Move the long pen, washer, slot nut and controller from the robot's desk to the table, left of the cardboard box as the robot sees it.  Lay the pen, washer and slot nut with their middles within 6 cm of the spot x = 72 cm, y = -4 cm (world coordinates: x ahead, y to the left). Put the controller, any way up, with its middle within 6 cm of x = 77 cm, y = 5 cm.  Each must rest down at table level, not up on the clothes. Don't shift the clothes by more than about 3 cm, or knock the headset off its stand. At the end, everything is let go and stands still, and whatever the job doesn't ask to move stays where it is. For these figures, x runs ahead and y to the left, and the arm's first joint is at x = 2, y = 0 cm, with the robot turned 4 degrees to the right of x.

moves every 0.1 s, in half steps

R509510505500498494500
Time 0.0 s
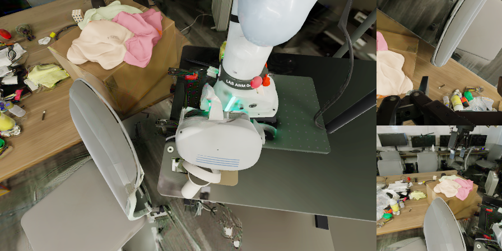C563 R436541340484599493468488406082e566470343

R517520513500494487500
R539546527498486471500
R560566546499480457500
R575584562498474444500
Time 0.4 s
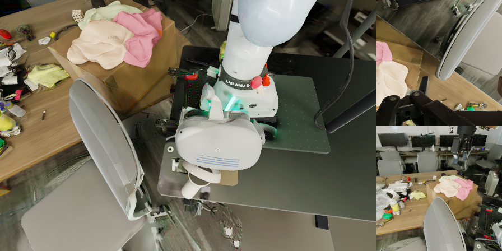C563 R442547343498600491472491405082e562469344

R583594569498472437500
R584598572497470433500
R582596573498468431500
R571582567498470437500
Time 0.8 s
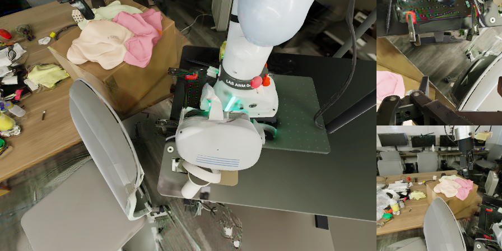C563 R456564353530595492484497401082e550466347

R560568561498474444500
R544544548497480456500
R530526539499486468500
R515506527499490480500
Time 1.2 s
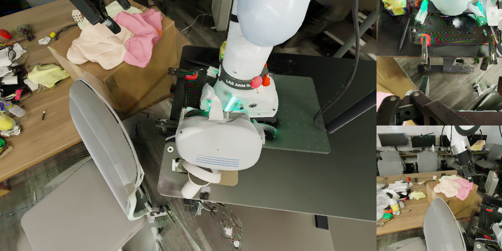C563 R463573358550586495492499400082e537465349

R508492520500494489500
R503484514500496494500
R503480514
R503482514
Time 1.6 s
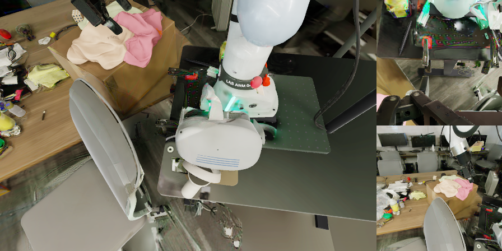C563 R463574359552585495494498400082e535465349

R503484514
R502488511
R502492507
R500496504
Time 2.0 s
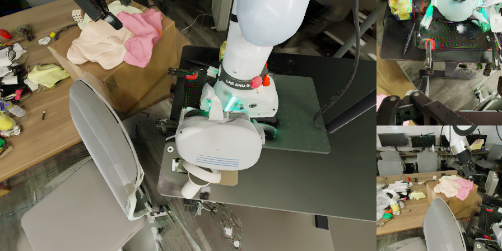C563 R463572360553585496495499400082e535465349

hold
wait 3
R509512510500502500500
R518522522501504503500
R542548552500512504500
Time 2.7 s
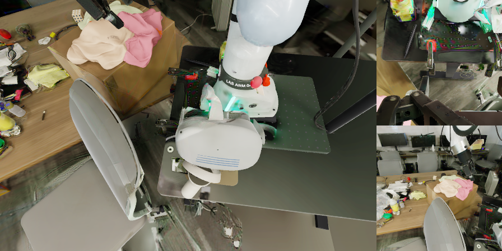C563 R465572362554584496493499400082e535465349

R563572577502518507500
R581594597501522513460
R591602605503524516460
R597604600502524518460
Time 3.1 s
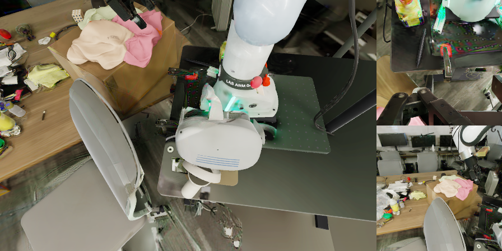C563 R475585378553584491482500402067e536465351

R597602596503522520460
R594606580504520518463
R590610568504518518471
R585614547503514516479
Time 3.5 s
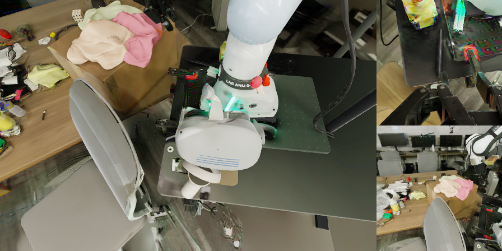C563 R490599393547587486472500404033e537465354

R582620533503510514488
R571618516503508510500
R564612505502504507500
R550596497502502507500
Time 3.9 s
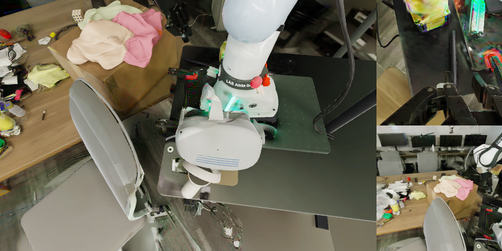C563 R501615397544588485468500405025e532466358

R539580493502502507500
R526560493502502507500
R517542494502502507500
R508526495502502507500
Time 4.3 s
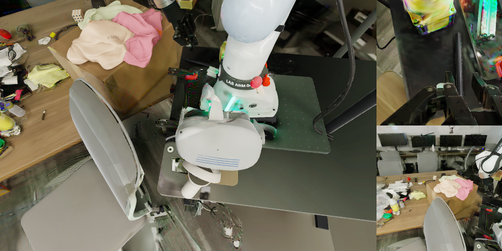C563 R506623397545588485468500405025e526467362

R502516494502502507500
R498510495502502507500
R498508495504502508500
R498506495504502508500
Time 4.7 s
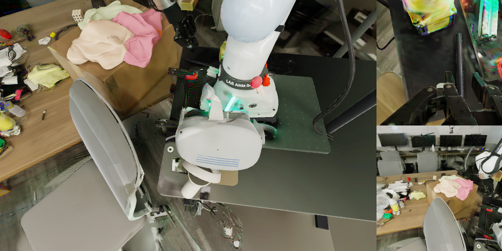C563 R506624397545588485468500405025e525467363

R498506495504502508500
R500506494502502505500
R500502494
R500500496
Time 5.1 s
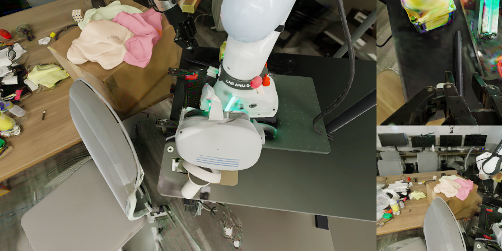C563 R506625396543589485468499405025e526467363

hold
R498496499
R498494499
R498494499
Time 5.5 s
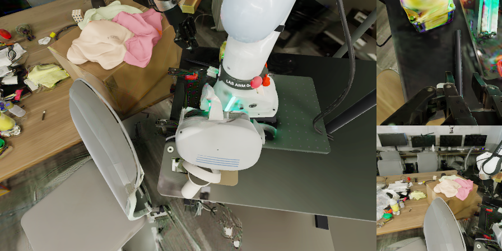C563 R506625396542590485468500405025e526467363

R500496500
hold
hold
hold
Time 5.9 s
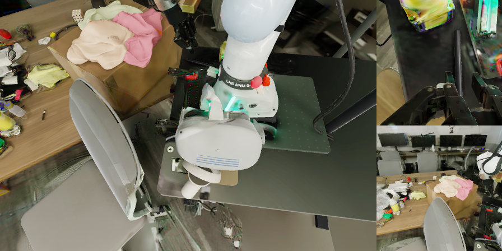C563 R506625396542590486467500405025e527467362

hold
R508508496
R513518494
R521538489500498500500
R526556486
R529564485500496500500
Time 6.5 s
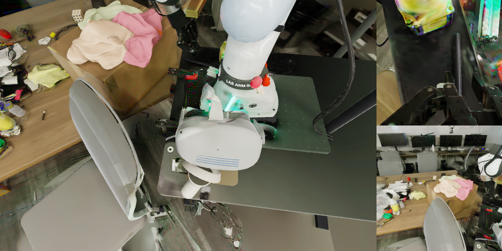C563 R509628394541590486468500405025e525467364

R531566486
R524556492
R518546496
R510538502
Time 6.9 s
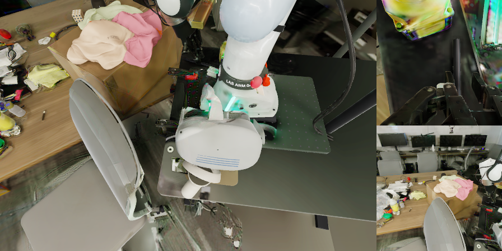C563 R512635392542590487469500405025e520469367

R506532502
R502526505
R502522505
R502518507
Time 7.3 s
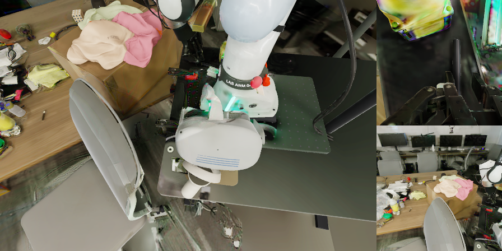C563 R513637391542590486469500405025e517470369

R499516508
R499514508
R499514508
R499512508
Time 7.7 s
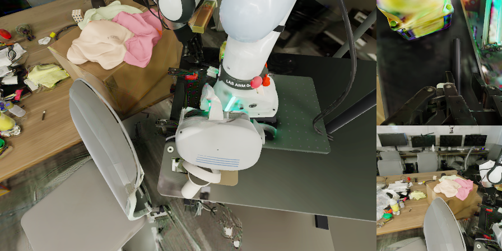C563 R513638392542590486469500405025e516471370

R499510508
R500506506
R499502504
hold
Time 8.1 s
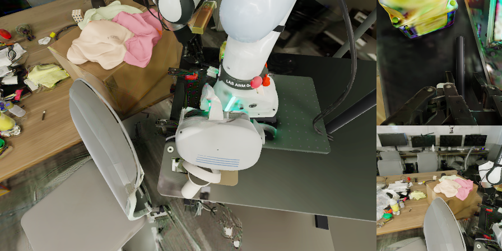C563 R513639393542590486469500405025e514472371

hold
hold
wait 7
R501498498500500500475
R501498498500500500475
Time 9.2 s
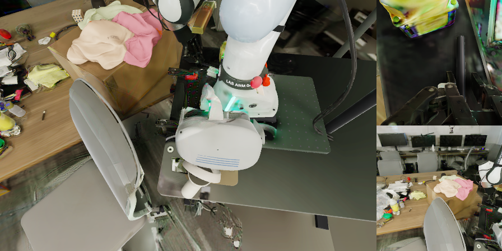C563 R513639393542590487469500405019e514472371

R501498498500500500478
R501498498500500500486
R501498498500500500491
R501498498500500500491
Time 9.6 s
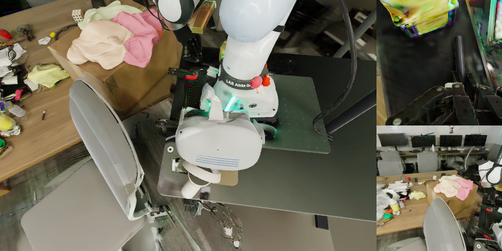C563 R513639393542590487469500405009e514472371

R501498496498500499491
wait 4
R500492500
R497486501
R487464506
R474444512
R462432516
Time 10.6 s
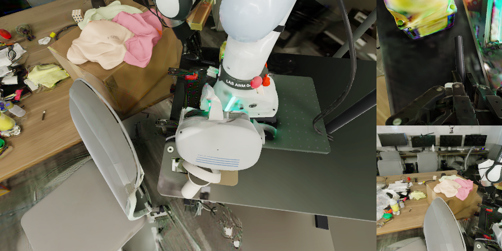C563 R512635393543589487469501405009e518470368

R454426519
R460440515
R469454510
R480474503
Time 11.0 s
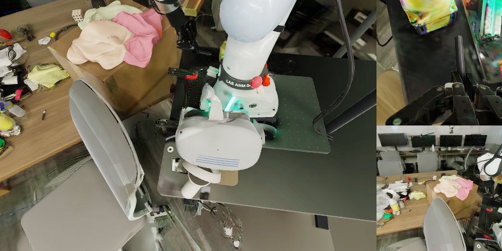C563 R507626396542590487469501405009e526467363

R485488499
R488496498
R491498496
R491498496
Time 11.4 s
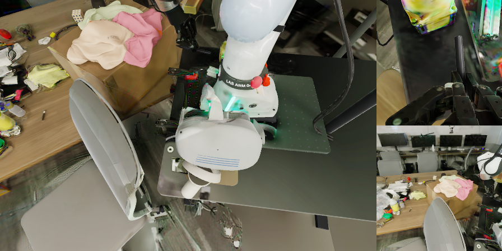C563 R507625396542590487469501405009e528467362

R491500496
R491500501
R493500502
R497502503
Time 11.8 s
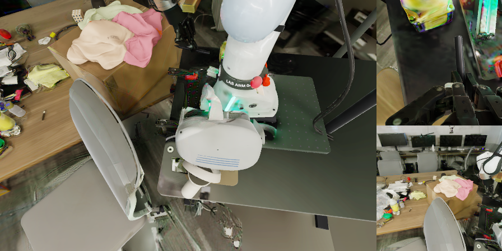C563 R506624396542590486469500405009e527467362

R501504503
R501504503
R504504501
R502504501
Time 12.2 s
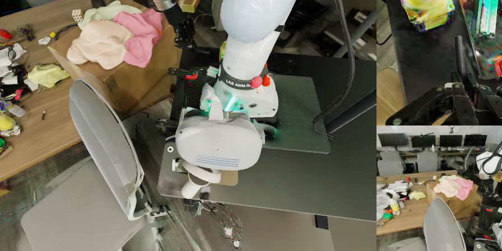C563 R506625396542590486470500405009e527467362

R501504503
hold
hold
hold
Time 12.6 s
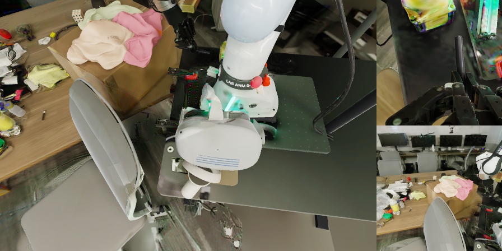C563 R506625396543589486469500405009e526467362

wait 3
R492486499
R483474500
R460440500501502503491
R439408498
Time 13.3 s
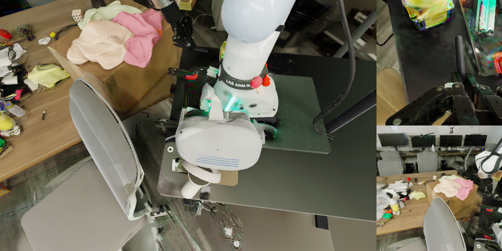C563 R503622396543589485468499405009e527467361

R400386493503512503491
R375378487505518504491
R351396476509532504491
R340422470513544500491
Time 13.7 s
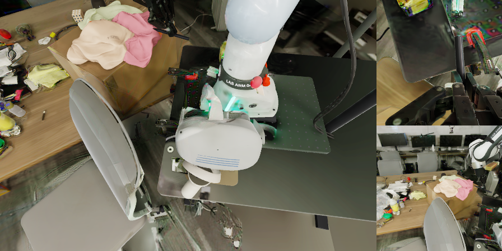C563 R484606395538591482459499409009e531466357

R334454464515556499491
R331480460514562497491
R330500462515566495491
R328510463513568494491
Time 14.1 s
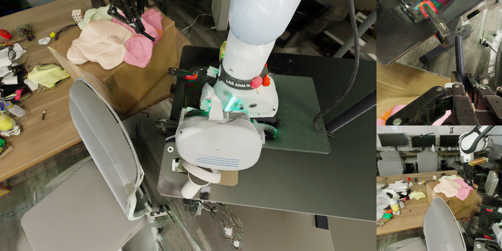C563 R458601388528593478434502425009e523467358

R325514466513568494491
R320516467513570494491
R318520468514570497491
R316522467514570497491
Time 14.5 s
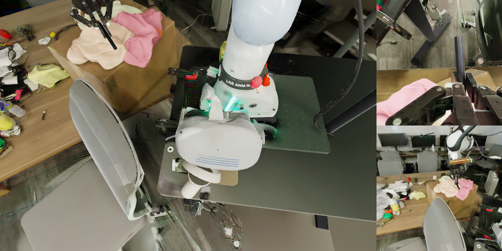C563 R432601381520595474413505451009e509471360

R313526469516570497491
R311530468515570499491
R309536467515570499491
R309540467515570501491
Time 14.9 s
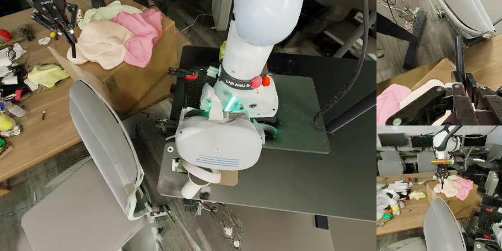C563 R405602375511596476402507482009e495478360

R313554469515570501491
R317568470515570501491
R331598473513564500491
R344622478511560500491
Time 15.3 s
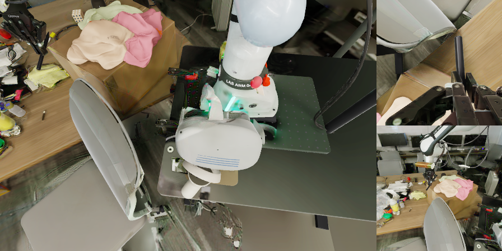C563 R381609369503598480401505514009e481489359

R373654487509550499491
R395674495507542498491
R426688504505532498491
R446694508504526500491
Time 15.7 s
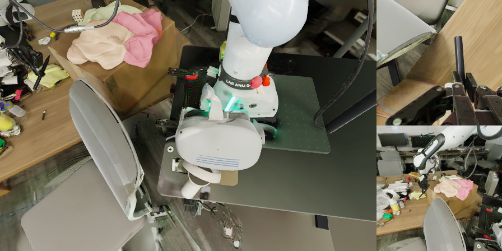C563 R368632367500598482405506531009e467506358

R462692509504520500491
R469690508502516501491
R474682505502514501491
R475678504501512503491
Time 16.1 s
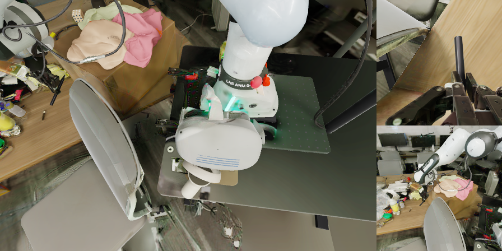C563 R366659368500599483407506535009e459525358

R477670504499510502491
R479666505499510502491
R479662505499510504491
R478662507498510506491
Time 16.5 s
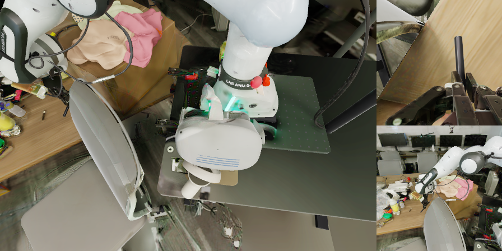C563 R366681367501599484407507536009e457544358

R480650508496510505491
R480640508496510505491
R482610508496510505491
R486584508497510503491
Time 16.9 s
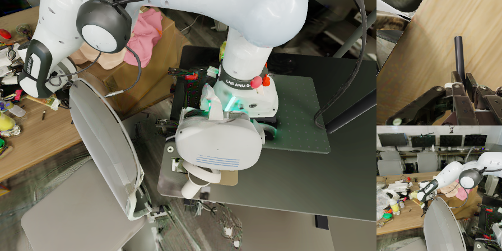C563 R364699368499599484407505536009e458564359

R489556507497508501491
R493536506496508499491
R497522507496508499491
R500516511499508497491
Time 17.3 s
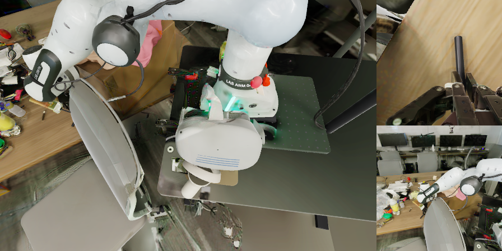C563 R362703367498599483407504536009e461573359

R507514511499508497491
R509514510500508496491
R514514509500508496491
R514514509500508496491
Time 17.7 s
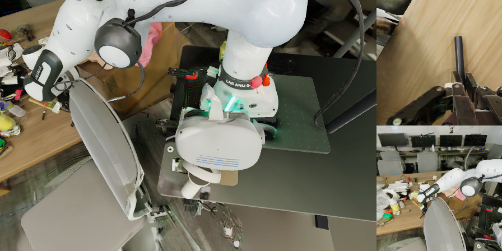C563 R362703367497598483407504537009e462575359

R514514509500506496491
R512514509
R510512508
R507508503
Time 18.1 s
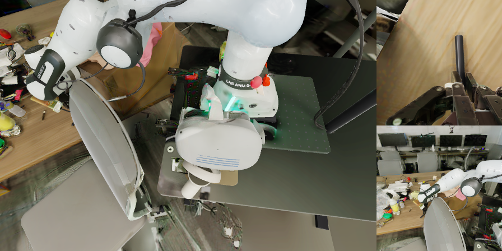C563 R363704369498598482408505540009e462577360

R504506500
hold
hold
hold
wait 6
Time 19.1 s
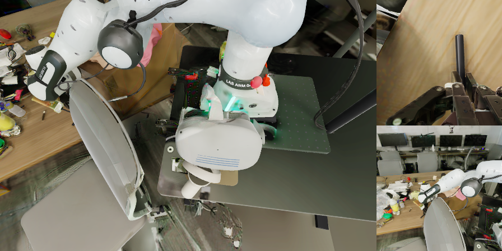C563 R363705369499599483408506539009e462577360

R499498497500500500519
R500498500500500500519
R499498502500500500519
R497496503500500500511
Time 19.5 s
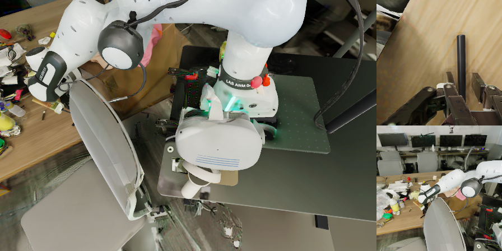C563 R364706368499598483408506539027e463577360

R497494503
R496494505
R496494505
R497494503
R497494503
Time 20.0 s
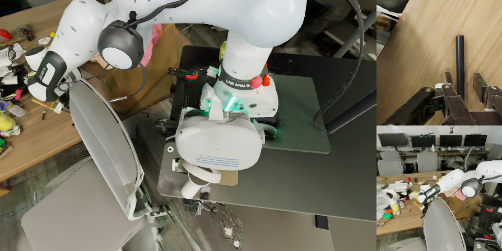C563 R363705368499599483408505539029e463577360

R499496504
R501498503
hold
R504486501
R502472501
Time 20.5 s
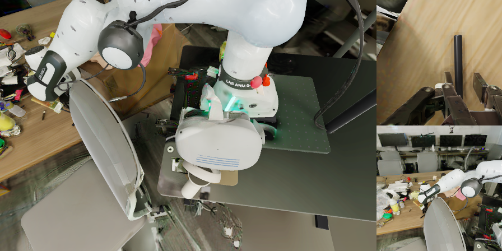C563 R363705369498599483408505539029e462576360

R503436499
R505404498
R507368494
R513342488
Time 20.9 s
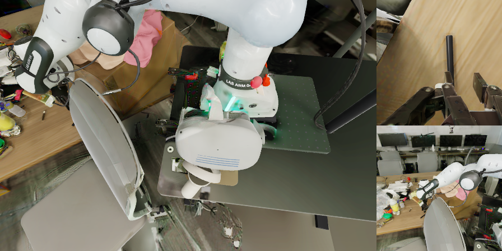C563 R360693370498599483409505540029e459563361

R522328482
R530322481
R537320482
R542318484500494500500
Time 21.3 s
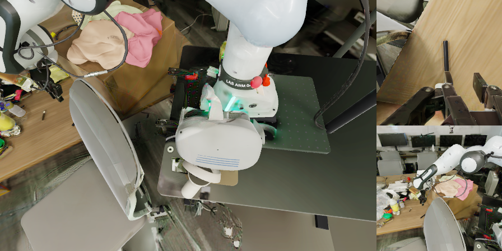C563 R358667369498599484409505540029e457539360

R547316488500494500500
R550312487499492497500
R557310485496490499500
R564308483496486499500
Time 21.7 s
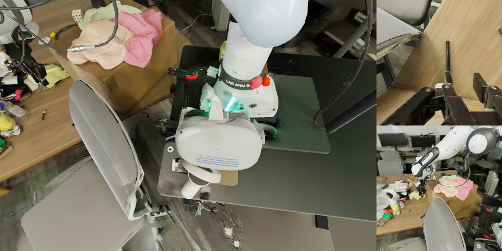C563 R360640369498599483408505538029e462517359

R586318477490482498500
R607328472485478499500
R638354462478472500500
R662376454472468500500
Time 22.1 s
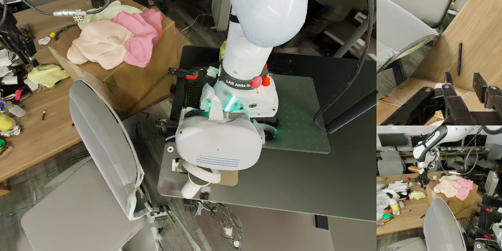C563 R371615367502597477404508528029e473497359

R684410443463466501500
R695434434459464502500
R701456430456464503500
R701468430456464505500
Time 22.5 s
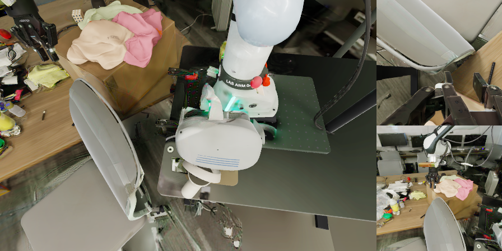C563 R397606360510591460402515508029e488483360

R699476431455464507500
R696480432455466507500
R692484433455466507500
R687488433457468507500
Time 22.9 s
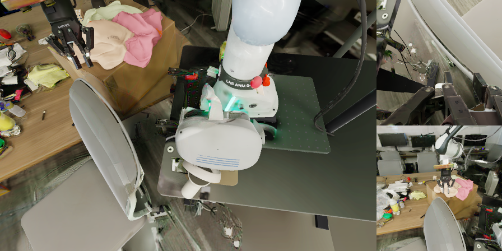C563 R426605352522580443402517486029e499476361

R682492436457468507500
R679496437459470508500
R677500438459470508500
R674504439459472508500
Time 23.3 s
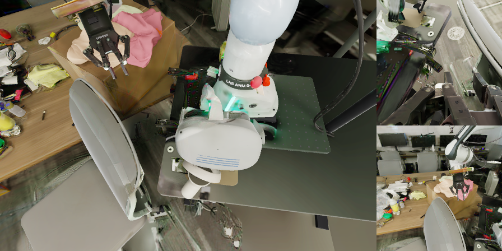C563 R455606343534565433407513465029e505473361

R669514442460474509500
R661526445465476508500
R648544453471482508500
R638558458478486509500
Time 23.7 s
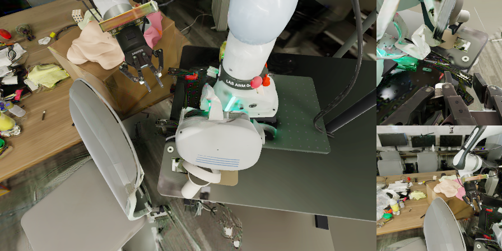C563 R480609335544551426413506452029e506472362

R617574467486490510500
R599590475492494510500
R573588481497498507500
R553582484501502509500
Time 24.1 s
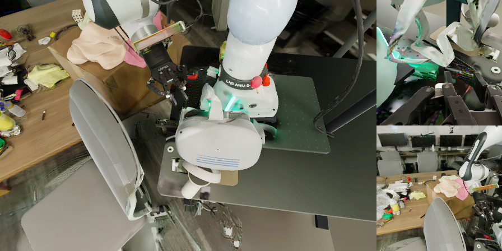C563 R496619331548547426415502447029e501475364

R530566488502504507500
R518552492504504508500
R503536497504504508500
R494526498505504510500
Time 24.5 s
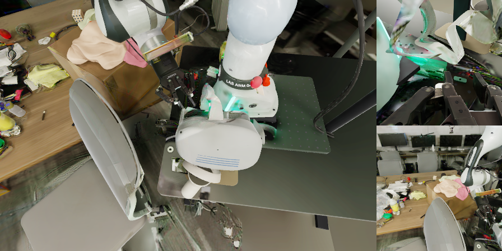C563 R501624329548546425415503447029e496478365

R489520500505504510500
R487518500505504510500
R489518500505504510500
R489518500505504508500
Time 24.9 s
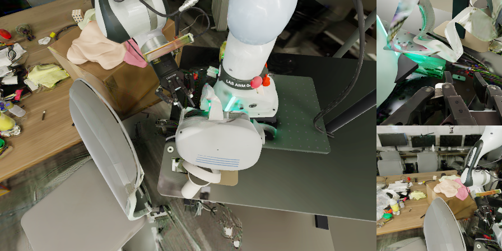C563 R500625329547547425415501448029e496478366

R494514500504502508500
R496508500
hold
hold
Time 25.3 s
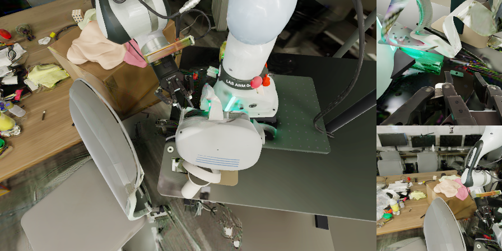C563 R500627329545549426414500448029e496478366

hold
hold
hold
hold
R505502491501500498472
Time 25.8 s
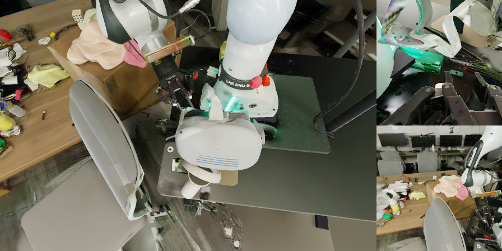C563 R500627329545549425414499448027e496478366

R510504485501500498472
R522510470501500498474
R531516458500500500483
R535518453500498500491
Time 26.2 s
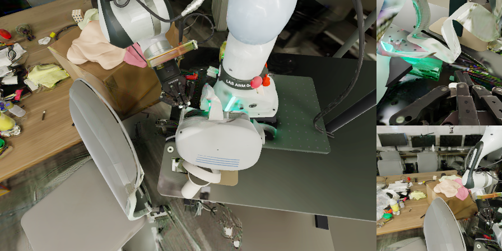C563 R502628325544549425414499449000e495479365

R536520454
R529518462
R522518470
R513516477
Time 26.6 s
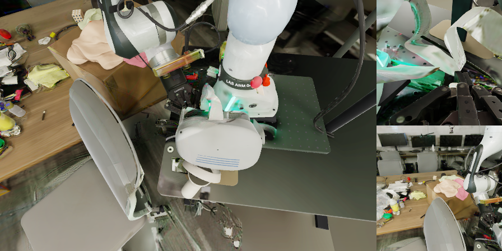C563 R506630320544549425414499449000e493480364

R510516480
R507516488
R505518491
R504516495
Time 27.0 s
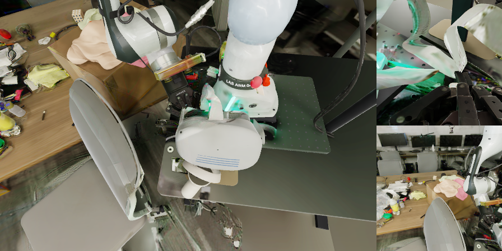C563 R507632318544550425414499449000e492481364

R502514494
R500512496
R498510495
R497508497
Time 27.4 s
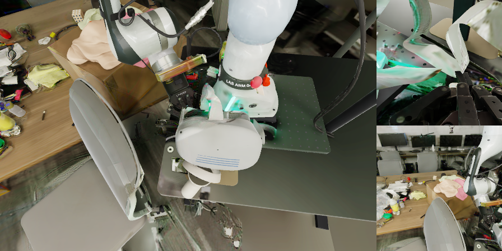C563 R507632318544550425414499449000e491481364

R495508496
R495506496
R497506497
R498506499
hold
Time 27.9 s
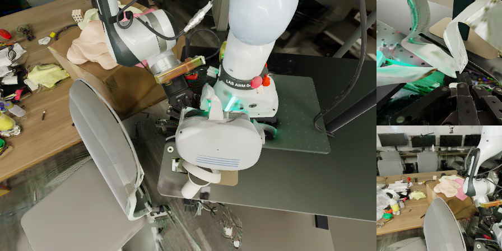C563 R507633317545549426415499448000e489482364

hold
hold
hold
hold
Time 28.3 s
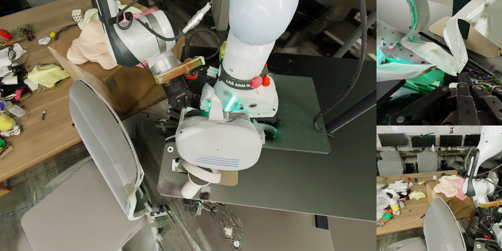C563 R507634318545549426414500448000e489483364

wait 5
R499496502
R498496506
R494496511
R492496516
R490496520
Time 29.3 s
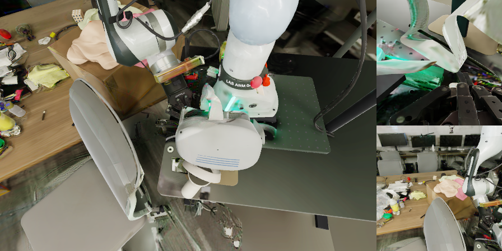C563 R506634319544550425414500449000e489483364

R492494522
R491494524
R490494526
R488494527
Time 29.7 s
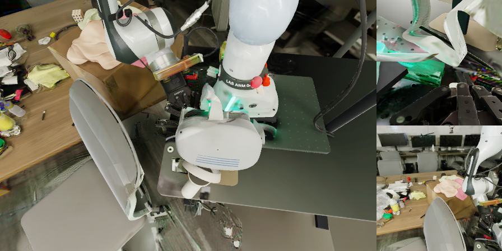C563 R505634321544550425414499449000e489483365

R488494527
R488494526
R492494522
R494494517
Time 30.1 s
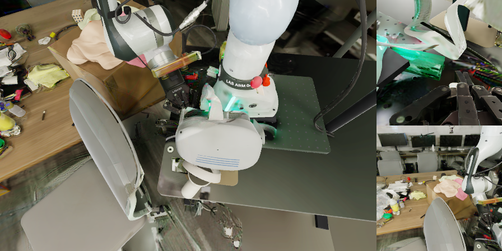C563 R504634323544550426414499448000e489483365

R497494514
R498488512
R498484510
R492476516506502500531
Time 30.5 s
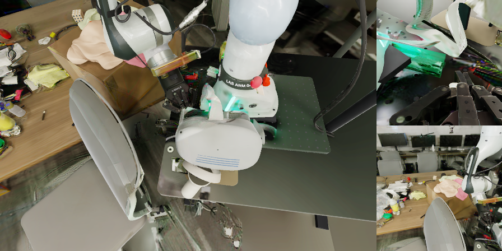C563 R503634324544551426415498448002e490482365

R487470523512502502531
R484468526515502506528
R486468527517502506520
R497472518513500505512
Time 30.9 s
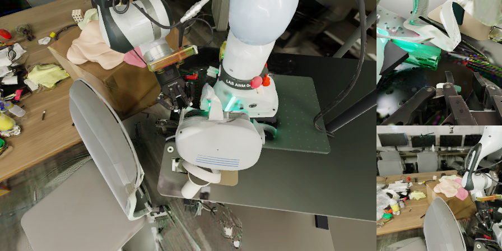C563 R500632327542555428414498449029e494479364

R506478513512500502500
R512486509509500499500
R513490505507500498500
R513494505507500498500
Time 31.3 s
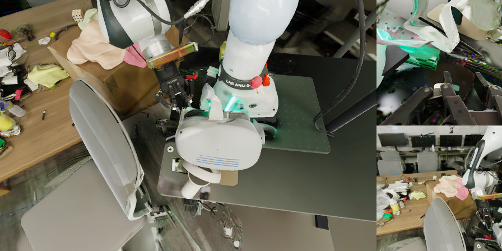C563 R499630328541557429414498449031e497477363

R513496505505500498500
R509496505
R505496504
R501498503
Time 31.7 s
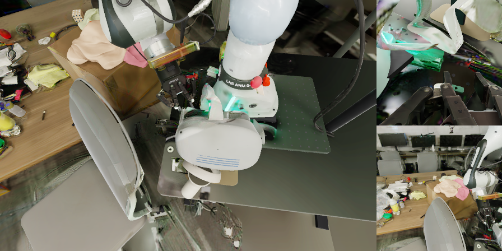C563 R501630328542558430414500449031e499476362

hold
hold
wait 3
R500504500500506500500
R503506499500514500500
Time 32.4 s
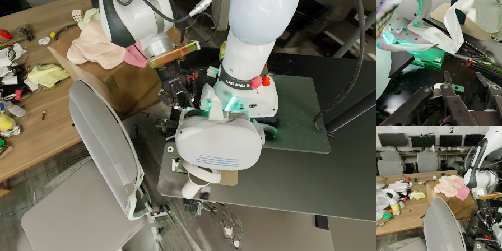C563 R501630329541559430414500449031e500475362

R505510498500528500500
R505512493500542500500
R503514493499544502500
R503516493499542504500
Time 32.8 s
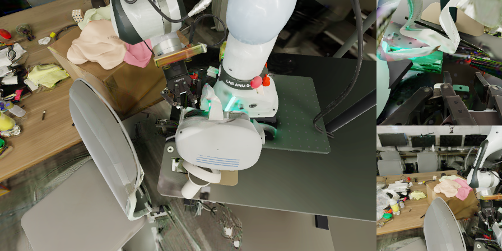C563 R502631328530559425407502465031e500475364

R500518496498530506500
R497518497498518506500
R495518496498510506500
R493516495497506503500
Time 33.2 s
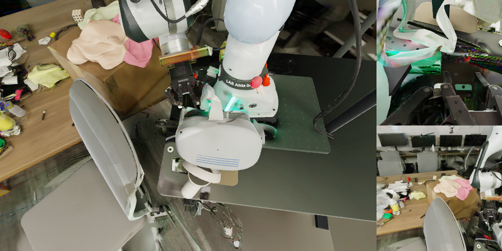C563 R503632328523560423404502473031e501476366

R493514495497504503500
R493514495
R493514497
R491512496497504503500
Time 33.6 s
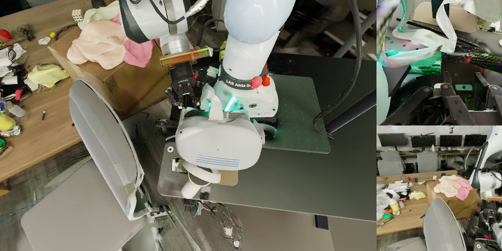C563 R503632328522559423404501474031e500476366

R493512497
R494510500
R496506500
R497504501
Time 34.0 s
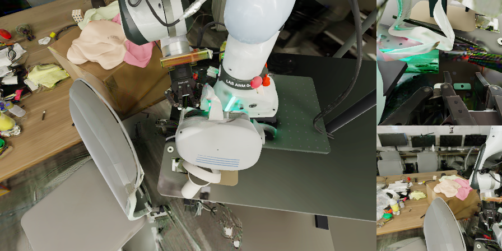C563 R502634328521559422403500475031e498478367

R497500501
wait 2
R501496498
R501496498
R501496498
R501496498
R501496498
R501496498
hold
R501498498
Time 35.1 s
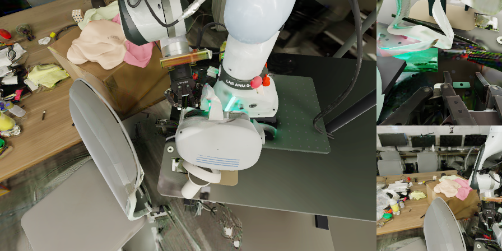C563 R502634328521558422403500475031e497478368

R501498498502500501469
R501498498502500501469
R500498500502500501472
R502498501500500500480
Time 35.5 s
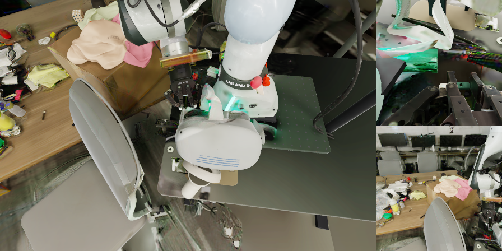C563 R502634328521559422403500475020e497478367

R502500501500500500480
R502500501500500500480
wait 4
R497498507
R497494514
R492476533
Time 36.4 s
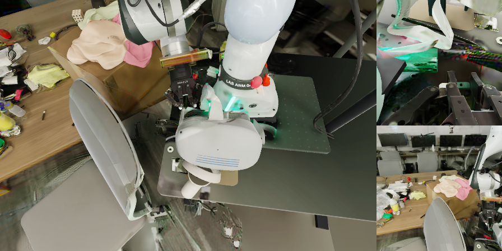C563 R502634329520559422403500475020e498477367

R487458553
R483442562
R477432566
R482438555
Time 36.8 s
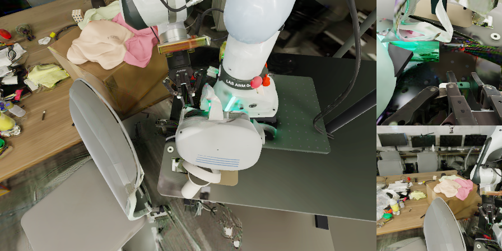C563 R500628337520560423403499474020e506474367

R486450544
R495466526
R501478515
R504486508496498494490
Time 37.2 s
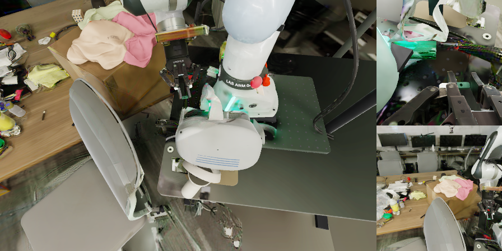C563 R498624340518561423403498475020e512471365

R506490507496498494490
R506492507496498494490
R506492507496498494490
R504492508
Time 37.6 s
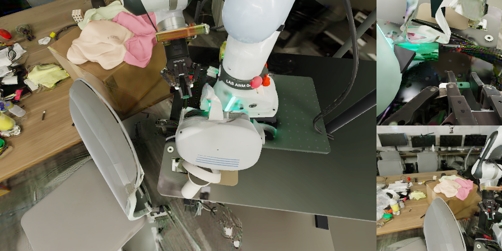C563 R499623340520560422403499474020e512471365

R499496508
R498498506
hold
hold
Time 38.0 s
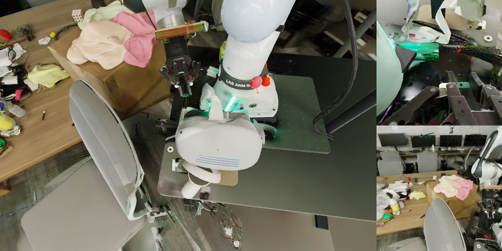C563 R498623341520559422403500475020e512471366

hold
hold
hold
hold
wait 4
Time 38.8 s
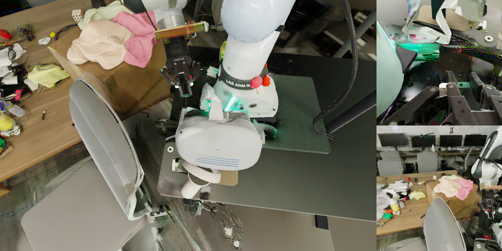C563 R499623341521559422403500475020e512471366

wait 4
R489490502
R480478503
R453448510
R430422516503502499490
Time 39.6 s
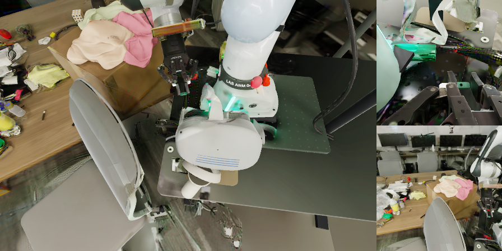C563 R495620342521557421403500474020e513471365

R393402524510506497490
R366392527514510497490
R346404524521514495490
R334422521526518493490
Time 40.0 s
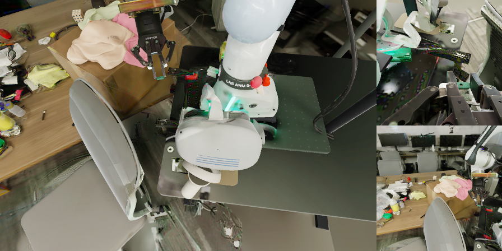C563 R476608348518563424402504480020e519468361

R326448514529524490490
R319468509530530488490
R314484507531534486490
R308500511531536486490
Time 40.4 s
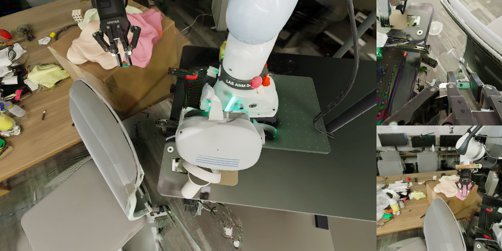C563 R451601351513574434401512494020e518468358

R303512512531538486490
R301520513531538486490
R299528512531538486490
R300532515532536484490
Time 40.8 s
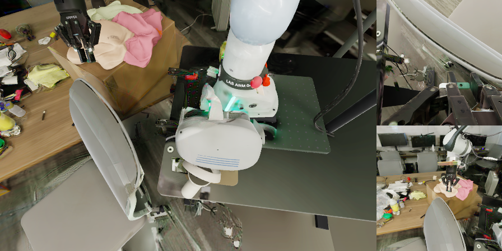C563 R424601354507583445403518515020e507472359

R301536517533534485490
R301540517533532485490
R304558516533532485490
R308574516531532486490
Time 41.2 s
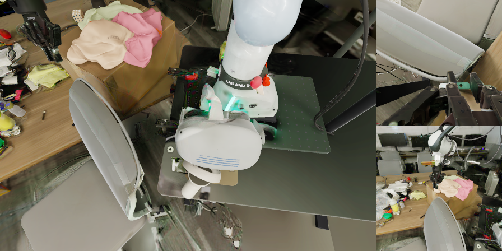C563 R398604358507591459408522534020e491481360

R325608516528530487490
R341634515526528488490
R372664510521524491490
R395682506515520493490
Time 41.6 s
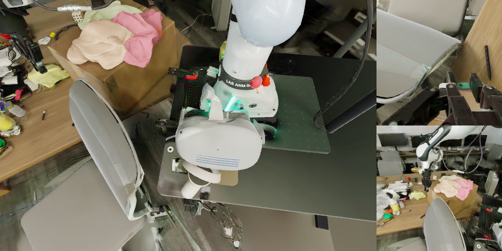C563 R378620360508595469415523548020e474497360

R425690502510514497490
R445692499507510498490
R458688497504508501490
R464684493502508501490
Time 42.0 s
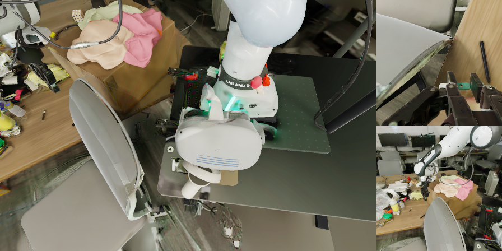C563 R374648362510596473419523553020e463516360

R467676490501506503490
R468672488499506504490
R469666486498506506490
R470662484498506506490
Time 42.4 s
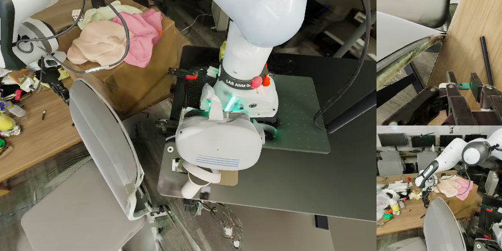C563 R373672363511596474419524554020e458535361

R470660484497506507490
R470658484495506507490
R471646485495506507490
R471634487495506507490
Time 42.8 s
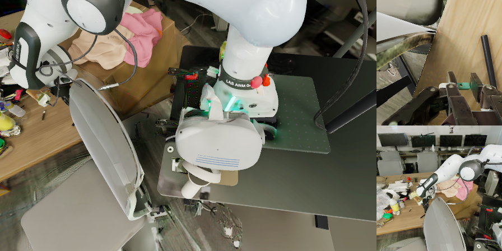C563 R373693363510596475420523555020e457555360

R474604488495504507490
R477578487493504506490
R481550487494502504490
R485532488495502502490
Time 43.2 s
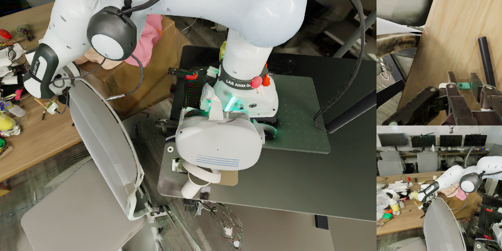C563 R371704362508596475419521555020e460571360

R489518489495502502490
R493512489
R498508489
R500506487
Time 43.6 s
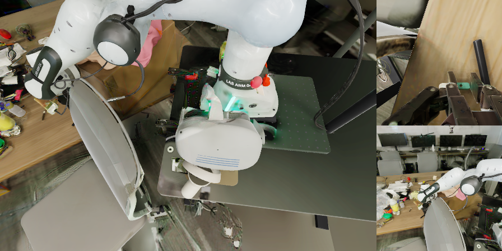C563 R369705363507596474419520555020e462575360

R502506488
R503508486
R502508488
R502506490
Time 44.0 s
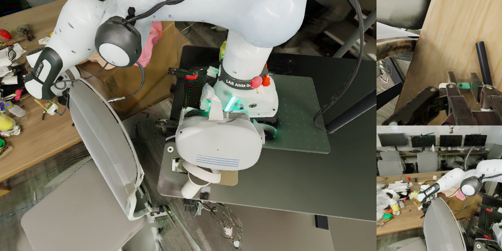C563 R370705361507596473419522555020e462576360

R500504494
hold
hold
hold
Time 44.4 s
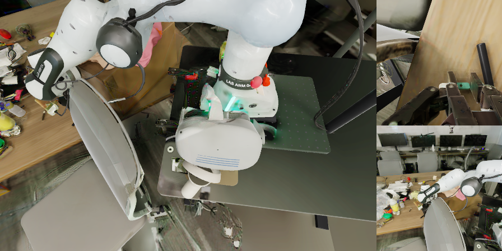C563 R369706361507596473420522555020e462577360

hold
hold
hold
R502498501500500500514
R502498501500500500512
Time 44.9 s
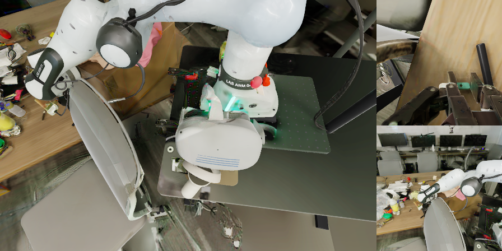C563 R369706361507596473420522555023e462577360

R502498501500500500512
R502498501500500500506
hold
hold
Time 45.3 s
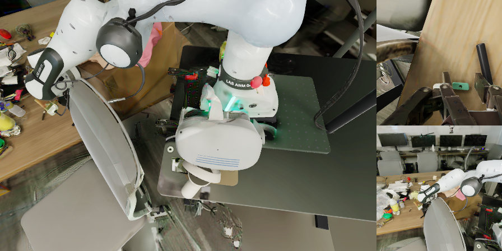C563 R369706361507596473420522555032e462577360

hold
hold
hold
hold
hold
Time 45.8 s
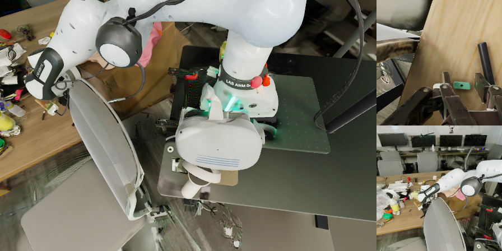C563 R370706361508596472420522555032e462576360

R498486499
R498476499
R499444497
R500414496
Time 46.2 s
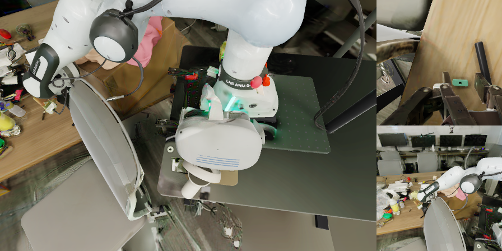C563 R369702362507596473420522556032e460570361

R503378493
R506354489
R512338490
R519334490
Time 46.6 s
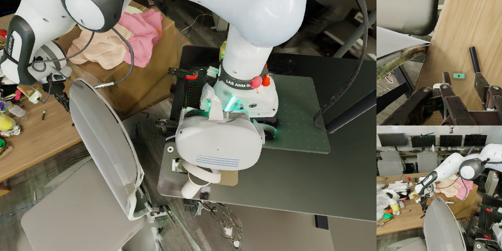C563 R367682361506596473420521556032e457549361

R522332491
R526332493
R527328495501494498500
R529322498499494497500
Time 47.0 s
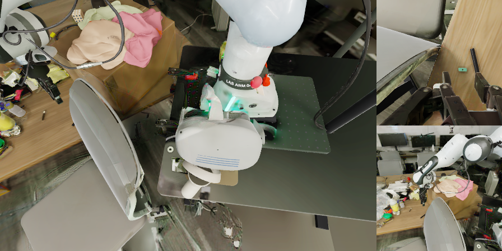C563 R367657360506596472420521556032e459526360

R532318499499490497500
R532316499500488500500
R546320492498478499500
R558326483498470499500
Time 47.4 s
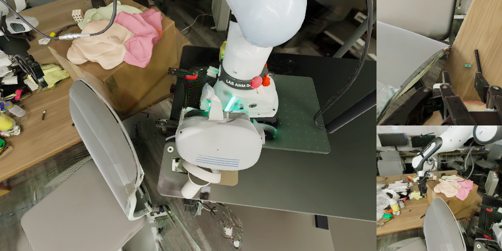C563 R371630358507595470416522550032e467507359

R584344470496454500500
R603360458493442502500
R626392443490430503500
R641416431488420504500
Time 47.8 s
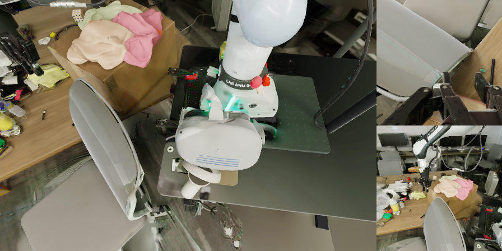C563 R385610350515594468406523524032e478491357

R650444426486412503500
R653460423485410505500
R650470424483408504500
R649474428483408506500
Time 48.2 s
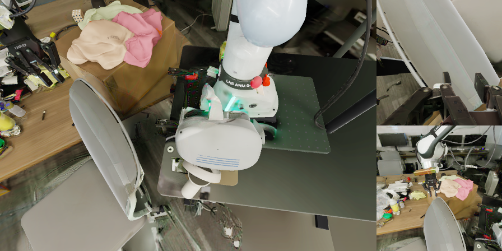C563 R409606336529590468405522478032e490480354

R644476428483408506500
R642476429485408507500
R638476428484408509500
R635476429482408508500
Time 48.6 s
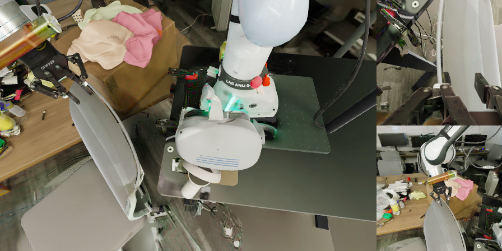C563 R433605323541588475425516435032e500474349

R634478428482408508500
R628480431482408508500
R623492435483414511500
R617506437483420511500
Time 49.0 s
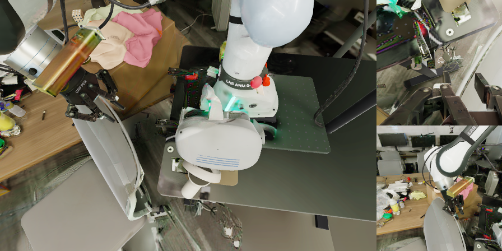C563 R458605311550586487462508408032e511470344

R602530449485434511500
R589552456487446512500
R566566467489464513500
R547572471489478511500
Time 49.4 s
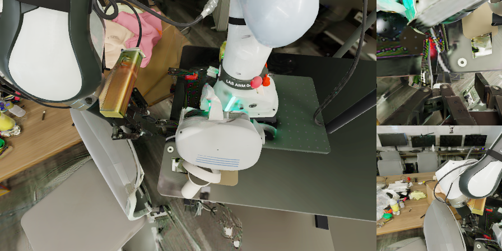C563 R478614306551586497488504401032e516468341

R523564472492488510500
R507558471491494507500
R489544466492498505500
R479532464492500505500
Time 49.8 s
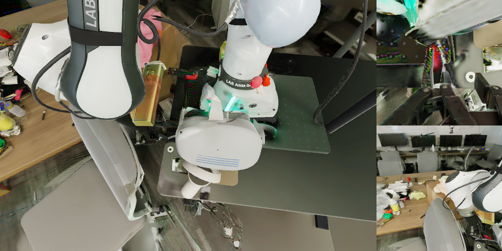C563 R486623307550587499492504400032e514469340

R467518462492502505500
R461508462492502505500
R459502461492502505500
R456498462492502505500
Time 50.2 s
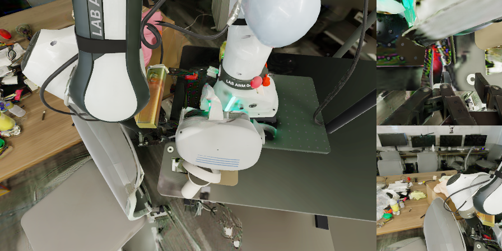C563 R487625307550587499492504400032e512469340

R456498462492502505500
R456498462492500505500
R461498466492500504500
R471498474
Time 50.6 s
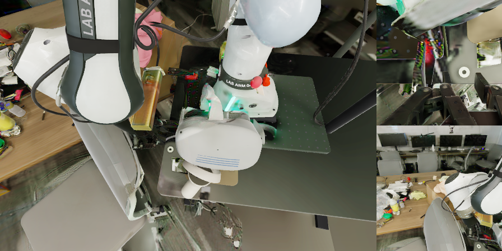C563 R483624304548588497491501400032e512470339

R482500485
R494502493
hold
R503500503
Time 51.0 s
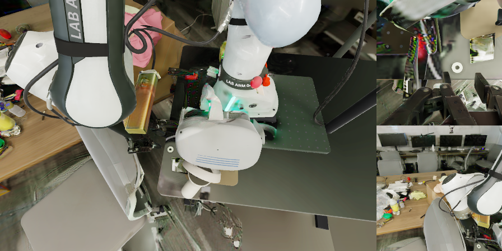C563 R481625302548588495491499400032e510470339

R502498505
R500498504
R500496504
R500496504
R500496504
R501496503
R501496503
R501496503
R510508502
R517518500
R531540497
R541560494
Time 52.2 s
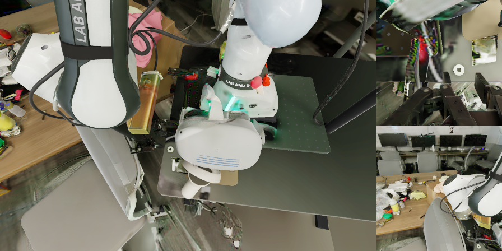C563 R483626303548588496492500400032e509471339

R542566490
R538564489
R529552490
R521540489
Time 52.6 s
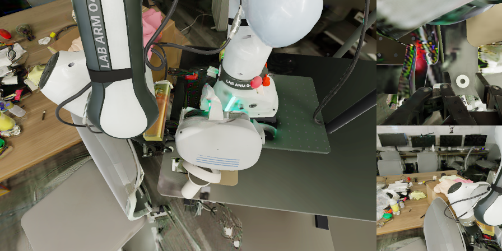C563 R488634302548588496492500400032e503473337

R514532490
R510526491
R507522492
R505520491
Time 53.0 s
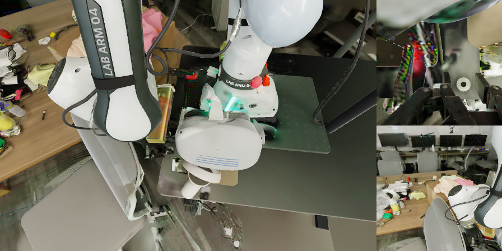C563 R489636302548587496492499400032e501474337

R505516493
R505514493
R503512493
R503512493
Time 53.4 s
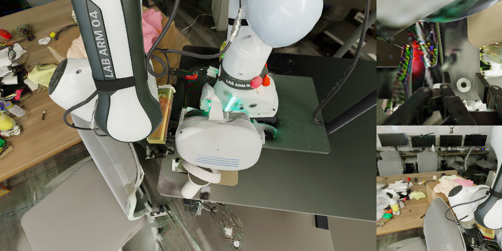C563 R489637302548588495492499400032e500475337

R503512493
R505510493
R504506495
R501504496
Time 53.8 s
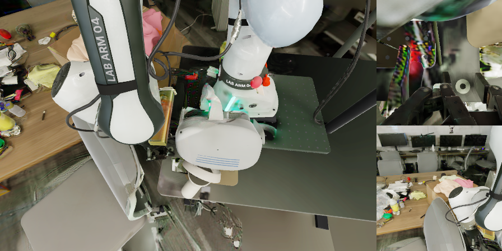C563 R489638301548588495492499400032e499476336

hold
hold
hold
hold
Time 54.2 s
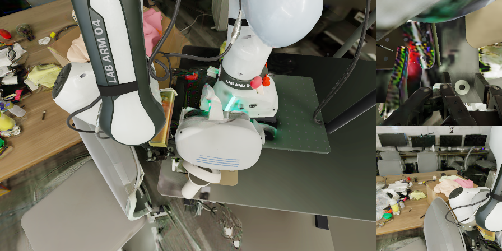C563 R489638301548588495491500400032e498476336

hold
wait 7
R501500503502500501468
R501500503502500501468
R501500503502500501471
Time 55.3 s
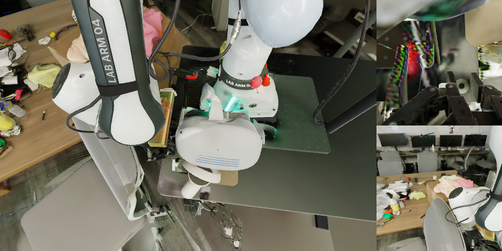C563 R489638301548588496491500400019e499476336

R502500501500500500479
R502500501500500500484
R502500501500500500484
R502500501500500500484
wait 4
R500494500
R499486502
R485464505
R471442508
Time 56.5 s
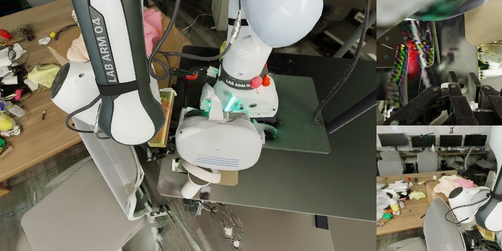C563 R489637301547588496491500400017e500475336

R460424511
R453414512
R459424512
R470440512
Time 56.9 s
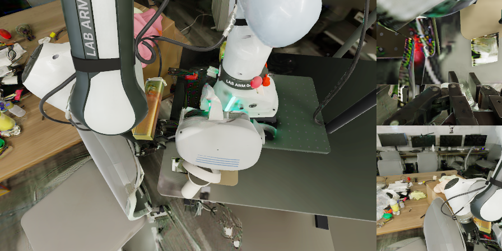C563 R483628302547588495490500401017e507472338

R483460511
R492474510
R495484507
R497486507
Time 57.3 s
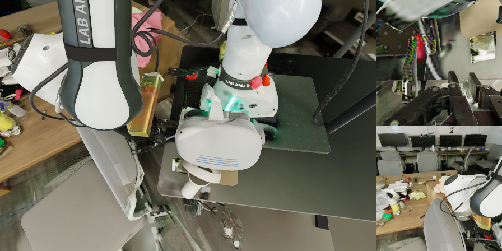C563 R482626302546589496490500401017e509470339

R497486507
R495486507
R493488506
R494490504
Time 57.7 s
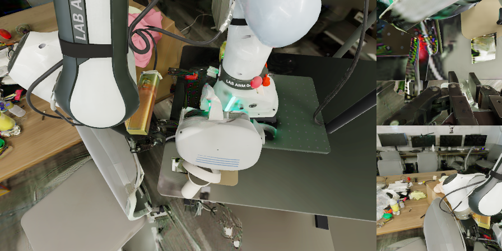C563 R481625303547588496490501400017e510470339

R497494501
hold
hold
hold
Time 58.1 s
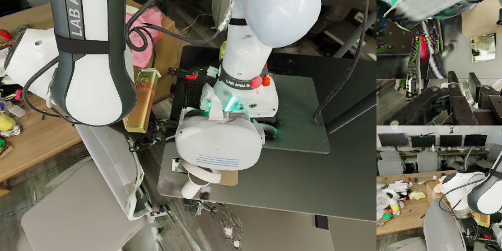C563 R481624303548588496491500400017e511470339

hold
R494490500
R485476499
R460444504500502500490
R437414508502504501490
R403396526506518502490
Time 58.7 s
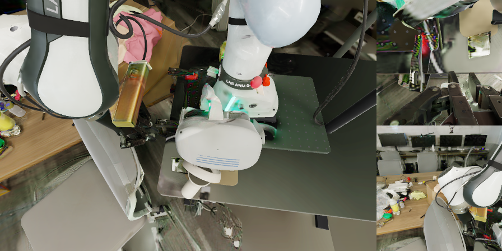C563 R476616303548587495490500400017e514469340

R380390541507532503490
R362412561515554501490
R352438577520568499490
R350472587525582496490
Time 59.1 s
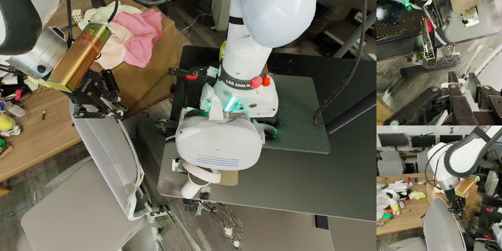C563 R456601313544589489466505406017e516468344

R351498590526588495490
R350518587526592493490
R349528584526594493490
R347532584527594491490
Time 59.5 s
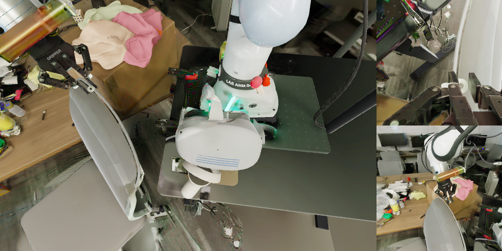C563 R434599329537591481428515432017e508470349

R343534584526594493490
R340538585526594493490
R337542586526596493490
R336548586526596495490
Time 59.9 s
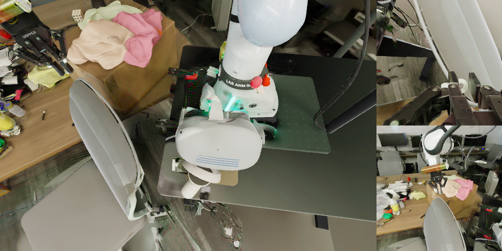C563 R413599344528593478406522475017e497476353

R334554585524596494490
R333572581523596496490
R332590578522594498490
R345624566520588499490
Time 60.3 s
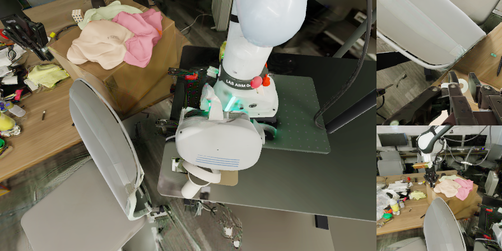C563 R393604360519596479405524522017e485485357

R357652556518580498490
R382684537511564498490
R402702521509552499490
R426716504506536500490
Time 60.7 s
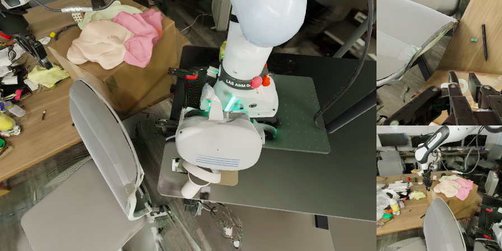C563 R379624368515597481416522550017e471500359

R445718494504526500490
R457716488502520501490
R464712487502516501490
R469706486501514503490
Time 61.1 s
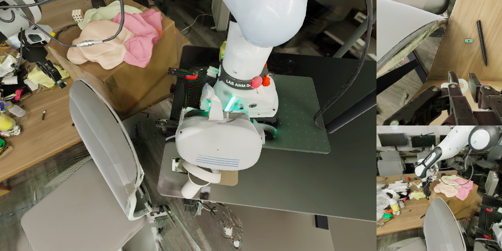C563 R376650369515597482420523556017e462518360

R471702487501512503490
R473698486500512504490
R475694486499510504490
R480692486499510504490
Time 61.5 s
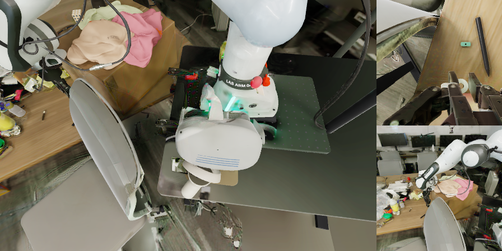C563 R375673369516597483421523557017e457537360

R479690488499510504490
R481678489498510506490
R483666489498510506490
R488636487498510506490
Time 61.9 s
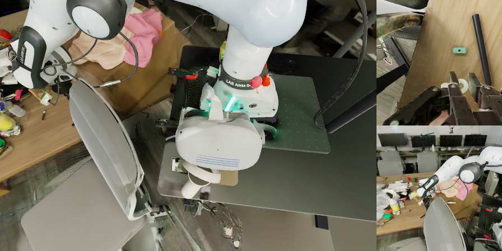C563 R373693370514598483421521557017e457557361

R490610486497510503490
R496582483496508500490
R498562482496508500490
R502550484497508501490e523570500
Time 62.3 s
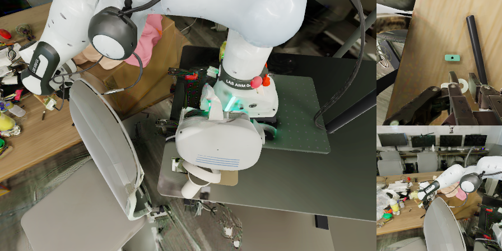C563 R371701370513598483421521558017e460570361

R508544484498508499490
R513540483498506499490
R516538485499506497490
R518538485499506497490
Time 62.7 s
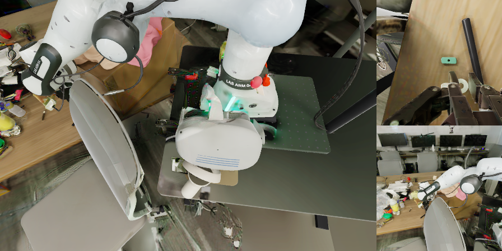C563 R370701370512598483421520558017e461573361

R519538484497506497490
R518534487
R512524492
R503512497
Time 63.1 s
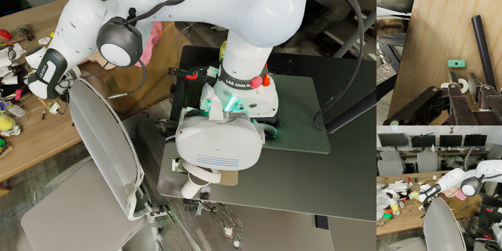C563 R373706368513597481423522560017e462577361

hold
R494494500
R498492499
R503496499
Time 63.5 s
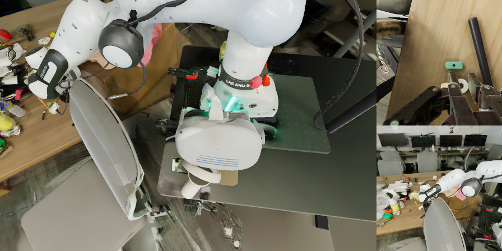C563 R372706368512597481423521560017e463578361

R504498500
R504498500
R504498500
R504498500
hold
R504498500
R504498500500500500514
R503498499500500500512
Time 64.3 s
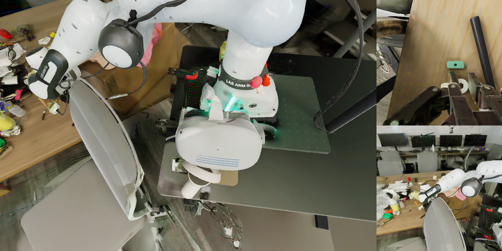C563 R373706368513597481423522560020e463578361

R500496500500500500512
R497496501502500501505
R496498500
hold
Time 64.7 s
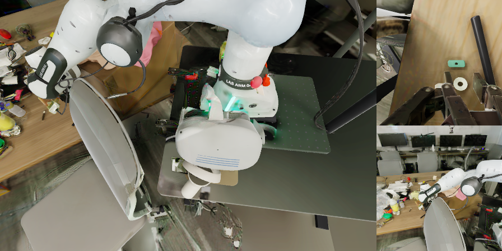C563 R373706368513597481423522560029e462576361

hold
hold
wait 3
R497490501
R499478502
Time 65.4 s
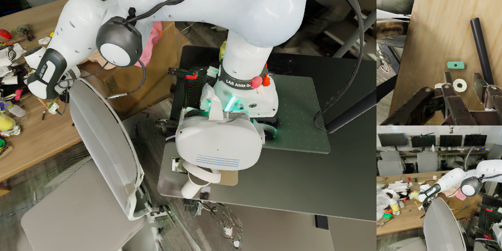C563 R372706368512597481423521560029e462575361

R502442501
R504410500
R507370498
R514344497
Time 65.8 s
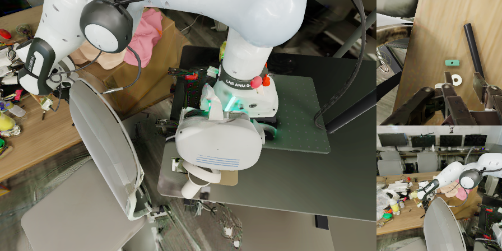C563 R370695368511598483423519561029e458562361

R521330495
R528326493
R532324495497498497500
R536322496497496497500
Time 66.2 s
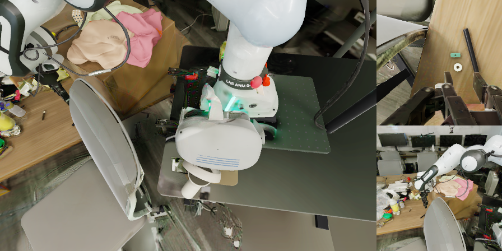C563 R369671368511598483423519561029e457538361

R537318497497494497500
R539314498495492496500
R542310496493490495500
R543308495493488495500
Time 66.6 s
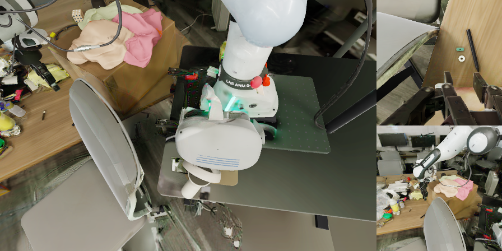C563 R370645367511598482422519559029e462517360

R555314484490484492500
R566318473486478491500
R587338449478470485500
R602354432470462482500
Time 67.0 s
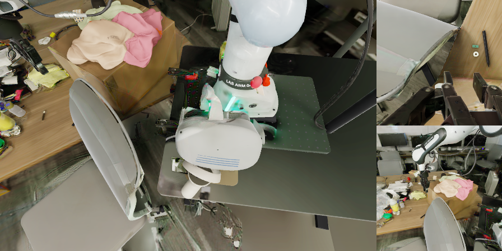C563 R378619362518596477417527549029e471501359

R619388410463456478500
R628412398456452475500
R635440390452452474500
R635456386448452474500
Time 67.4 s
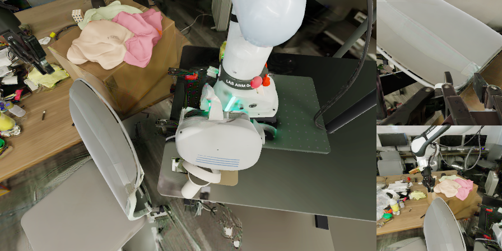C563 R398607347538587468414546523029e477492358

R634464381444452473500
R630466380442452472500
R628466381442452472500
R623466382442454472500
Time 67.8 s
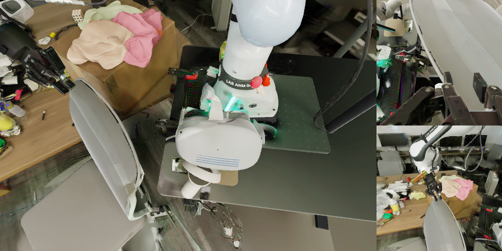C563 R421605329561570463422561488029e478491356

R621470381442456472500
R619474382442456472500
R617480381442456472500
R615482381443456470500
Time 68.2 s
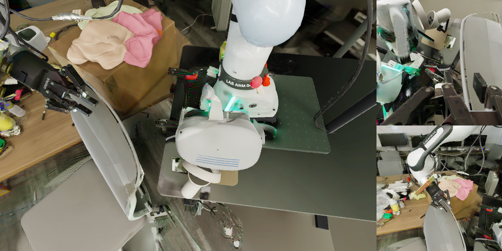C563 R442602312580550466440566455029e476493353

R613488382445458471500
R611490386447460471500
R611498398452468474500
R611502409458474476500
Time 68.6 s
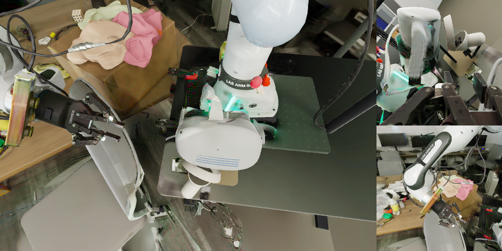C563 R463603297592532478462561430029e473496348

R602506427467484481500e491514467
R593510439473490488500e499504470
R571514452479498494500
R554516458484504498500
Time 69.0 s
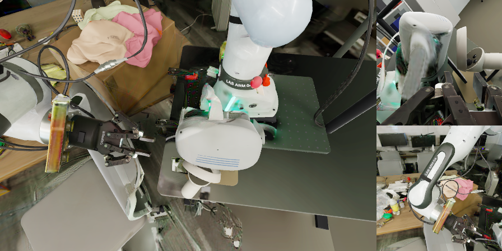C563 R481605290597522485475557421029e472498343

R531510469487508501500
R512506473489510502500
R494498476490510505500
R483494477492510505500
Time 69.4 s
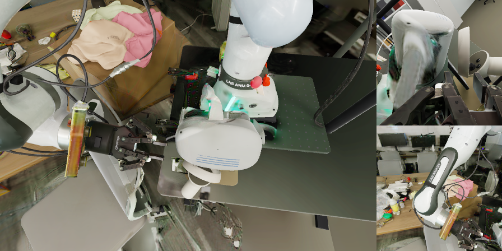C563 R487608289597520485477556421029e472497342

R477490476492510505500
R474490478492510505500
R474490478492510505500
R474490478492510505500
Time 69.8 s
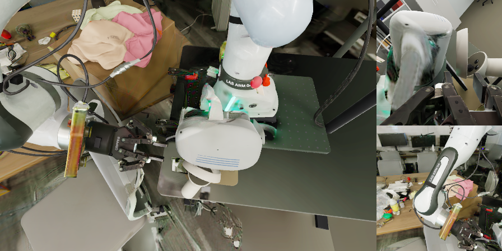C563 R487608287597520484475555420029e473497342

R477490483492508505500
R480494490494504504500
R486496497
R492500499
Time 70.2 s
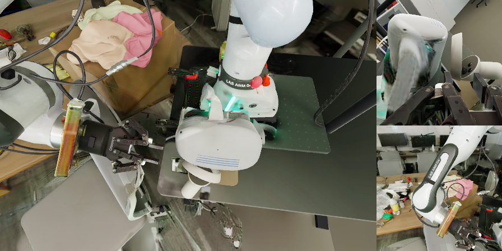C563 R485606286596522481472552419029e474496343

R496502500
hold
hold
hold
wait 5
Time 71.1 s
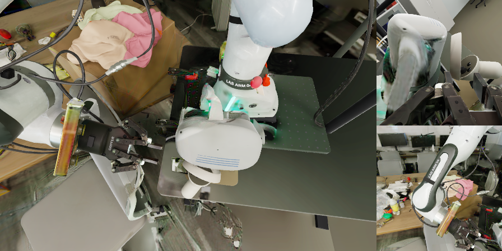C563 R484606286595522480471552419029e473496343

hold
hold
hold
hold
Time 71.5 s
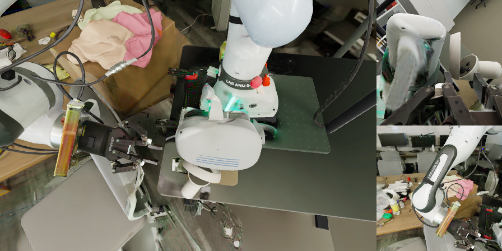C563 R484607286596522480471552419029e473497343

hold
R513500499
R527504495
R553510490501496498500
R577516484
R584520482
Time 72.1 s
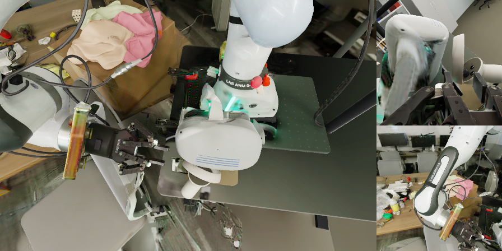C563 R490607285596520482474553419029e473497342

R582522481
R569518487
R555514491500500506500
R543510493502500507500
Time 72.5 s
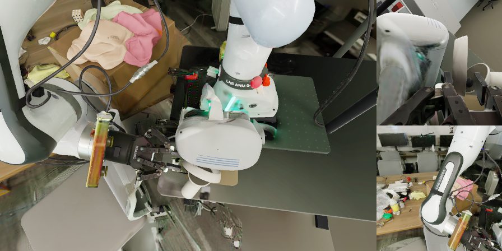C563 R498610283597518483476553419029e473496340

R534508494501502509500
R525504496501502509500
R518502498501502509500
R513500499501502509500
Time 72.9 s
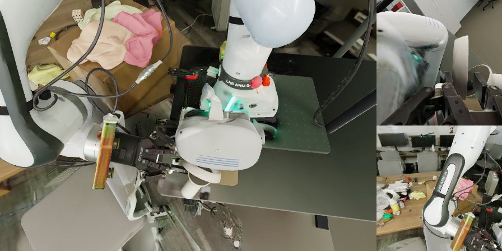C563 R501611282597518483476553419029e473496340

R511500498499502508500
R511500500499500508500
R511500500501500509500
R511498500502500507500
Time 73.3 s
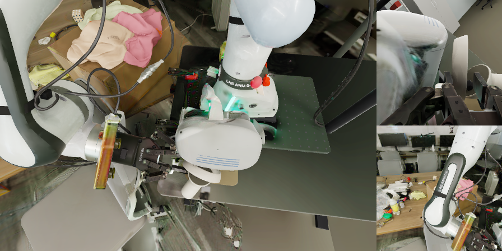C563 R501611282597520483475553419029e474495340

R508496501
R506496502
R502498501
hold
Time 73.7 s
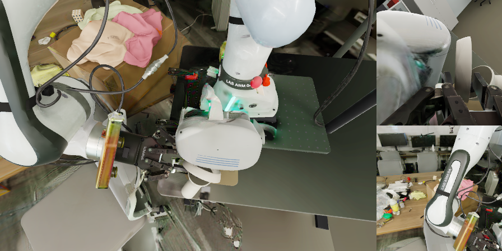C563 R502610282596522483474553419029e476493340

hold
R499504497
R498504499
R498504499
hold
R498504499
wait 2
R498504499498500499472
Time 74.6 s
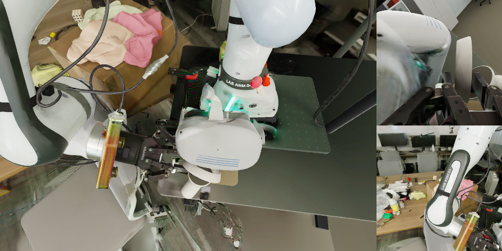C563 R503610282596522483474553419027e476493339

R496502499498500499472
R496502499500500500474
R494500498500500500482
R494500498500500500482
R494500498500500500482
R494500498
R496500499
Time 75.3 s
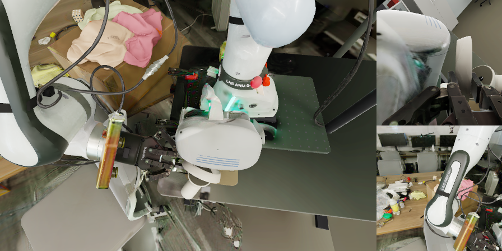C563 R502611282596522483474552419019e476493339

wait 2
R499496497
R498494493
R492484482
R487474472
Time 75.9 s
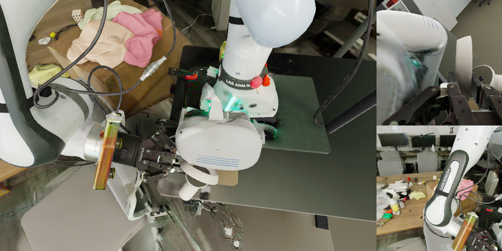C563 R501611281596522482473551419019e476494339

R473462458
R462448447
R456440445504498495490
R454438446502498494490
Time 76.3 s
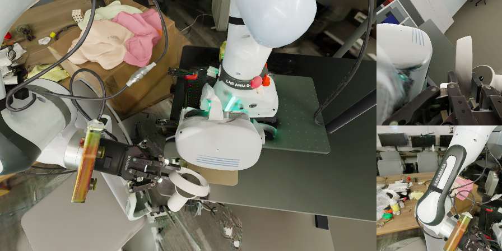C563 R494606274595525482471550418019e476494338

R464448459503498493490
R477456470503498493490
R494468483504498491490
R504476491504498491490
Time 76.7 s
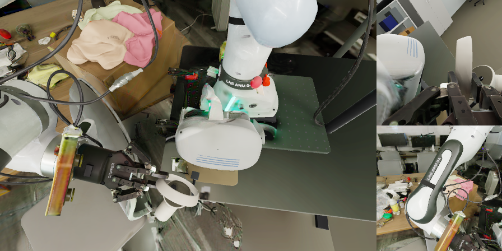C563 R489603270595525482471550418019e475494337

R510480497504498491490
R511480498504498491490
R511478500505498493490
R511476500505498493490
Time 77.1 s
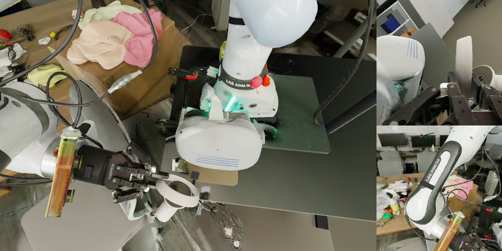C563 R489602269596523482472551418019e475495337

R507480498504498495490
R504486500
R502492501
R502496501
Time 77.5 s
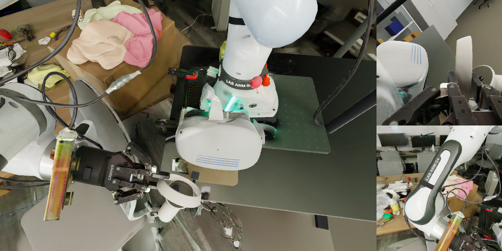C563 R490600269596521483474552419019e475495337

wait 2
R488492504501504503490
R473486503503506503490
R437472508507516505490
R403460513512524507490
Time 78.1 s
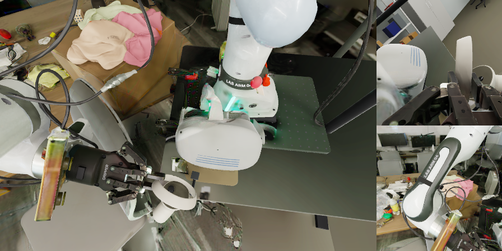C563 R486598268595523480471554421019e475494338

R365452529518534509490
R342450539522542510490
R332458557527550512490
R332470567530554511490
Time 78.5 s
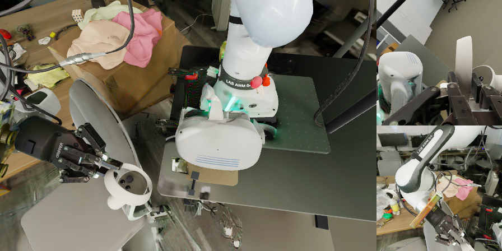C563 R463592273588531464452560436019e477491343

R339486581533556508490
R346500587534558506490
R347512590534560506490
R347522590536562507490
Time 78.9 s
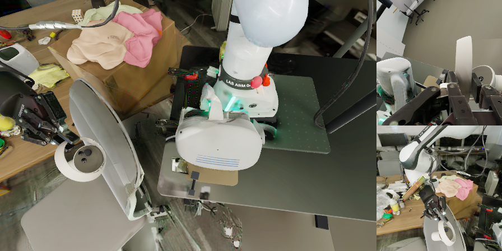C563 R439590287573541446435567463019e479490350

R344526591537564510490
R343526593539564510490
R342526592540564508490
R341524594540564508490
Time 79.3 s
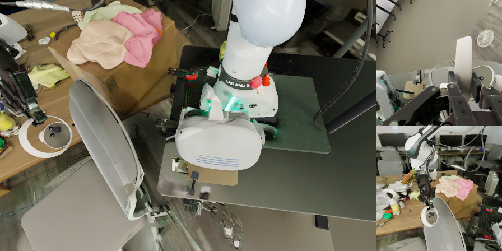C563 R416592301552555435427568499019e479489354

R340524596538564508490
R341526599538564508490
R341526601538564508490
R338530602538564508490
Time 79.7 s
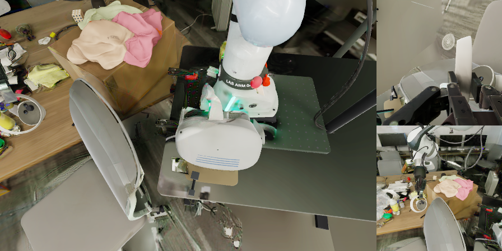C563 R393592315528569434430562535019e479490356

R336538601538562508490
R334546600538562508490
R338572595536560507490
R343594593537558505490
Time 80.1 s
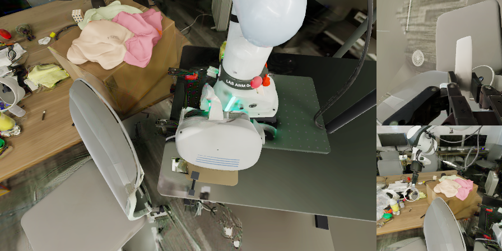C563 R371595329505581441444551565019e476493356

R360630582533550504490
R376656573529544502490
R404682558523532500490
R422696548519526501490
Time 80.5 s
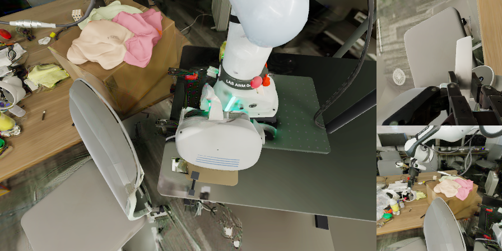C563 R356612338493587451461543581019e468504355

R442704534513518500490
R456704526511512500490
R465698519506508500490
R468692516506506502490
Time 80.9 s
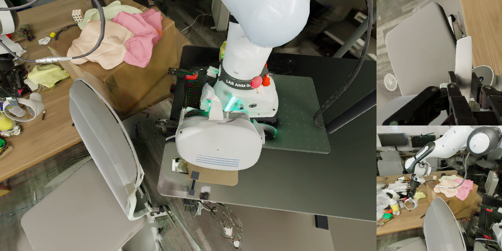C563 R353639340493589454467541585019e460521355

R469684514505504504490
R472680513504504506490
R472676511502502507490
R474674512502502507490
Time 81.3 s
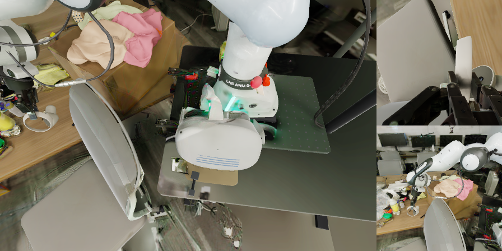C563 R352662340494589455469541586019e456540355

R475658514501500509490
R477642517501500509490
R478610518501502509490
R483584517502502507490
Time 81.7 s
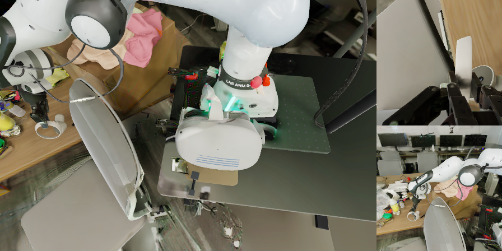C563 R351679340492589455469541586019e457558355

R487558517
R492542516
R496532516
R503528516
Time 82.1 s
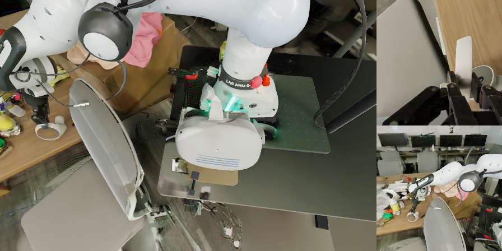C563 R348682340490589455469540586019e458566355

R507528515
R511528517
R513528516
R513528516
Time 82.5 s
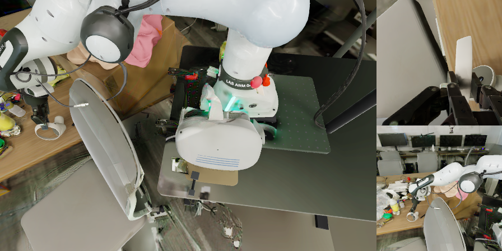C563 R348683341489589455469540586019e459567355

R514526514
R509518510
R503508503
hold
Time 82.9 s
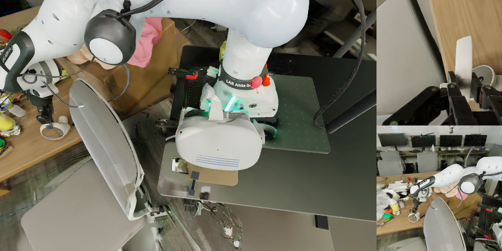C563 R350686343490589456469540586019e459570356

R497494497
R499496497
hold
hold
hold
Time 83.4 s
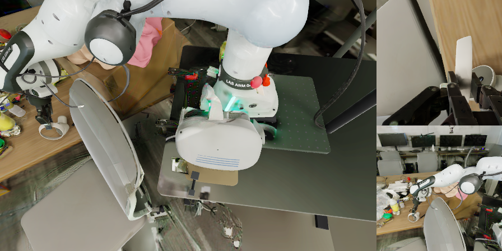C563 R349685342490589455468540586019e459570356

R502500501500498500532
R502500501500498500532
R502500501500498500531
R503500499500498500523
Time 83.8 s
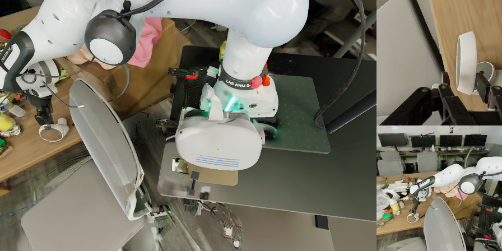C563 R349685342490589455468540586039e459570356

R503500499500498500515
R502500501500498500508
hold
hold
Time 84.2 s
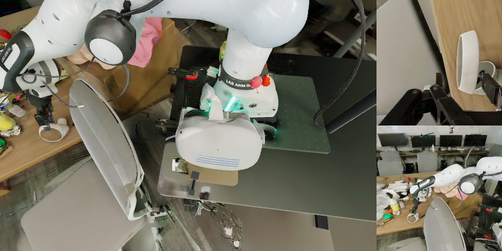C563 R349685342490589455468540586051e459570356

hold
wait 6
R502492505
R503484510
R506462519
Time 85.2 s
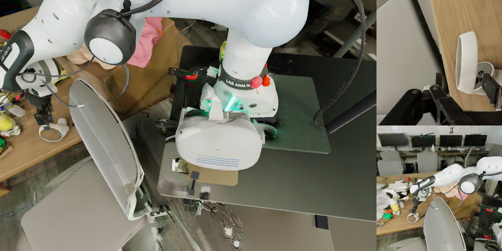C563 R349685343490589455467539586051e459569356

R509442527
R520414531506496496500
R532392533511494493500
R547372528519488490531
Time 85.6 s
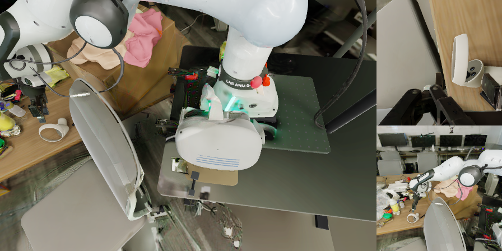C563 R348674348491590457465537586052e457557358

R562360523526482486531
R571364516527480485529
R574372513527482485521
R569404509522488487513
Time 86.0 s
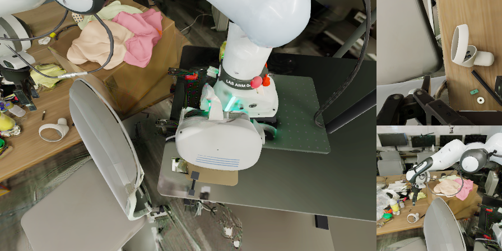C563 R352654351499595468457528586080e457536355

R561432508517494489505
R548464503510500491500
R536486501507502494500
R526496499504504495500
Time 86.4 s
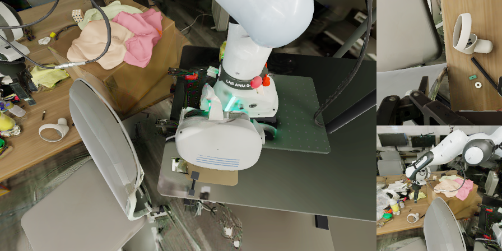C563 R357648352503596472455526585082e458527352

R520498499503504497500
R514496497
R510494495
R506492496
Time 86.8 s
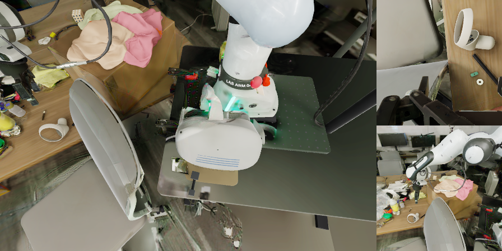C563 R359649352504596473455526586082e458526352

R503494497
hold
hold
R497504503
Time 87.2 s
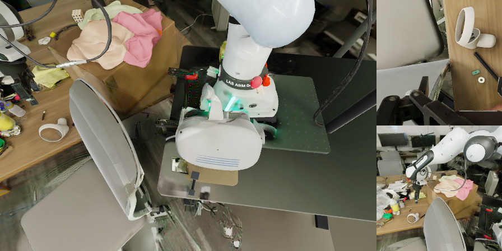C563 R359647352504596473456526586082e459524351

R495506502
R496504500
R496502500
R496502499
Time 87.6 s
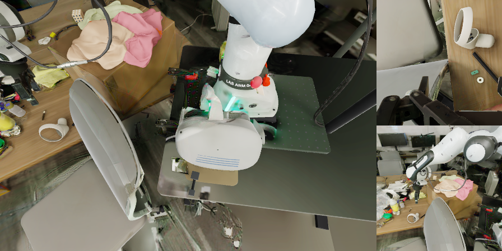C563 R359648352503596474456525587082e459524351

R496502499
R496502499
hold
hold
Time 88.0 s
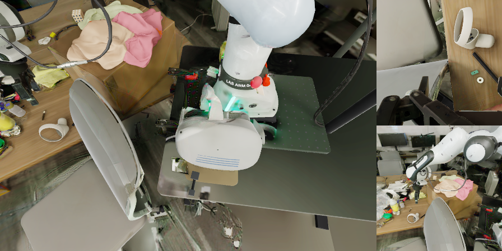C563 R359648352503596474456525587082e459524351

hold
hold
hold
hold
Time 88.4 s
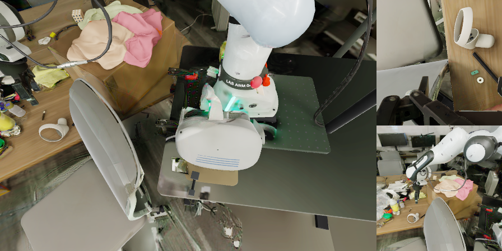C563 R359648352503596474456525587082e459524351

hold
hold
hold
hold
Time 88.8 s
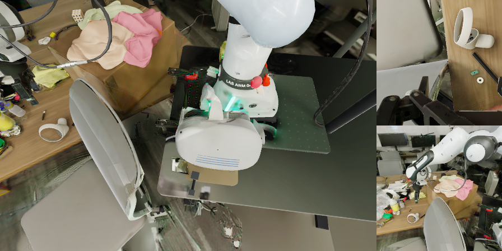C563 R359648352503596474456525587082e459524351

done
